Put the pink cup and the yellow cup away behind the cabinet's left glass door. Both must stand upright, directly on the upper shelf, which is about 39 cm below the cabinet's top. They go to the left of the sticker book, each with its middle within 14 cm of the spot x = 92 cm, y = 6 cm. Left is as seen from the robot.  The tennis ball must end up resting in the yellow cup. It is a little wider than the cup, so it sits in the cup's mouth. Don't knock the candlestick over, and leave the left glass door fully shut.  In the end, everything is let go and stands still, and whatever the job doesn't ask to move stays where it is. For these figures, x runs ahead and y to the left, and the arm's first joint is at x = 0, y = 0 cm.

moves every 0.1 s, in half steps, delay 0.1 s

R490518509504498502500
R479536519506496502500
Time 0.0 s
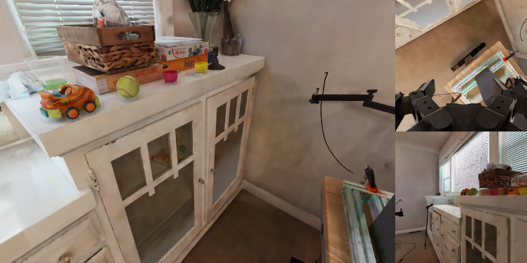C531 R563477354501600500592499540085

R458572536513490506500
R443604552517486507500
R425636568522482509500
R414660578527478509500
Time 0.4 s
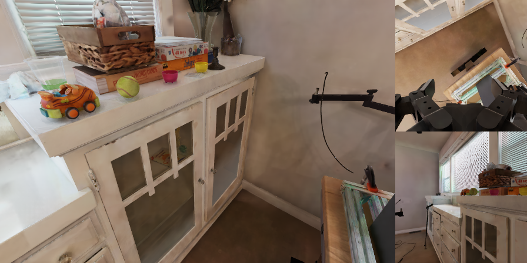C531 R557485359498600506590499544085

R405676585530476511500
R401684588532476512500
R402690586532476512500
R405692585532476512500
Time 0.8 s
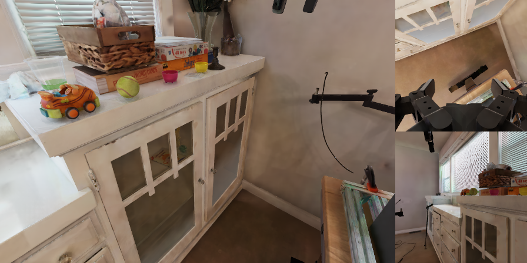C531 R545505371492598518585497552085

R408696582533476510500
R413700580533476510500
R419704576534476508500
R425708572534476508500
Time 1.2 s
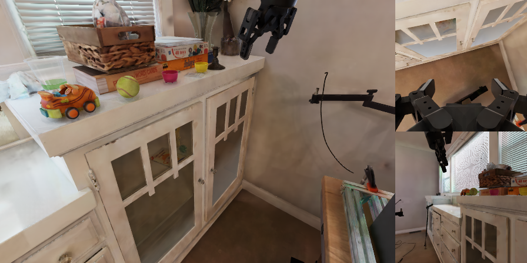C531 R533528382485594531580494559085

R432712567534478506500
R438714563535478504500
R447718558536478502500
R450720555536480502500
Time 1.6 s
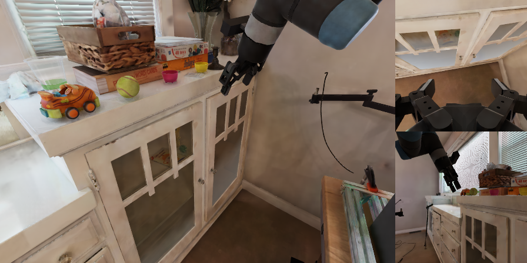C531 R524553391479588542575487565085

R458724552537480501500
R464726548535480500500
R471728542536482498500
R477730538536482498500
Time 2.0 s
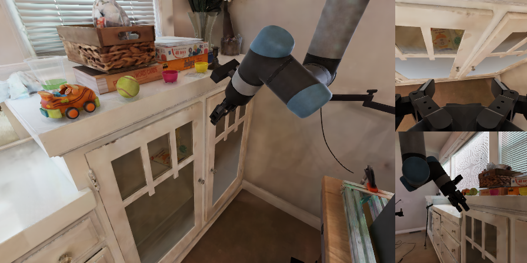C531 R518579398474581553569477569085

R484732532537484496500
R490734528537484496500
R499734523535486493500
R502734520535486493500
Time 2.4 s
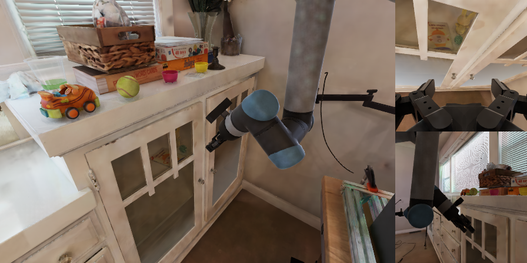C531 R515606403471572563564466569085

R506720516534488493500
R509708515531490494500
R509672508527492494500
R508640506519494495500
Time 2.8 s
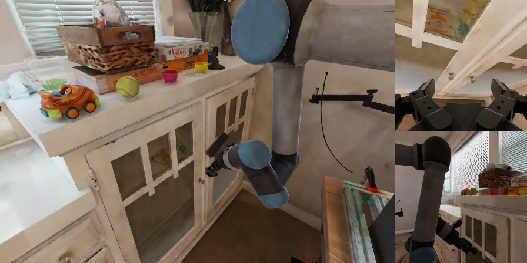C531 R515632405469563571560455566085

R508596501512496497500
R507560499508496497500
R506534496
R506518496
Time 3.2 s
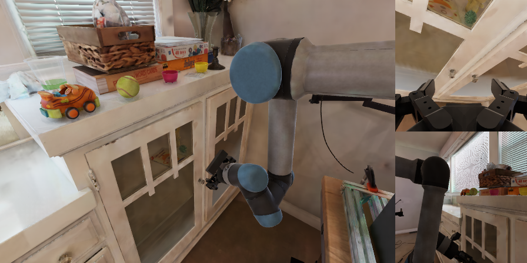C531 R516642406468559574558451565085

R506512496
R504508495
R503506497
R503504497
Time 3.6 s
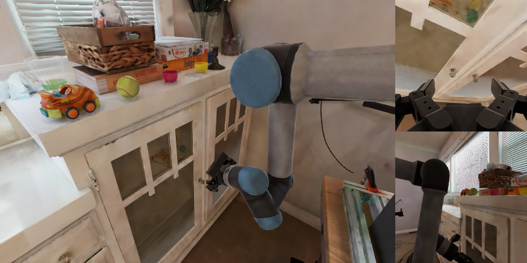C531 R516643406468559574558450565085

hold
hold
hold
hold
R498516510500500500470
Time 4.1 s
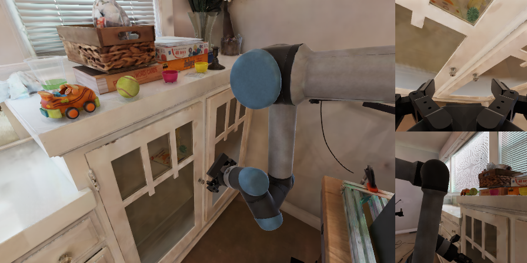C531 R517644406468559574557450565085

R495532517500500500470
R491566535500500500470
R487596551
R484626567500500500478
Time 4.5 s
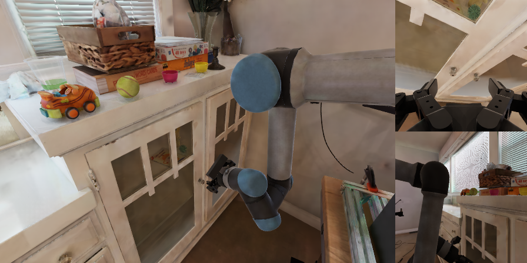C531 R516649408468559574557450565062

R481646579499500502492
R479660585
R479666589
R475654587
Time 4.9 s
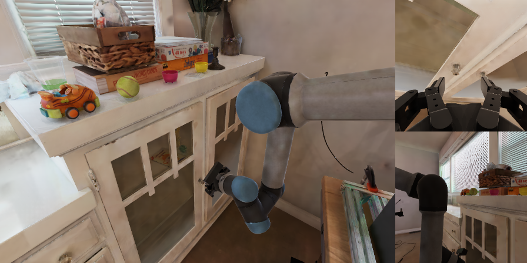C531 R513666417468559574558450565055

R473640588
R471610583
R467586577
R469560567500500500485
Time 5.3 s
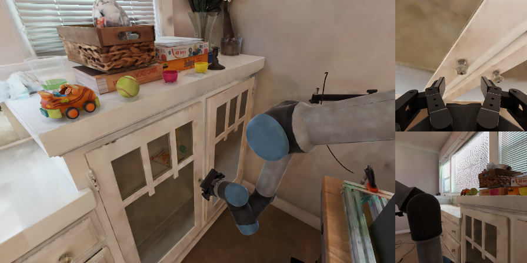C531 R510682427468559574558450565055

R468544558500500500485
R473528547500500500485
R474518539
R481512529498500499492
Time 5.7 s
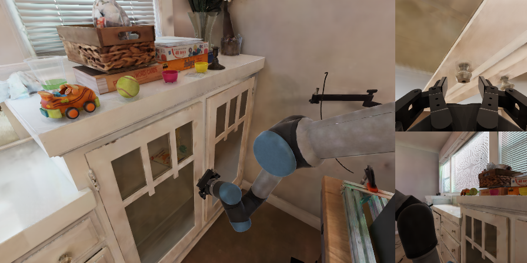C531 R506687434468559574558450565040

R484508522
R489504515498500499493
R493502510500500500493
R497502507500500500489
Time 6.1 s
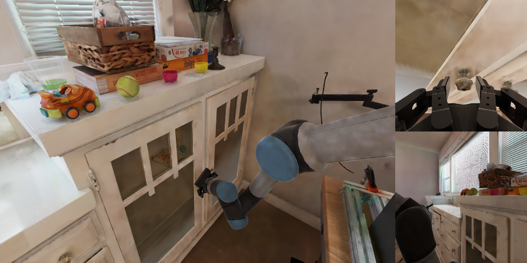C531 R505688436468560574558450565040

R498500504500500500489
R501500503500500500489
R501500503500500500492
R501500503500500500490
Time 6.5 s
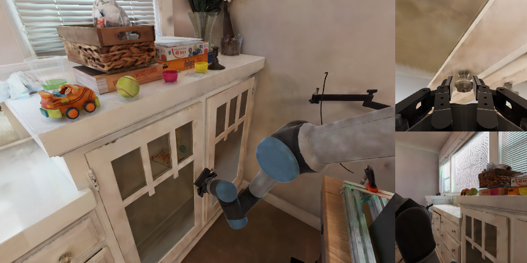C531 R505688436468559574558450565029

R499500502500500500492
R499500502500500500473
R498500499500500500475
R505500493500502500475
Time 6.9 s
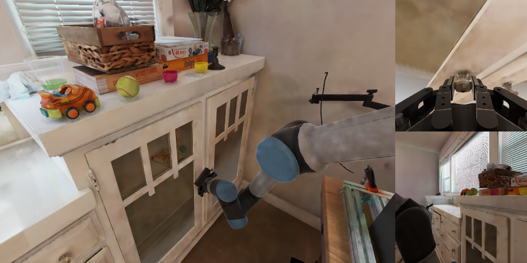C531 R505688437468559574558450565025

R513500486500506500475
R531500468500512500490
R547500453500516500490
R562500431500524500490
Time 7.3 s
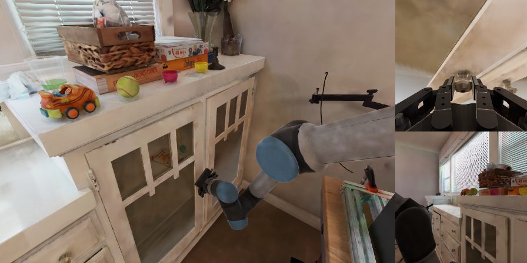C531 R507688434470559575560450563025

R576500415500528500490
R584500397498532499490
R588500386498536499490
R587500379498536499490
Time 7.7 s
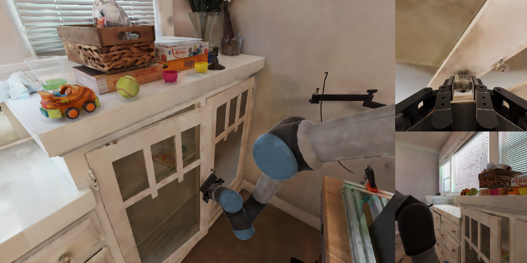C531 R516688424479559578567450555025

R584500375498536499490
R573500381500534500490
R566500387501532498490
R551500407501526498490
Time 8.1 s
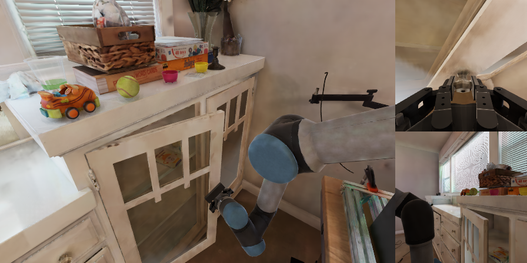C531 R525688410491559580574451545025

R539500425501520498490
R524500449498512499530
R515500470498508499530
R508498482498504499530
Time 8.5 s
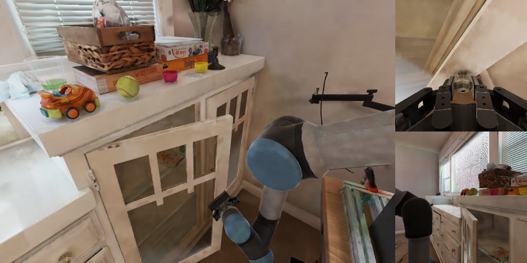C531 R529688402498559581578450539025

R505498489500502500530
R502494490500500500529
R498488488500500500514
R497476477
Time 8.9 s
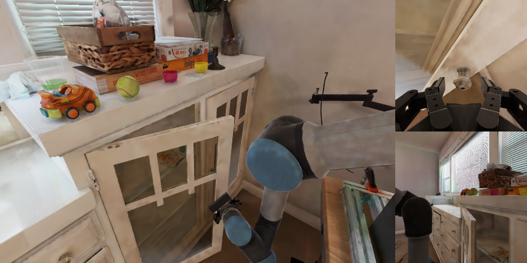C531 R531688400499560580578450538055

R496462468
R495450456
R496440448
R495442452
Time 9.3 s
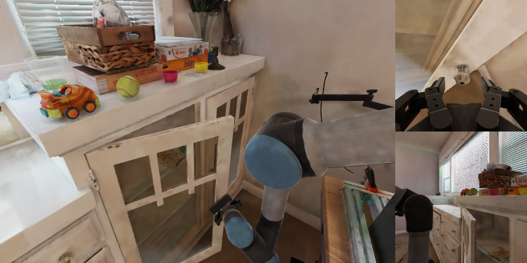C531 R531685396499560580578450539055

R494448458
R495462472
R494474484
R494482493
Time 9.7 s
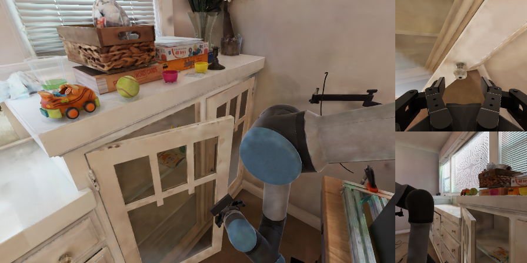C531 R531680391499560580578450539055

R494488498
R494490499
R493492501
R493494501
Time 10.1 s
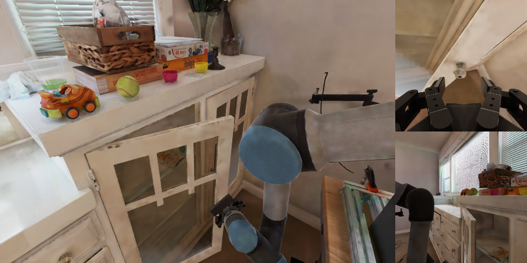C531 R531679391499560580578450539055

R495496502
R497498501
hold
hold
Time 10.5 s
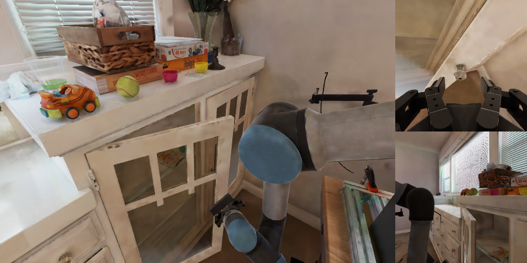C531 R530678391498560580578450538055

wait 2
R500480500497502503500
R499460497492506508500
R495422496484510517500
R494388493477516523500
R493350491469520532500
R492320488464524539500
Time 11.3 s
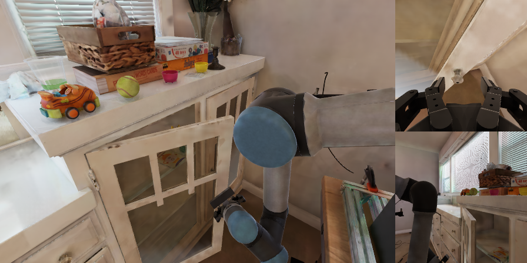C531 R529668390497565576583459538055

R492300488460526542500
R491286485458526541500
R492280488458524536500
R492276488458520532500
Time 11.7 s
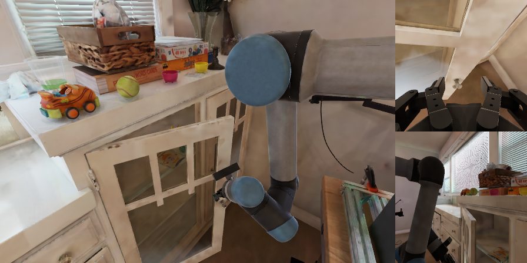C531 R527644389493575565592480534055

R494276493460512526500
R493276495461506520500
R496278498464498513500
R495278502465490505500
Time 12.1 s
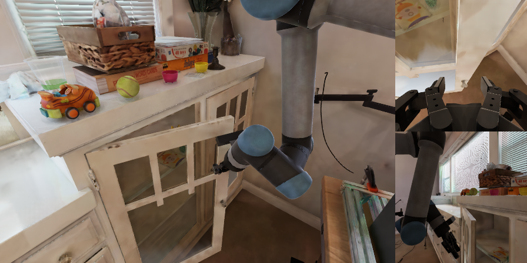C531 R526617389487584553595495532055

R496278505468484499500
R497278507469478495500
R491286520471476492500
R487292531472474490500
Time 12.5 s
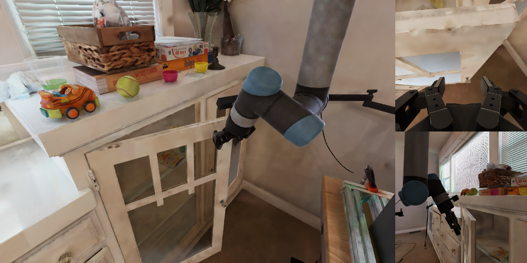C531 R524590390484590540592499538055

R469336563475478492500
R453376593482480492500
R438424619485486494500
R428458637489490495500
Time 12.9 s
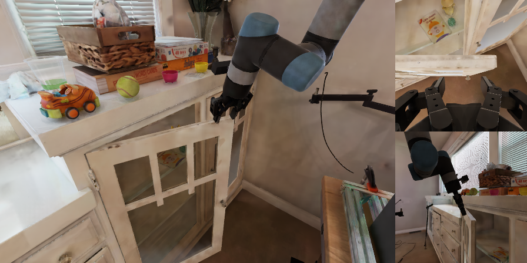C531 R520571399484594530588500547055

R433504630493492497500
R438540619494494498500
R457578584496496498500
R474604554
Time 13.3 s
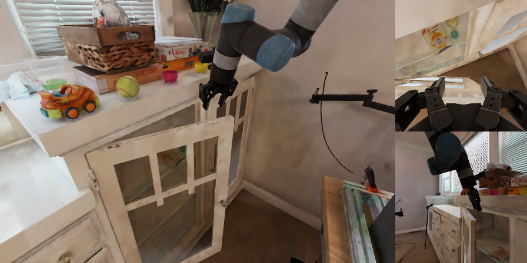C531 R511571414484595528587500550055

R494604515
R509596484
R521570466
R529548454
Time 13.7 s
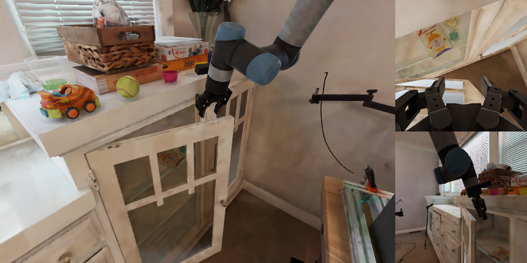C531 R510582416484595527587500550055

R537530440
R543520429
R557514403
R567508379
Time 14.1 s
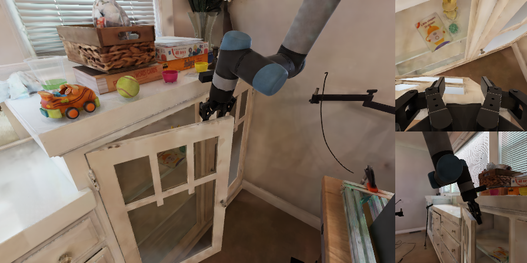C531 R515585409484595527587500550055

R576506350
R580504330
R574502314
R569502305
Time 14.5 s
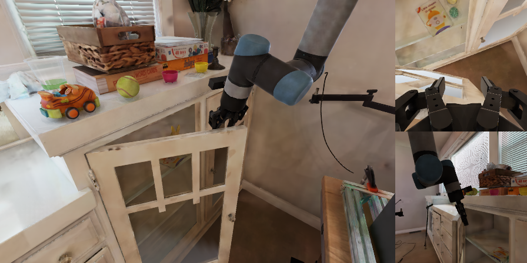C531 R523586391484595527587500550055

R558500299
R549500295
R536500291
R525500291
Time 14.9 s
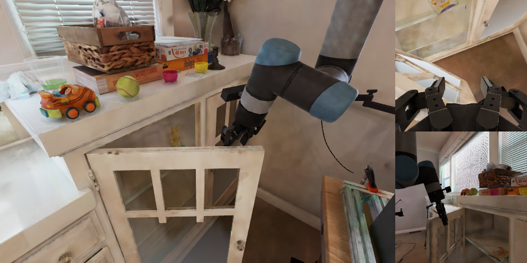C531 R529586367484595527587500550055

R513500303
R505500317
R501500350
R499500380
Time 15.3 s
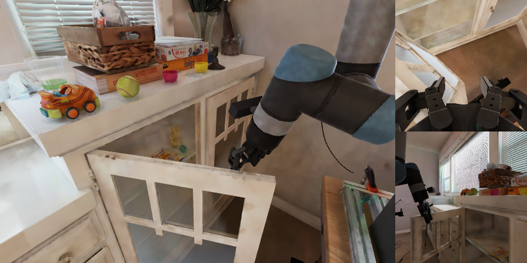C531 R530586344484595527587500550055

R500500419
R502502451
R503502473
R504502486
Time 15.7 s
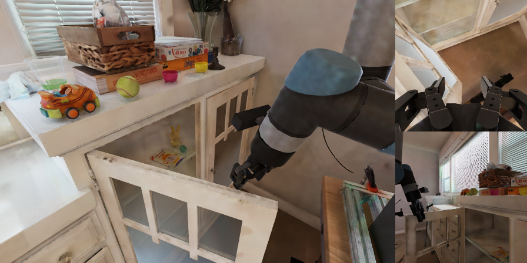C531 R530586335484595527587500550055

R503502493
R503502497
R503502497
hold
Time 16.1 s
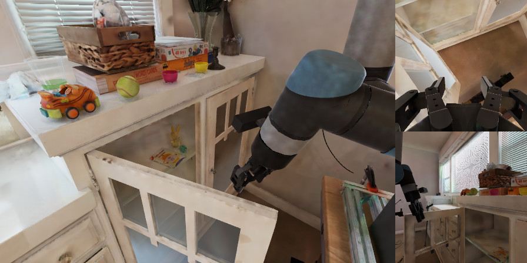C531 R530586334484595527587500550055

hold
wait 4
R506480516
R511462531
R512430564501498503500
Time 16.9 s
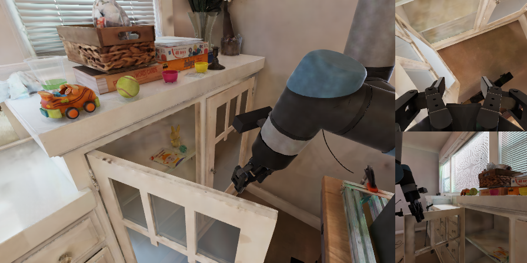C531 R530585335485595527587500550055

R509404591503496503500
R488386623508490508530
R470378646512484512530
R443382663518478519530
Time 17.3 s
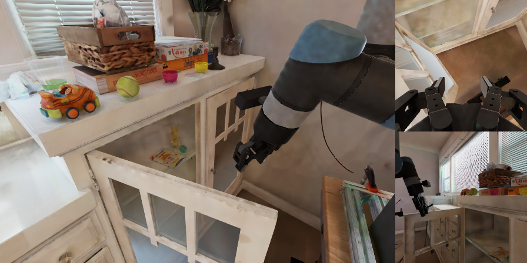C531 R530574346482594528585501552055

R421390673521474522530
R404396678524472526523
R393400683528470527508
R386402684528468527500
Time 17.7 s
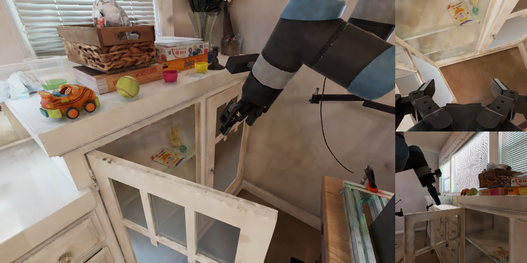C531 R521561366471590533579503561085

R383402685529468528500
R381404686529468528500
R382406684529468528500
R383408685529468528500
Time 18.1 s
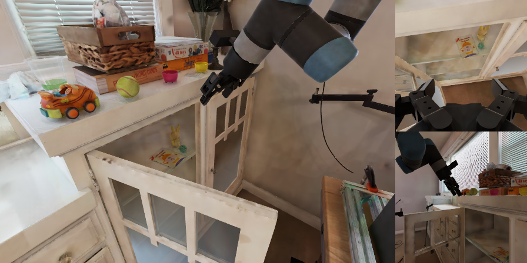C531 R507550388456581538570504572085

R384408683528468527500
R392416669526470524500
R402422658525472524500
R421438627521478518500
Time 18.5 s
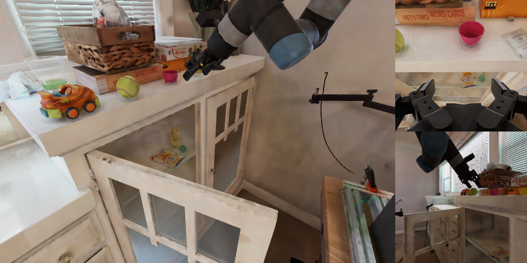C531 R493539409443571540559502580085

R437452601516482513500
R458468567511488509500
R476482542507492505500
R486492522503496503500
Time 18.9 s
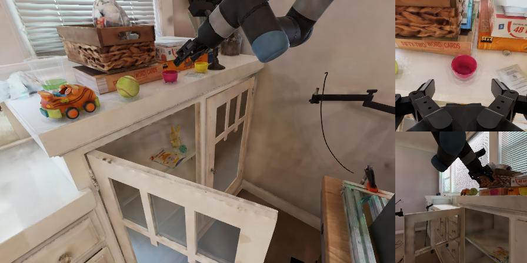C531 R486533420436565540554500584085

R493498512
R497502507
R498504504
R499504502
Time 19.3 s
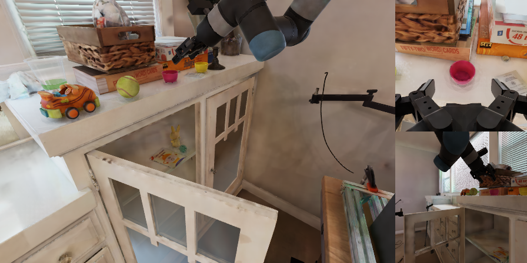C531 R486533421435565540553500585085

hold
hold
hold
hold
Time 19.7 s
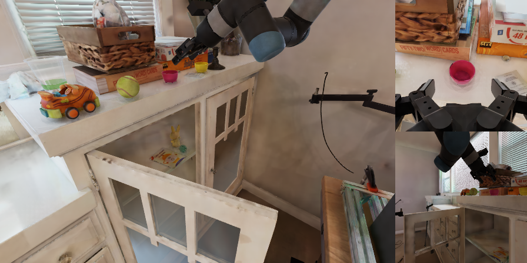C531 R486533422435565540553500585085

hold
R489512506500500500491
R477526514500500500491
R459544524500500500491
R445560531
R439564535500500500495
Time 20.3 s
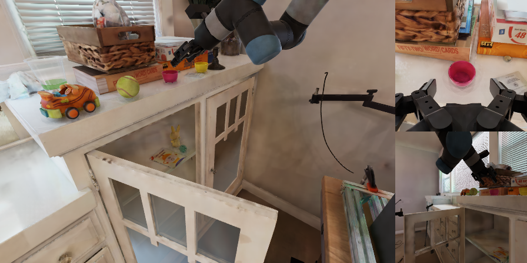C531 R483537424435565540553500585076

R437566536
R448554530
R457542523
R472528514
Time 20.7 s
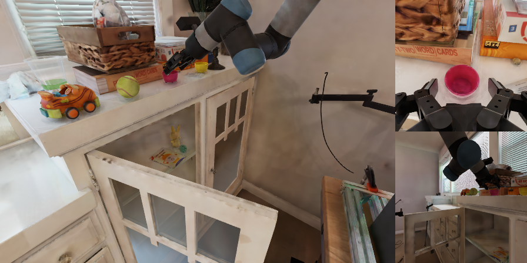C531 R476544428435564540553500585076

R482518507
R489512504500500500460
R493508501500500500460
R496506500500500500460
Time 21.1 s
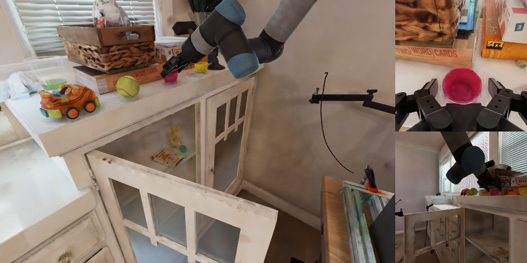C531 R474546429435564540553500585076

hold
R499492497500500500460
R502484496500500500460
R508464492498500499460
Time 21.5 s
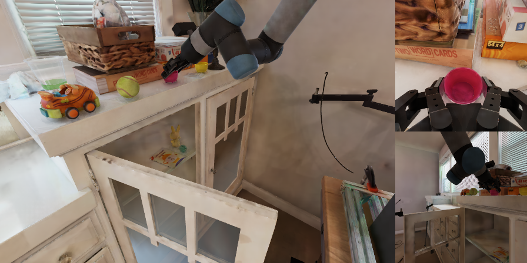C531 R473546429435564540553500585054

R516446489498500499460
R522442485
R528444481
R523458486
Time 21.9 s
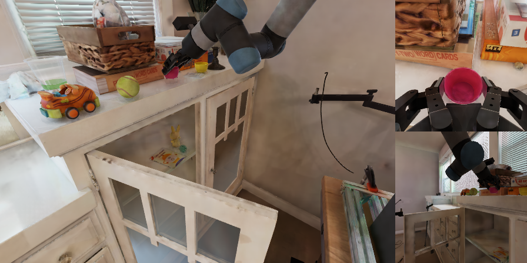C531 R475541428435565540553501585054

R518470488
R511480494
R506488496
R503490497
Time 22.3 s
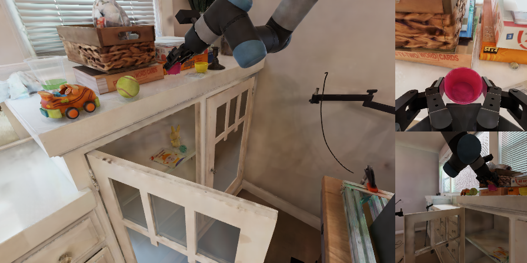C531 R477538427435565540553501585054

R503492499
R503494499
R503496499
R500498500
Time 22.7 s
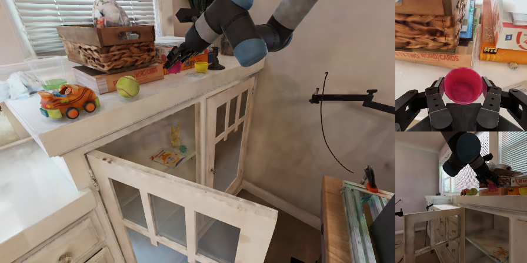C531 R477537426435565540553501585054

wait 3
R512502483
R524502465502498501490
R550504430502496501490
R570506397502492501490
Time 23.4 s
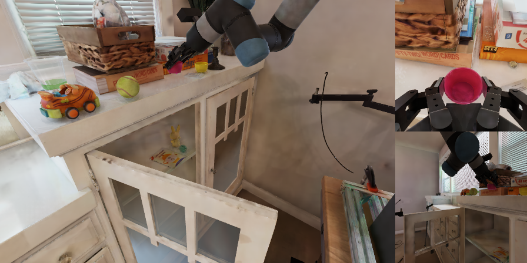C531 R479537424435565540553501585054

R581528367502490501490
R586548345500488500490
R559594353500488500490
R531632367500490500490
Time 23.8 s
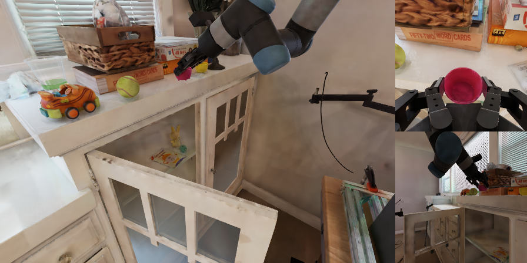C531 R489541409433565537549500587054

R497668390500492500490
R474692408500492500490
R460708420500492500490
R453714427500494500490
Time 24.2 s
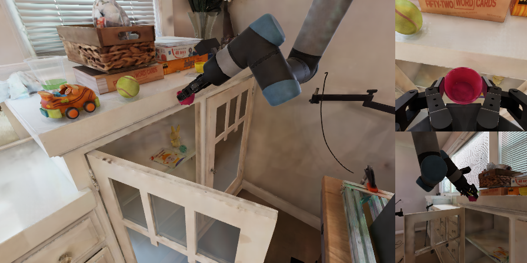C531 R488561396432564535546500589054

R448718430500494500490
R447720431501494498490
R441718435501494498490
R433718438501494498490
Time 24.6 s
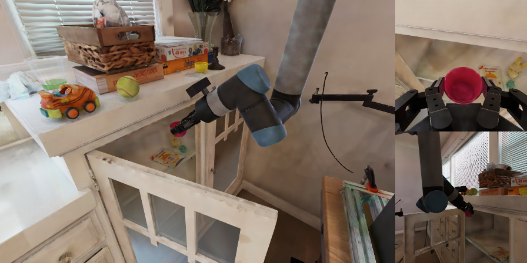C531 R481586388431564533543500590054

R416710448
R396702458500494500490
R370682472
R349666487
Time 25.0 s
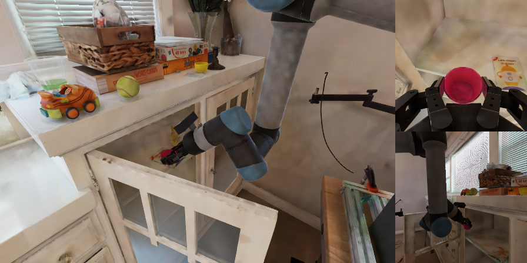C531 R470610383430564532541500591054

R328640504
R314618518
R303600528
R298586535
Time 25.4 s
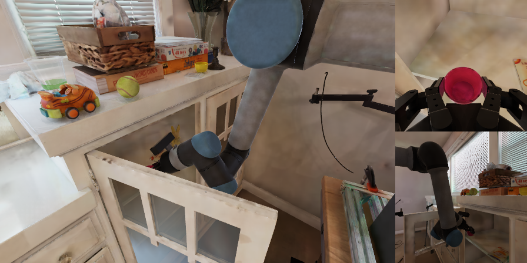C531 R449625385430564531540500591054

R316582534
R335582529
R383580519
R424576511
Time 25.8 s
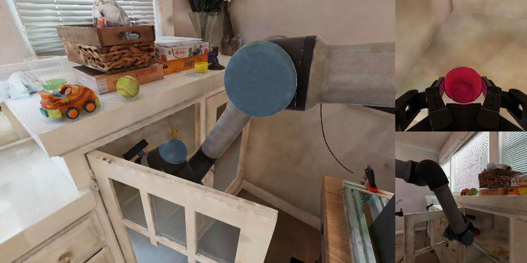C531 R427634389430564531540500591054

R460560502
R483544499
R495530496
R500520496
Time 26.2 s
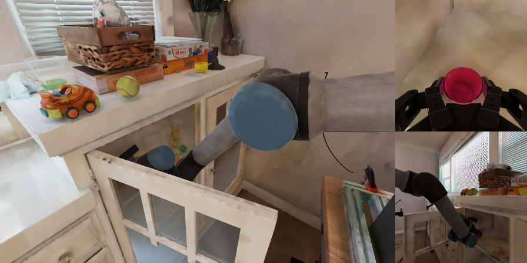C531 R421640390430564531540500591054

R502516494
R504512495
R503508497
R503504497
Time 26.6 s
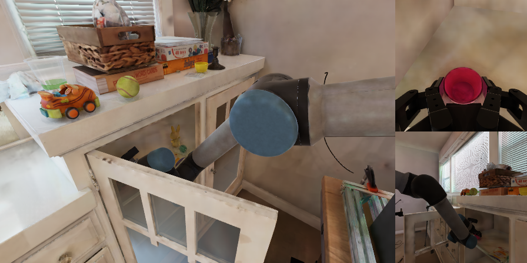C531 R421642390430564531540500591054

hold
hold
hold
hold
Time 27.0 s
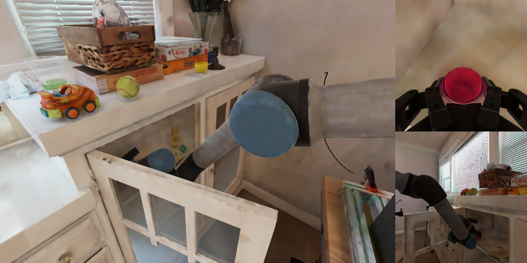C531 R422642390430564531540500591054

hold
hold
hold
R499498502498500499523
R499496502498500499523
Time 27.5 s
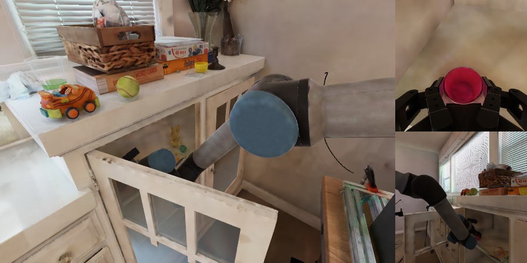C531 R422642390430564531540500591054

R508494497500500500523
R516490494500500500523
R542480483500500500523
R566468474500500500510
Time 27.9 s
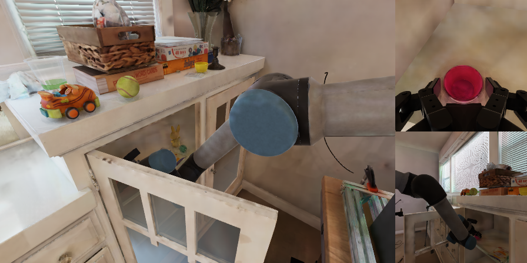C531 R424643389430565531541500591077

R601450467
R631436463
R658422466
R677414467
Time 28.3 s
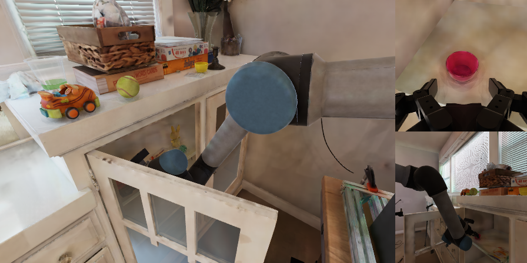C531 R437639384431565531541500591077

R687402476
R690392484
R683376505501502503507
R673364522501504503507
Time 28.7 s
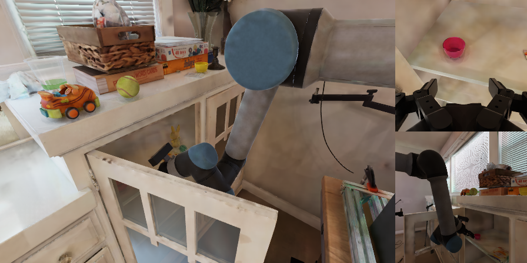C531 R459629381431565531541500591077

R656348548501508503507
R638338568501510503507
R622330585502512501500
R610326598502512501500
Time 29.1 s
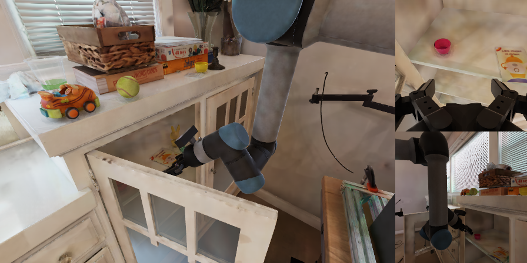C531 R478612387432565533544500590084

R603322605502512501500
R599322608502512501500
R599322610501514503500
R599322610501514503500
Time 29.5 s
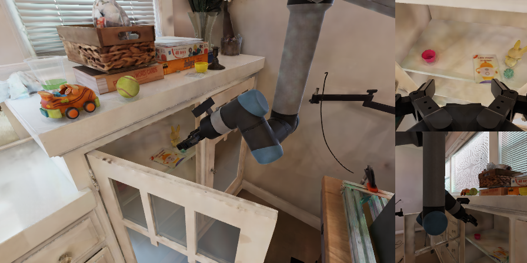C531 R490592399434565536548500588084

R599324610501514503500
R598324612502514501500
R595326617502512501500
R591326622500512500500
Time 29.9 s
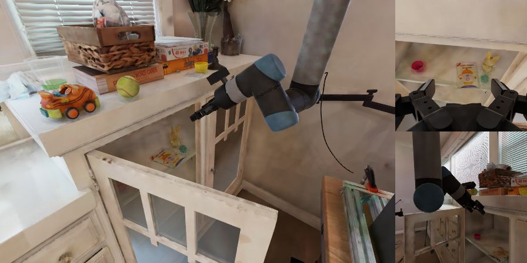C531 R502572412436565540553500585084

R580332632500510500500
R571338644500510500500
R554348658502508501500
R540356670502506501500
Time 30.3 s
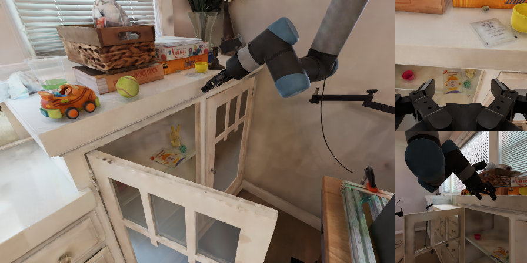C531 R511553428438565543557500582084

R523372669
R512386664
R505408639
R500426616
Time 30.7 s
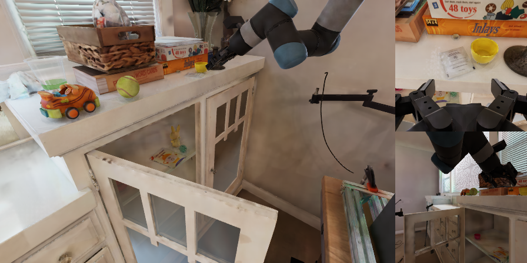C531 R514540447438565544558500581084

R500446581
R499462552
R500474530
R499480517
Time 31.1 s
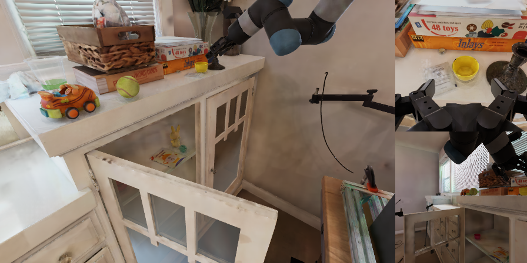C531 R514535456438565544558500581084

R500484511
R499486506
R501490503
R500494500
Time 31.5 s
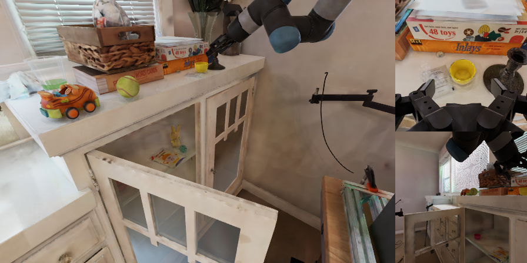C531 R514533457438565544558500581084

hold
hold
R501504498
R501504498
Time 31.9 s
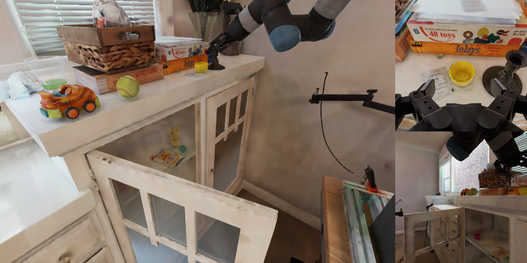C531 R514532457438565545558500581084

R501504498
R501504498
R501504498
R501504498
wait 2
R488516508500500500492
R478530517500500500492
R461548529500500500492
R448562539
R442566545500500500495
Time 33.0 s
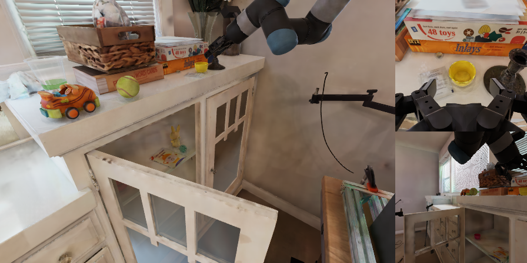C531 R511536459438565545558500581076

R439566546
R449554537
R459542530
R472528520
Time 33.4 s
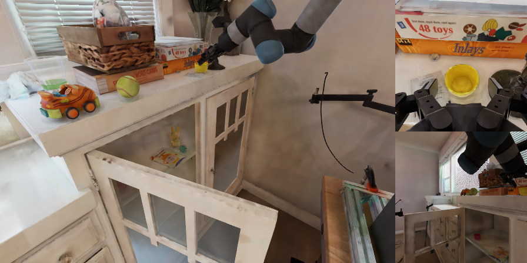C531 R505544464438565544558500581075

R481518514
R488512508500500500460
R491508505500500500460
R495504502500500500460
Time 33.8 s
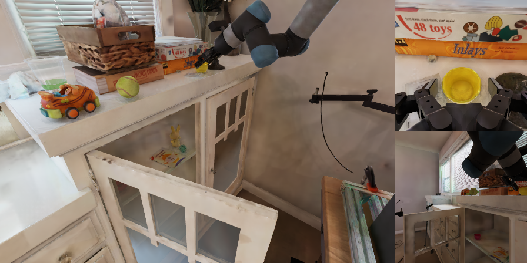C531 R503546465438565545558500581075

R495502502
R498492499500500500460
R501480498500500500460
R509462493500500500460
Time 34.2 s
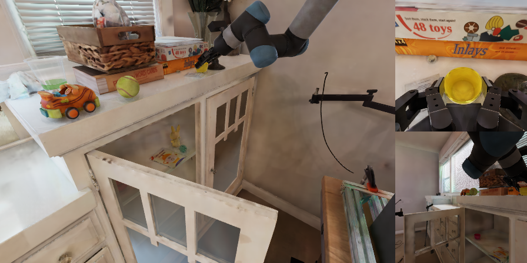C531 R502546465438565545558500581054

R519444486500500500460
R526442481
R532446477
R528460481
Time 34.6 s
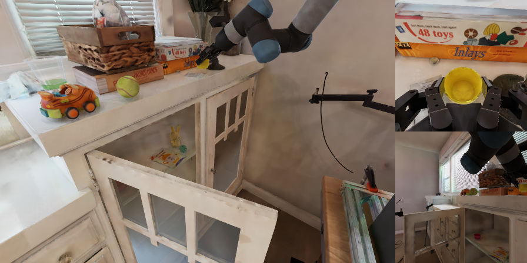C531 R504540464438565544558500581054

R521472487
R511482494
R506488496
R503490499
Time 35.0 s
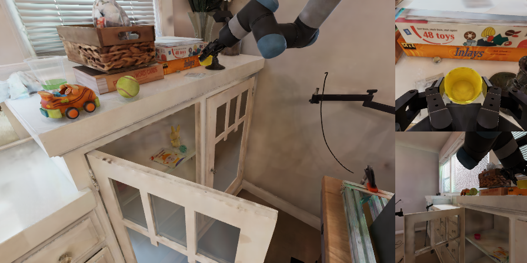C531 R507538462438565544558500581054

R502492501
R502496501
hold
hold
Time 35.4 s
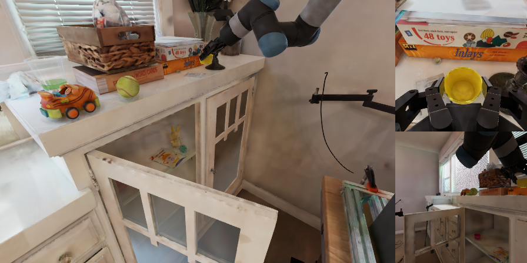C531 R507537462438565545558500581054

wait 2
R510502482
R519504465500498500490
R541504430500494500490
R561504400500490500490
R572520368500488500490
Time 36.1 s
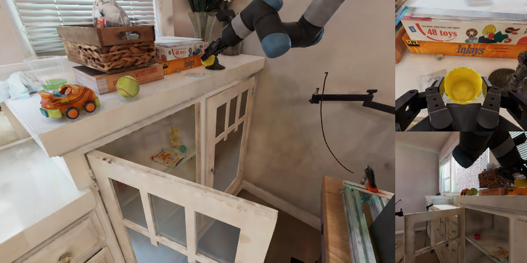C531 R510538457437565543557500582054

R578534344500486500490
R552574344500486500490
R525610352500486500490
R492642372500488500490
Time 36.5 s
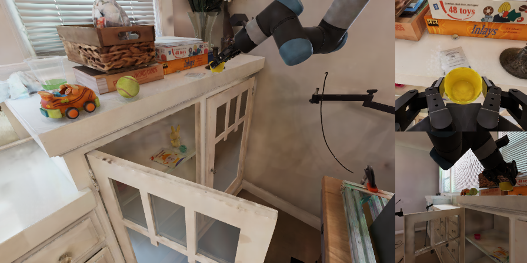C531 R518543439435565540552500585054

R465668389500488500490
R449684402500490500490
R439694409500490500490
R435698413500490500490
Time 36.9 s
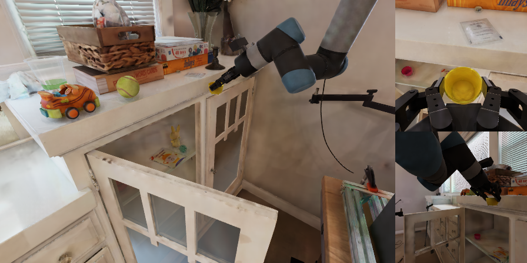C531 R514563427433565537548500588054

R432700416500490500490
R430700415500492500490
R429702417500492500490
R421700420500492500490
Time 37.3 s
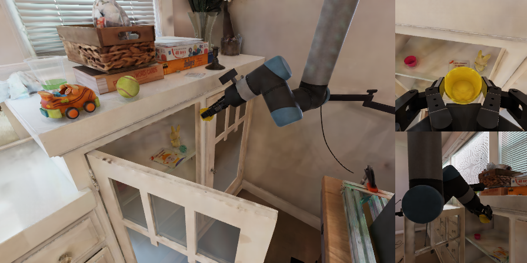C531 R505586417432564534545500589054

R412696425500492500490
R392686436498492499490
R375676446498494499490
R351658462
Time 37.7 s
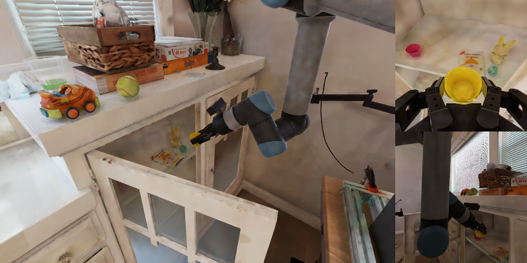C531 R494608409431564532542500591054

R335642475
R317620491
R308602502
R299586511
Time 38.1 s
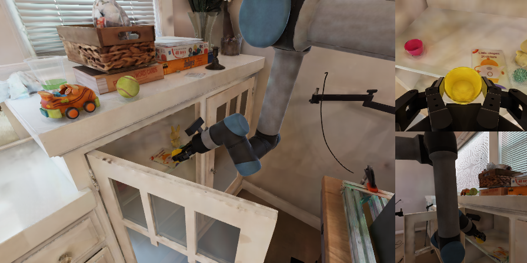C531 R474624408430565531541500591054

R297576517
R316576517
R339578515
R385576509
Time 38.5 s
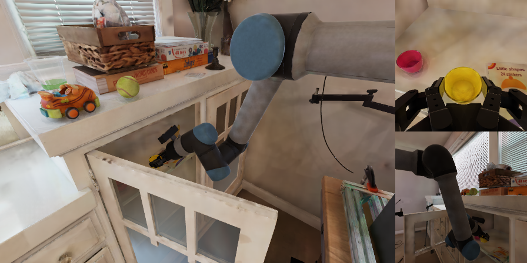C531 R450632410430565531541500591054

R424574504
R459556500
R482542497
R493528495
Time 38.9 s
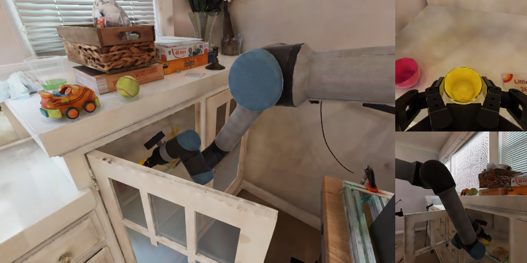C531 R441639412430565531541500591054

R498520495
R501514494
R502512494
R502510494
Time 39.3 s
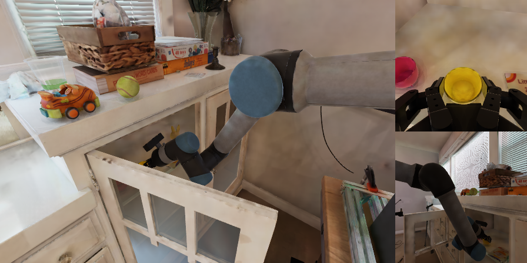C531 R440641411430565531541500591054

R502508496
R502504496
hold
hold
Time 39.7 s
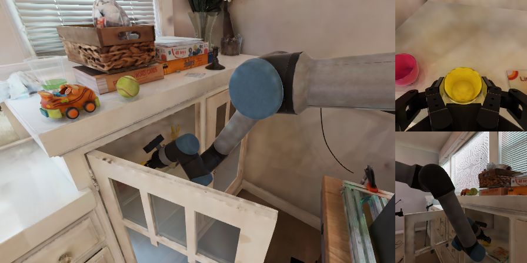C531 R441642411431565531541500591054

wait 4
R499496502
R499496502
R498496504502498501524
R498496504502498501524
R507492499502498501524
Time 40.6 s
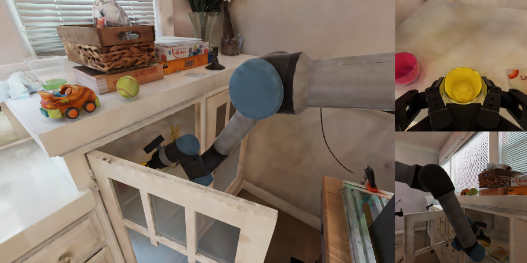C531 R441642411431565531541500591054

R515490496500500500524
R542480483500500500524
R564472473500500500511
R596456454
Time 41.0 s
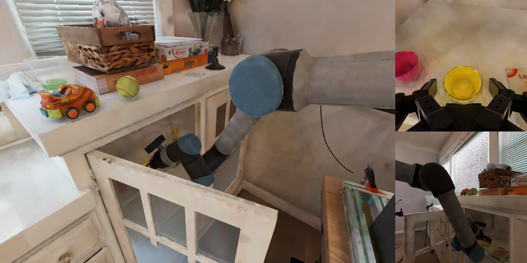C531 R444641409430565531540500591078

R622444439
R642428424
R655418414
R652396409499500502507
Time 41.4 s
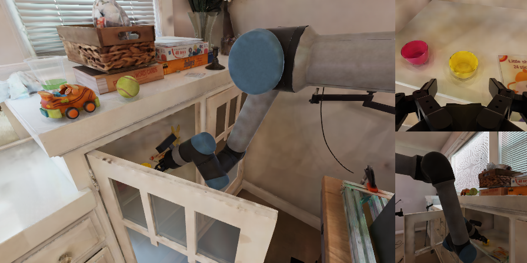C531 R459634402430565531540500592078

R645380406499502502507
R616352413499504502507
R587330420500506500507
R551310433502508501500
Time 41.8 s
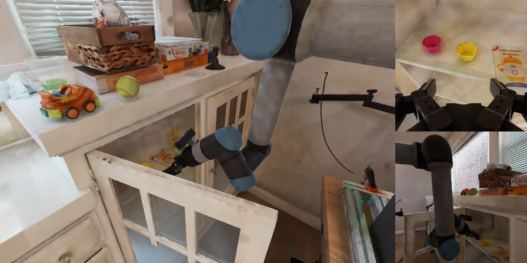C531 R475620391430565531541501591085

R522298440502510501500
R501292446502510501500
R491288450500512500500
R486288452500512500500
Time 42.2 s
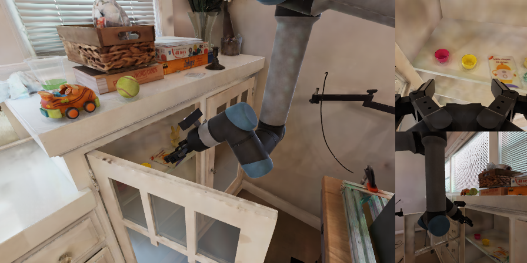C531 R477596384432564534544500590085

R483288453500512500500
R477288457500512500500
R474288460500512500500
R461290474500510500500
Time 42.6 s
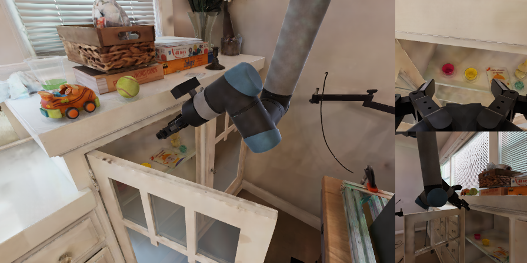C531 R475570379433564537549500587085

R449292487500508500500
R436310503500506500500
R427328519
R431360525
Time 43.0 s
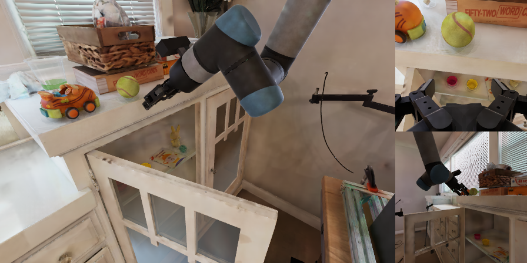C531 R468546378435565539551500586085

R436390527
R454426521
R470454515
R482474507
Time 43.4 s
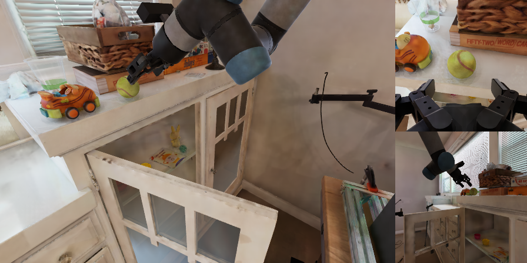C531 R462534381435565540552500585085

R489486504
R495492502
hold
hold
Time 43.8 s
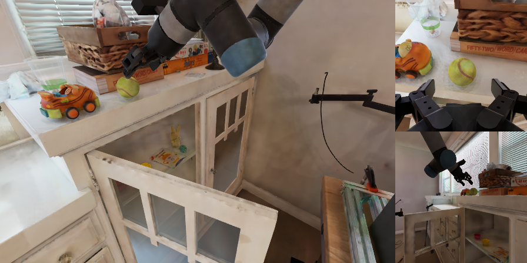C531 R460532382435565540552500585085

R503504499
R503504499
R503504499
R503504499
R503506499
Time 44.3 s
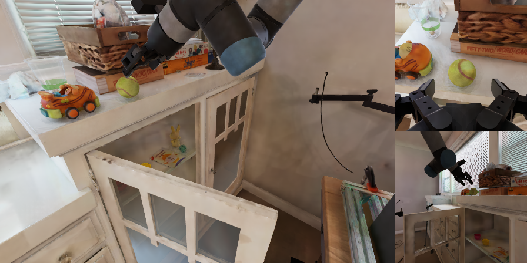C531 R460532382435564540552500585085

R503506499
R503504499
R501504498
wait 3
R488516508500502500495
R477528514500502500495
R458546526500502500495
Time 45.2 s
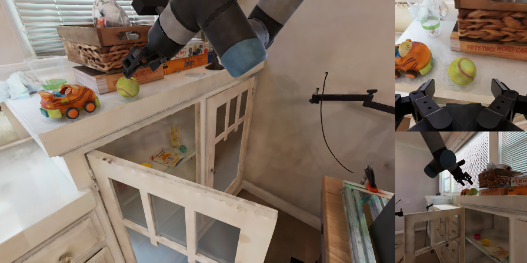C531 R460534382435565540552500585085

R444558535
R436562538
R435562540
R446552534
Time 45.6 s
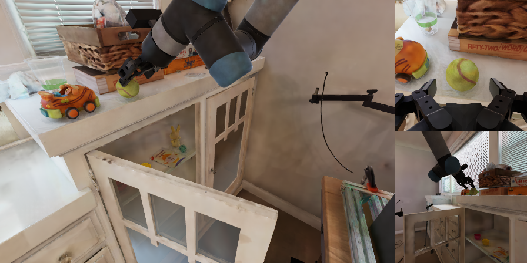C531 R454541385435565540553500585080

R456540527
R471526518
R481516514
R488508508500500500460
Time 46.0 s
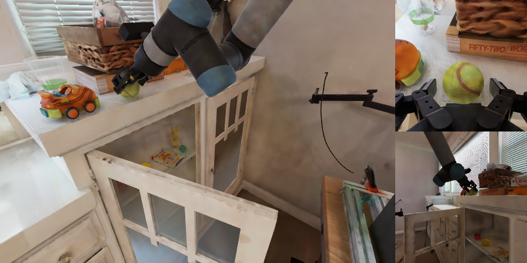C531 R449546388435565540553500585080

R493502506500500500460
R496500505500500500460
R496498505
R498492504500500500460
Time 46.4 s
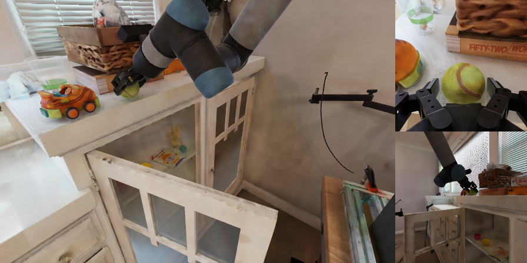C531 R448546389435565540553500585058

R499484502500500500460
R499468502500500500460
R500452500499500502460
R499440502
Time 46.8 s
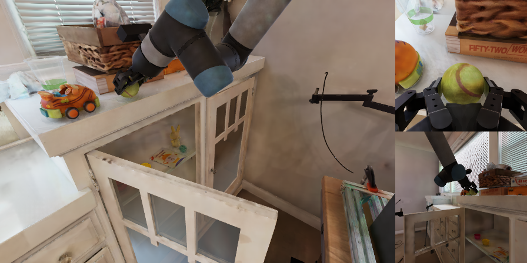C531 R448545389435565540553500585058

R500436500
R502448501
R502462501
R502474501
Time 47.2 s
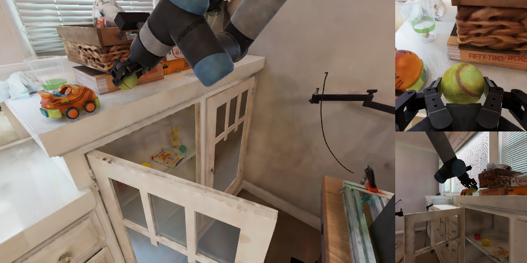C531 R448539389435565540553500585058

R502482501
R503488499
R503490499
R503490499
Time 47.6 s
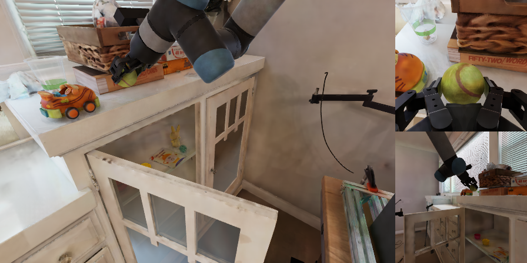C531 R448538389435565540553501585058

R502494501
R500496500
hold
hold
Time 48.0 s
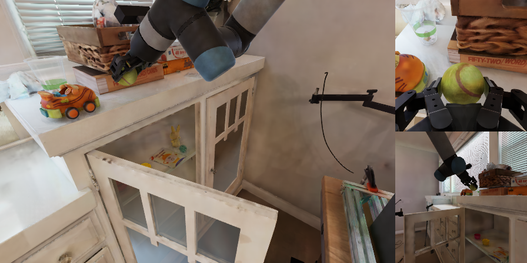C531 R448537389435565540553501585058

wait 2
R516502487502498501490
R533504475
R565506450504494506490
R594508429505492509490
R616534417506490511490
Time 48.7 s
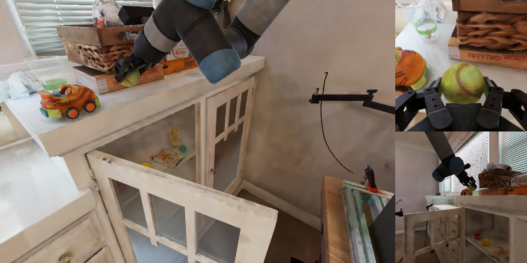C531 R453537385434563540552501586058

R634560412508488512490
R618606438507490509490
R598644464506490507490
R573678492503492503490
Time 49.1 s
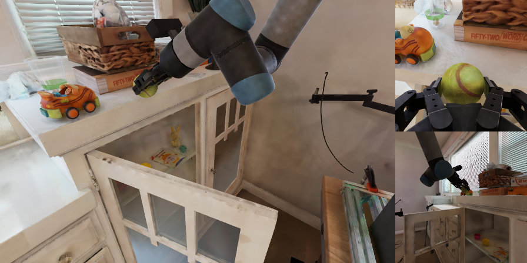C531 R467545377429559539548500588058

R555700513501492503490
R544714523500492500490
R537720531500494500490
R533722534500494500490
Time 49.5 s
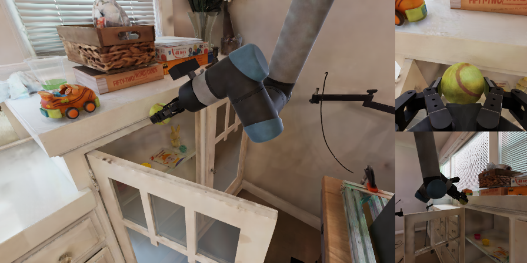C531 R473568378427557537545500589058

R533722536500494500490
R529722539500494500490
R526722540501494498490
R508718551501494498490
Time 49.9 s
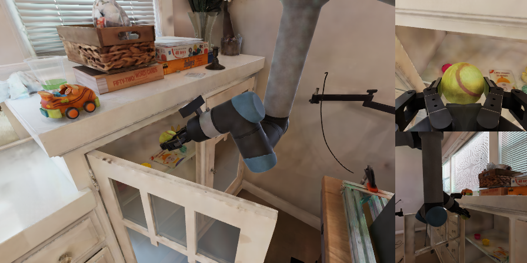C531 R476594383426557535543500590058

R490712563501494498490
R464686574
R443662582
R440624574
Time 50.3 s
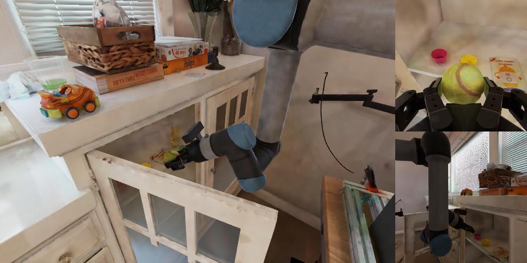C531 R474617391425557534541500591058

R441594566
R457564545
R473542528
R487526514
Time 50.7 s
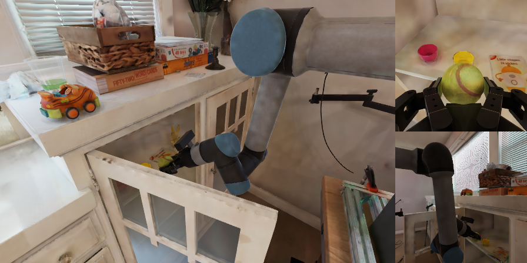C531 R467627399425557534541500591058

R496518505
R500514500
R503510499
R503508497
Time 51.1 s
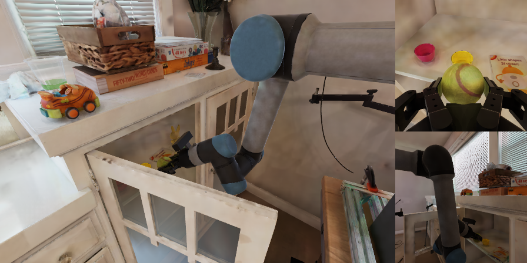C531 R466628400425557533541500591058

R503504499
hold
hold
hold
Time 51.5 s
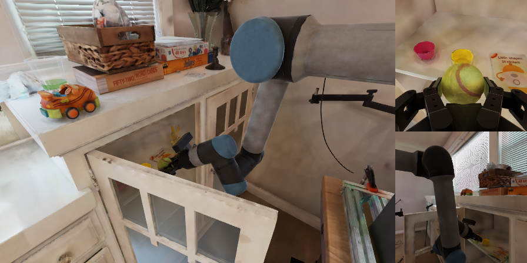C531 R467629399425558533540500591058

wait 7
R497496501
hold
hold
R481498509
R462498516
R427500532
R399504543
R377508554
R362512558
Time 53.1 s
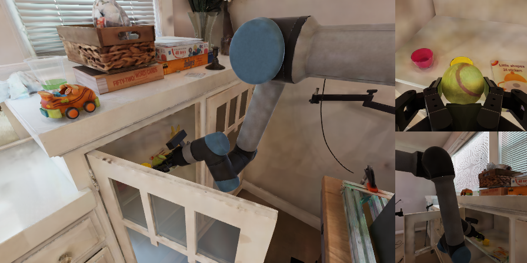C531 R457628404425557533540500591058

R378530550
R399546542
R434554526
R461558514
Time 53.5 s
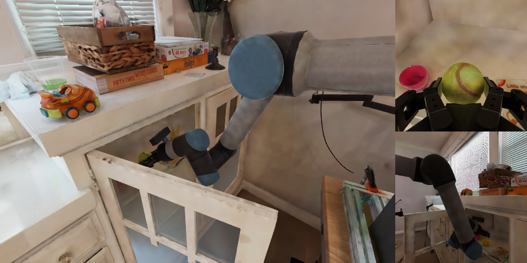C531 R443630411425557534540500591058

R481548503
R494538498
R500528496
R502520494
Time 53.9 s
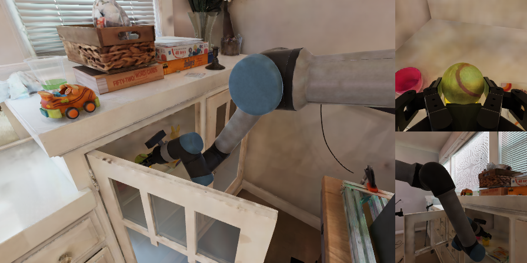C531 R440634412425557534540500591058

R502516494
R504514495
R504514495
R504510495
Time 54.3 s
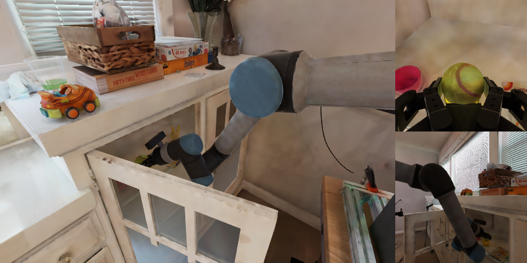C531 R440636411425557533540500591058

R502506496
hold
hold
hold
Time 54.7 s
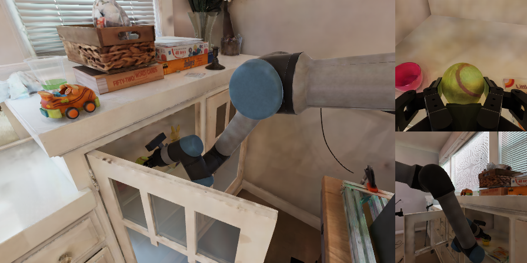C531 R440637411425558533540500591058

hold
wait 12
R499498502500500500527
R499498502500500500527
R510496498500500500527
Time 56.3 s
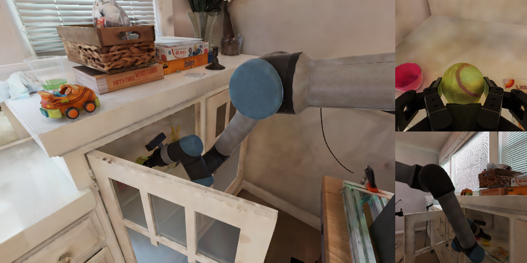C531 R440636411425558533540500591058

R518494493500500500527
R548484479498500499527
R573476468498500499513
R608462451497500497500
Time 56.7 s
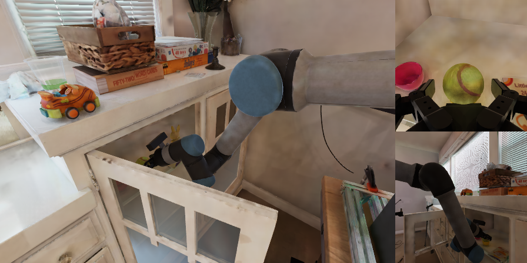C531 R443635409425558533541500591085

R637454435
R660446421497500492500
R676440410496500489500
R678428400493502486471
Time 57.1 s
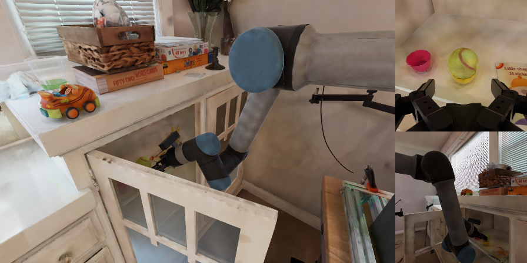C531 R460630402427560532541500591084

R678418394492506483471
R668402387488510482471
R659388383488516482490
R645376380487520479478
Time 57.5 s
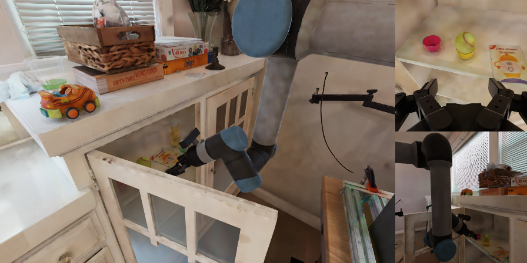C531 R480620389432566532543501590062

R635366378485524478493
R630360375485526478500
R626356374484528476500
R624356373484528476500
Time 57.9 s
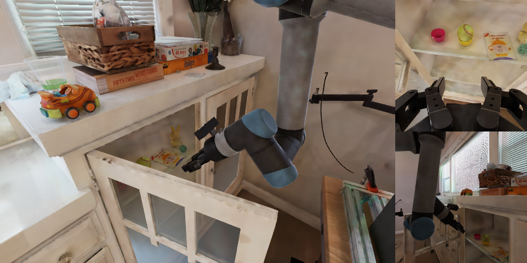C531 R496603375441573534552502585055

R624356373484528476500
R621360367484528476500
R617362361484530476500
R601374345482532477500
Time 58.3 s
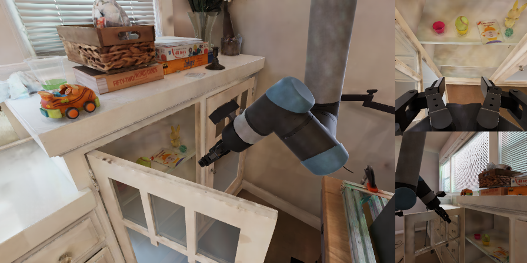C531 R510586359453581535562502579055

R587386328480534476500
R562408311480534476500
R541428298480536476500
R517450288479536478500
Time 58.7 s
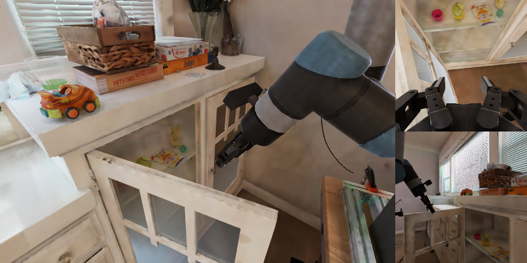C531 R519572338466588533572502569055

R500468282478536480500
R488480295482532481500
R481488307483530484500
R480492343486524487500
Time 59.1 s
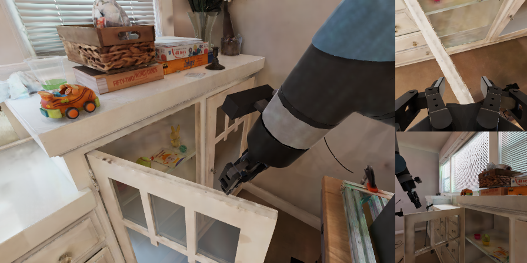C531 R519569313478593529582502558055

R483494373490520489500
R488496416492514492500
R492498449495508496500
R495500472
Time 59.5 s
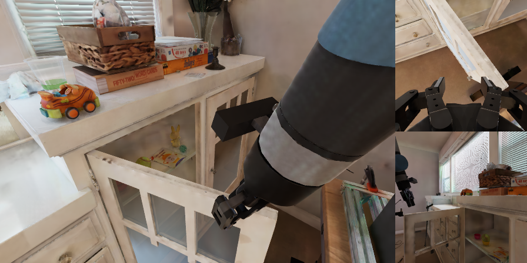C531 R517568299484595527586500551055

R497500486
R499500493
R500500496
hold
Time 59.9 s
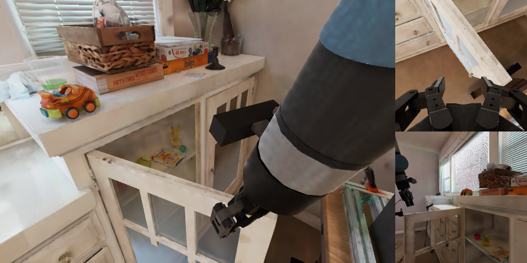C531 R516568298484595526586501550055

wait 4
R499520502
R499540502
R500574500
R500604500
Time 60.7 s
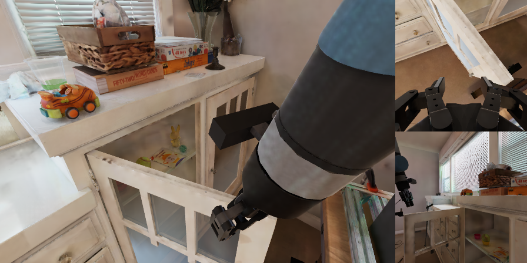C531 R516570297484595526586501550055

R504606515
R512600529
R518574540503500499500
R524550550
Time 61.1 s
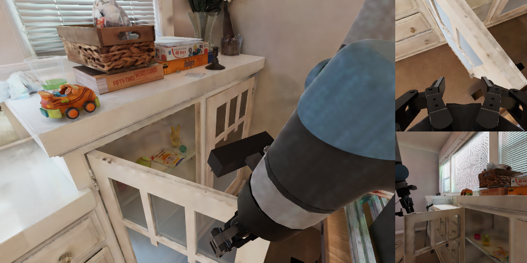C531 R516582299484595526586501551055

R531530559504500500500
R536518568
R546512596506500502500
R554510621507500503500
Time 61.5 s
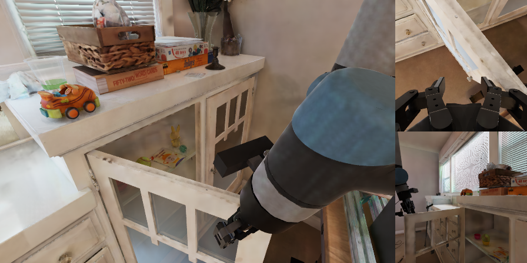C531 R519585306483595527586501551055

R560510654511500505500
R563510677511500505500
R557510697517498507500
R552508708518496510500
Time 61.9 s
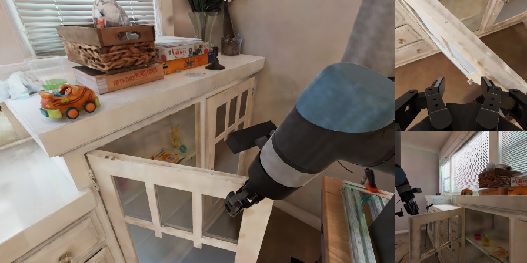C531 R525586325480593531586501551055

R539510713521494511500
R529510715525490513500
R516510716526488516500
R505510716528488516500
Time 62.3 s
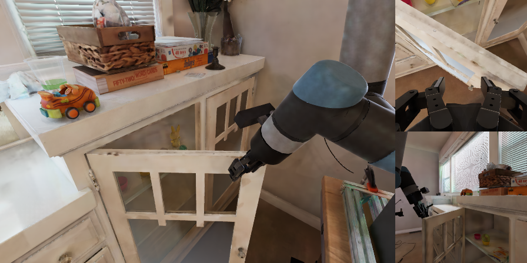C531 R528586350474589539584501554055

R490510716528486516500
R477510715528484516500
R461508712525484517500
R448508711525482517500
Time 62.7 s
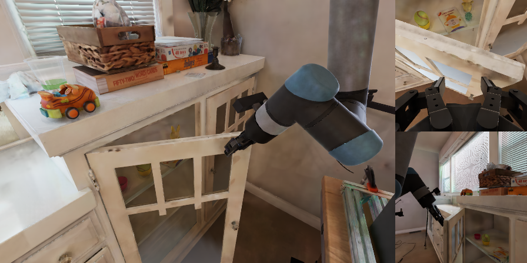C531 R526587376465582546581501559055

R436508703523482517500
R427508695523482517500
R421506677520482515500
R419506663518484514500
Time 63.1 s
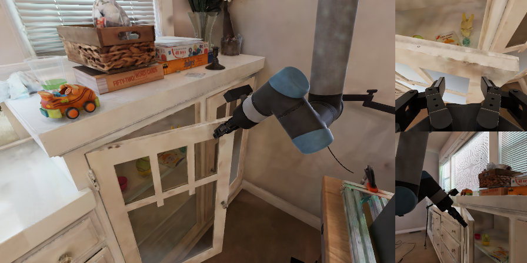C531 R518588400456574551576501565055

R422506641514486513500
R425506623511486509500
R432506602508488508500
R439508587507488505500
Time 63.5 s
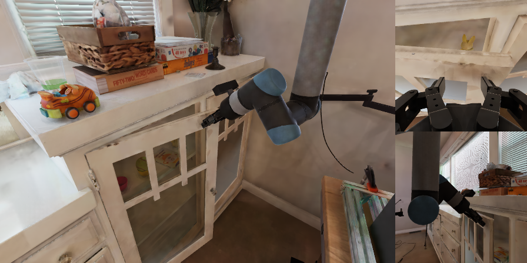C531 R508587417449568552572500570055

R445508572505490504500
R451508564503492503500
R458508552503492503500
R464508543503494503500
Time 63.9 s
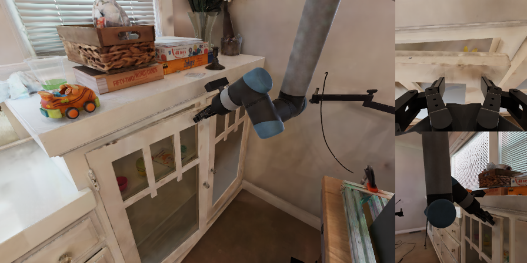C531 R501587425445566552569500573055

R472508534502494501500
R478508525
R488508519
R493510510
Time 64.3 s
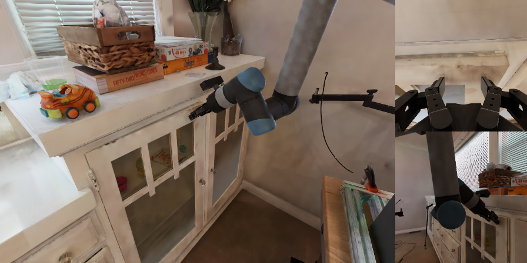C531 R497587429443564551567500574055

R499510506
R501510503
R504510500
R504510500
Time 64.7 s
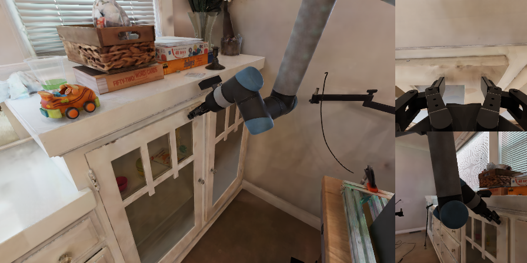C531 R496587430443565551567500575055

R504508500
R504506500
R503504499
hold
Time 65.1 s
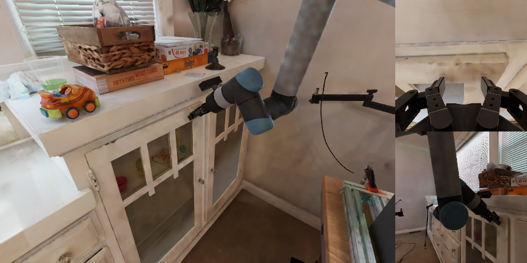C531 R497588430443565551567500574055

hold
hold
hold
R509494484502500501530
R521490467502500501530
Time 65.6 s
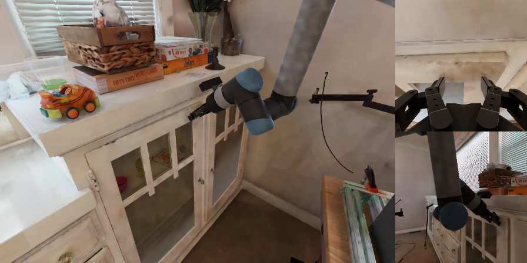C531 R497589430443565551567500574055

R540484437501500503530
R558476412499500502530
R567470396499500502522
R572464387500500500508
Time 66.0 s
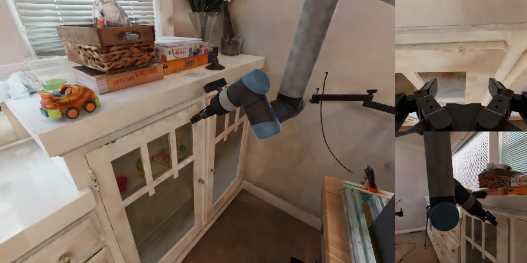C531 R502588422443565550567500574084

R562466401
R553470418
R534476445
R521482467
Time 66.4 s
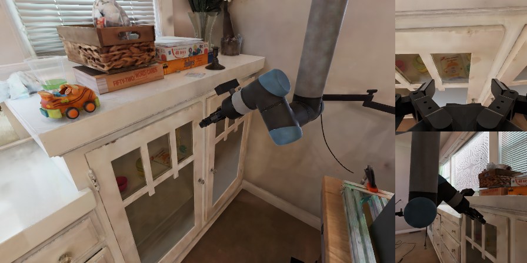C531 R510585410444566550567500574085

R509486484
R502488494
R498490499
R497494501
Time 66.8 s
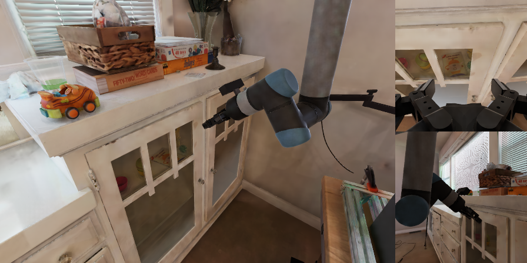C531 R512584408444565550567500574085

R497496503
R497500503
R497502503
R498502504
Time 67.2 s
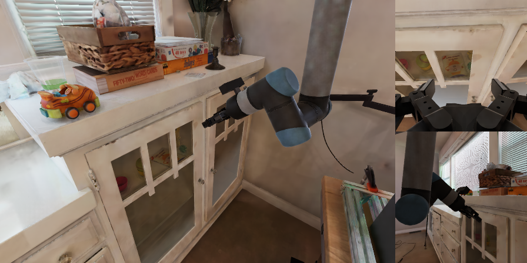C531 R511583408443565551567500574085

hold
hold
hold
hold
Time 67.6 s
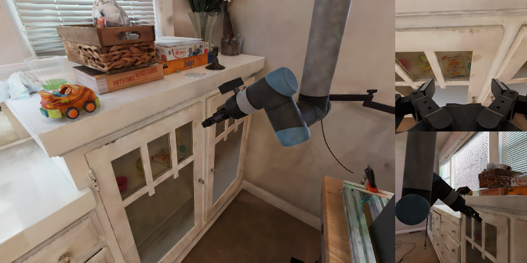C531 R511583408443565551567500574085

hold
hold
hold
hold
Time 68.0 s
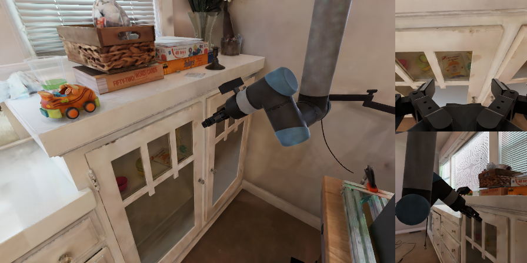C531 R511583409443565551567500574085

hold
hold
hold
hold
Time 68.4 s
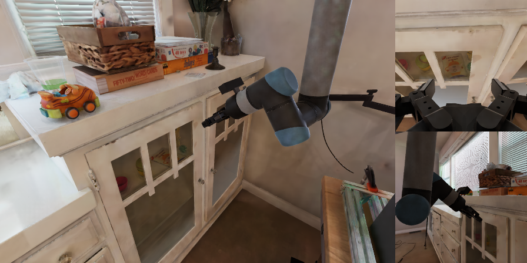C531 R511583409443565551567500574085

hold
hold
hold
hold
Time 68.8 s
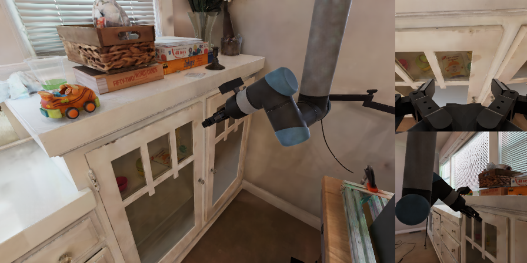C531 R511583409443565551567500574085

done
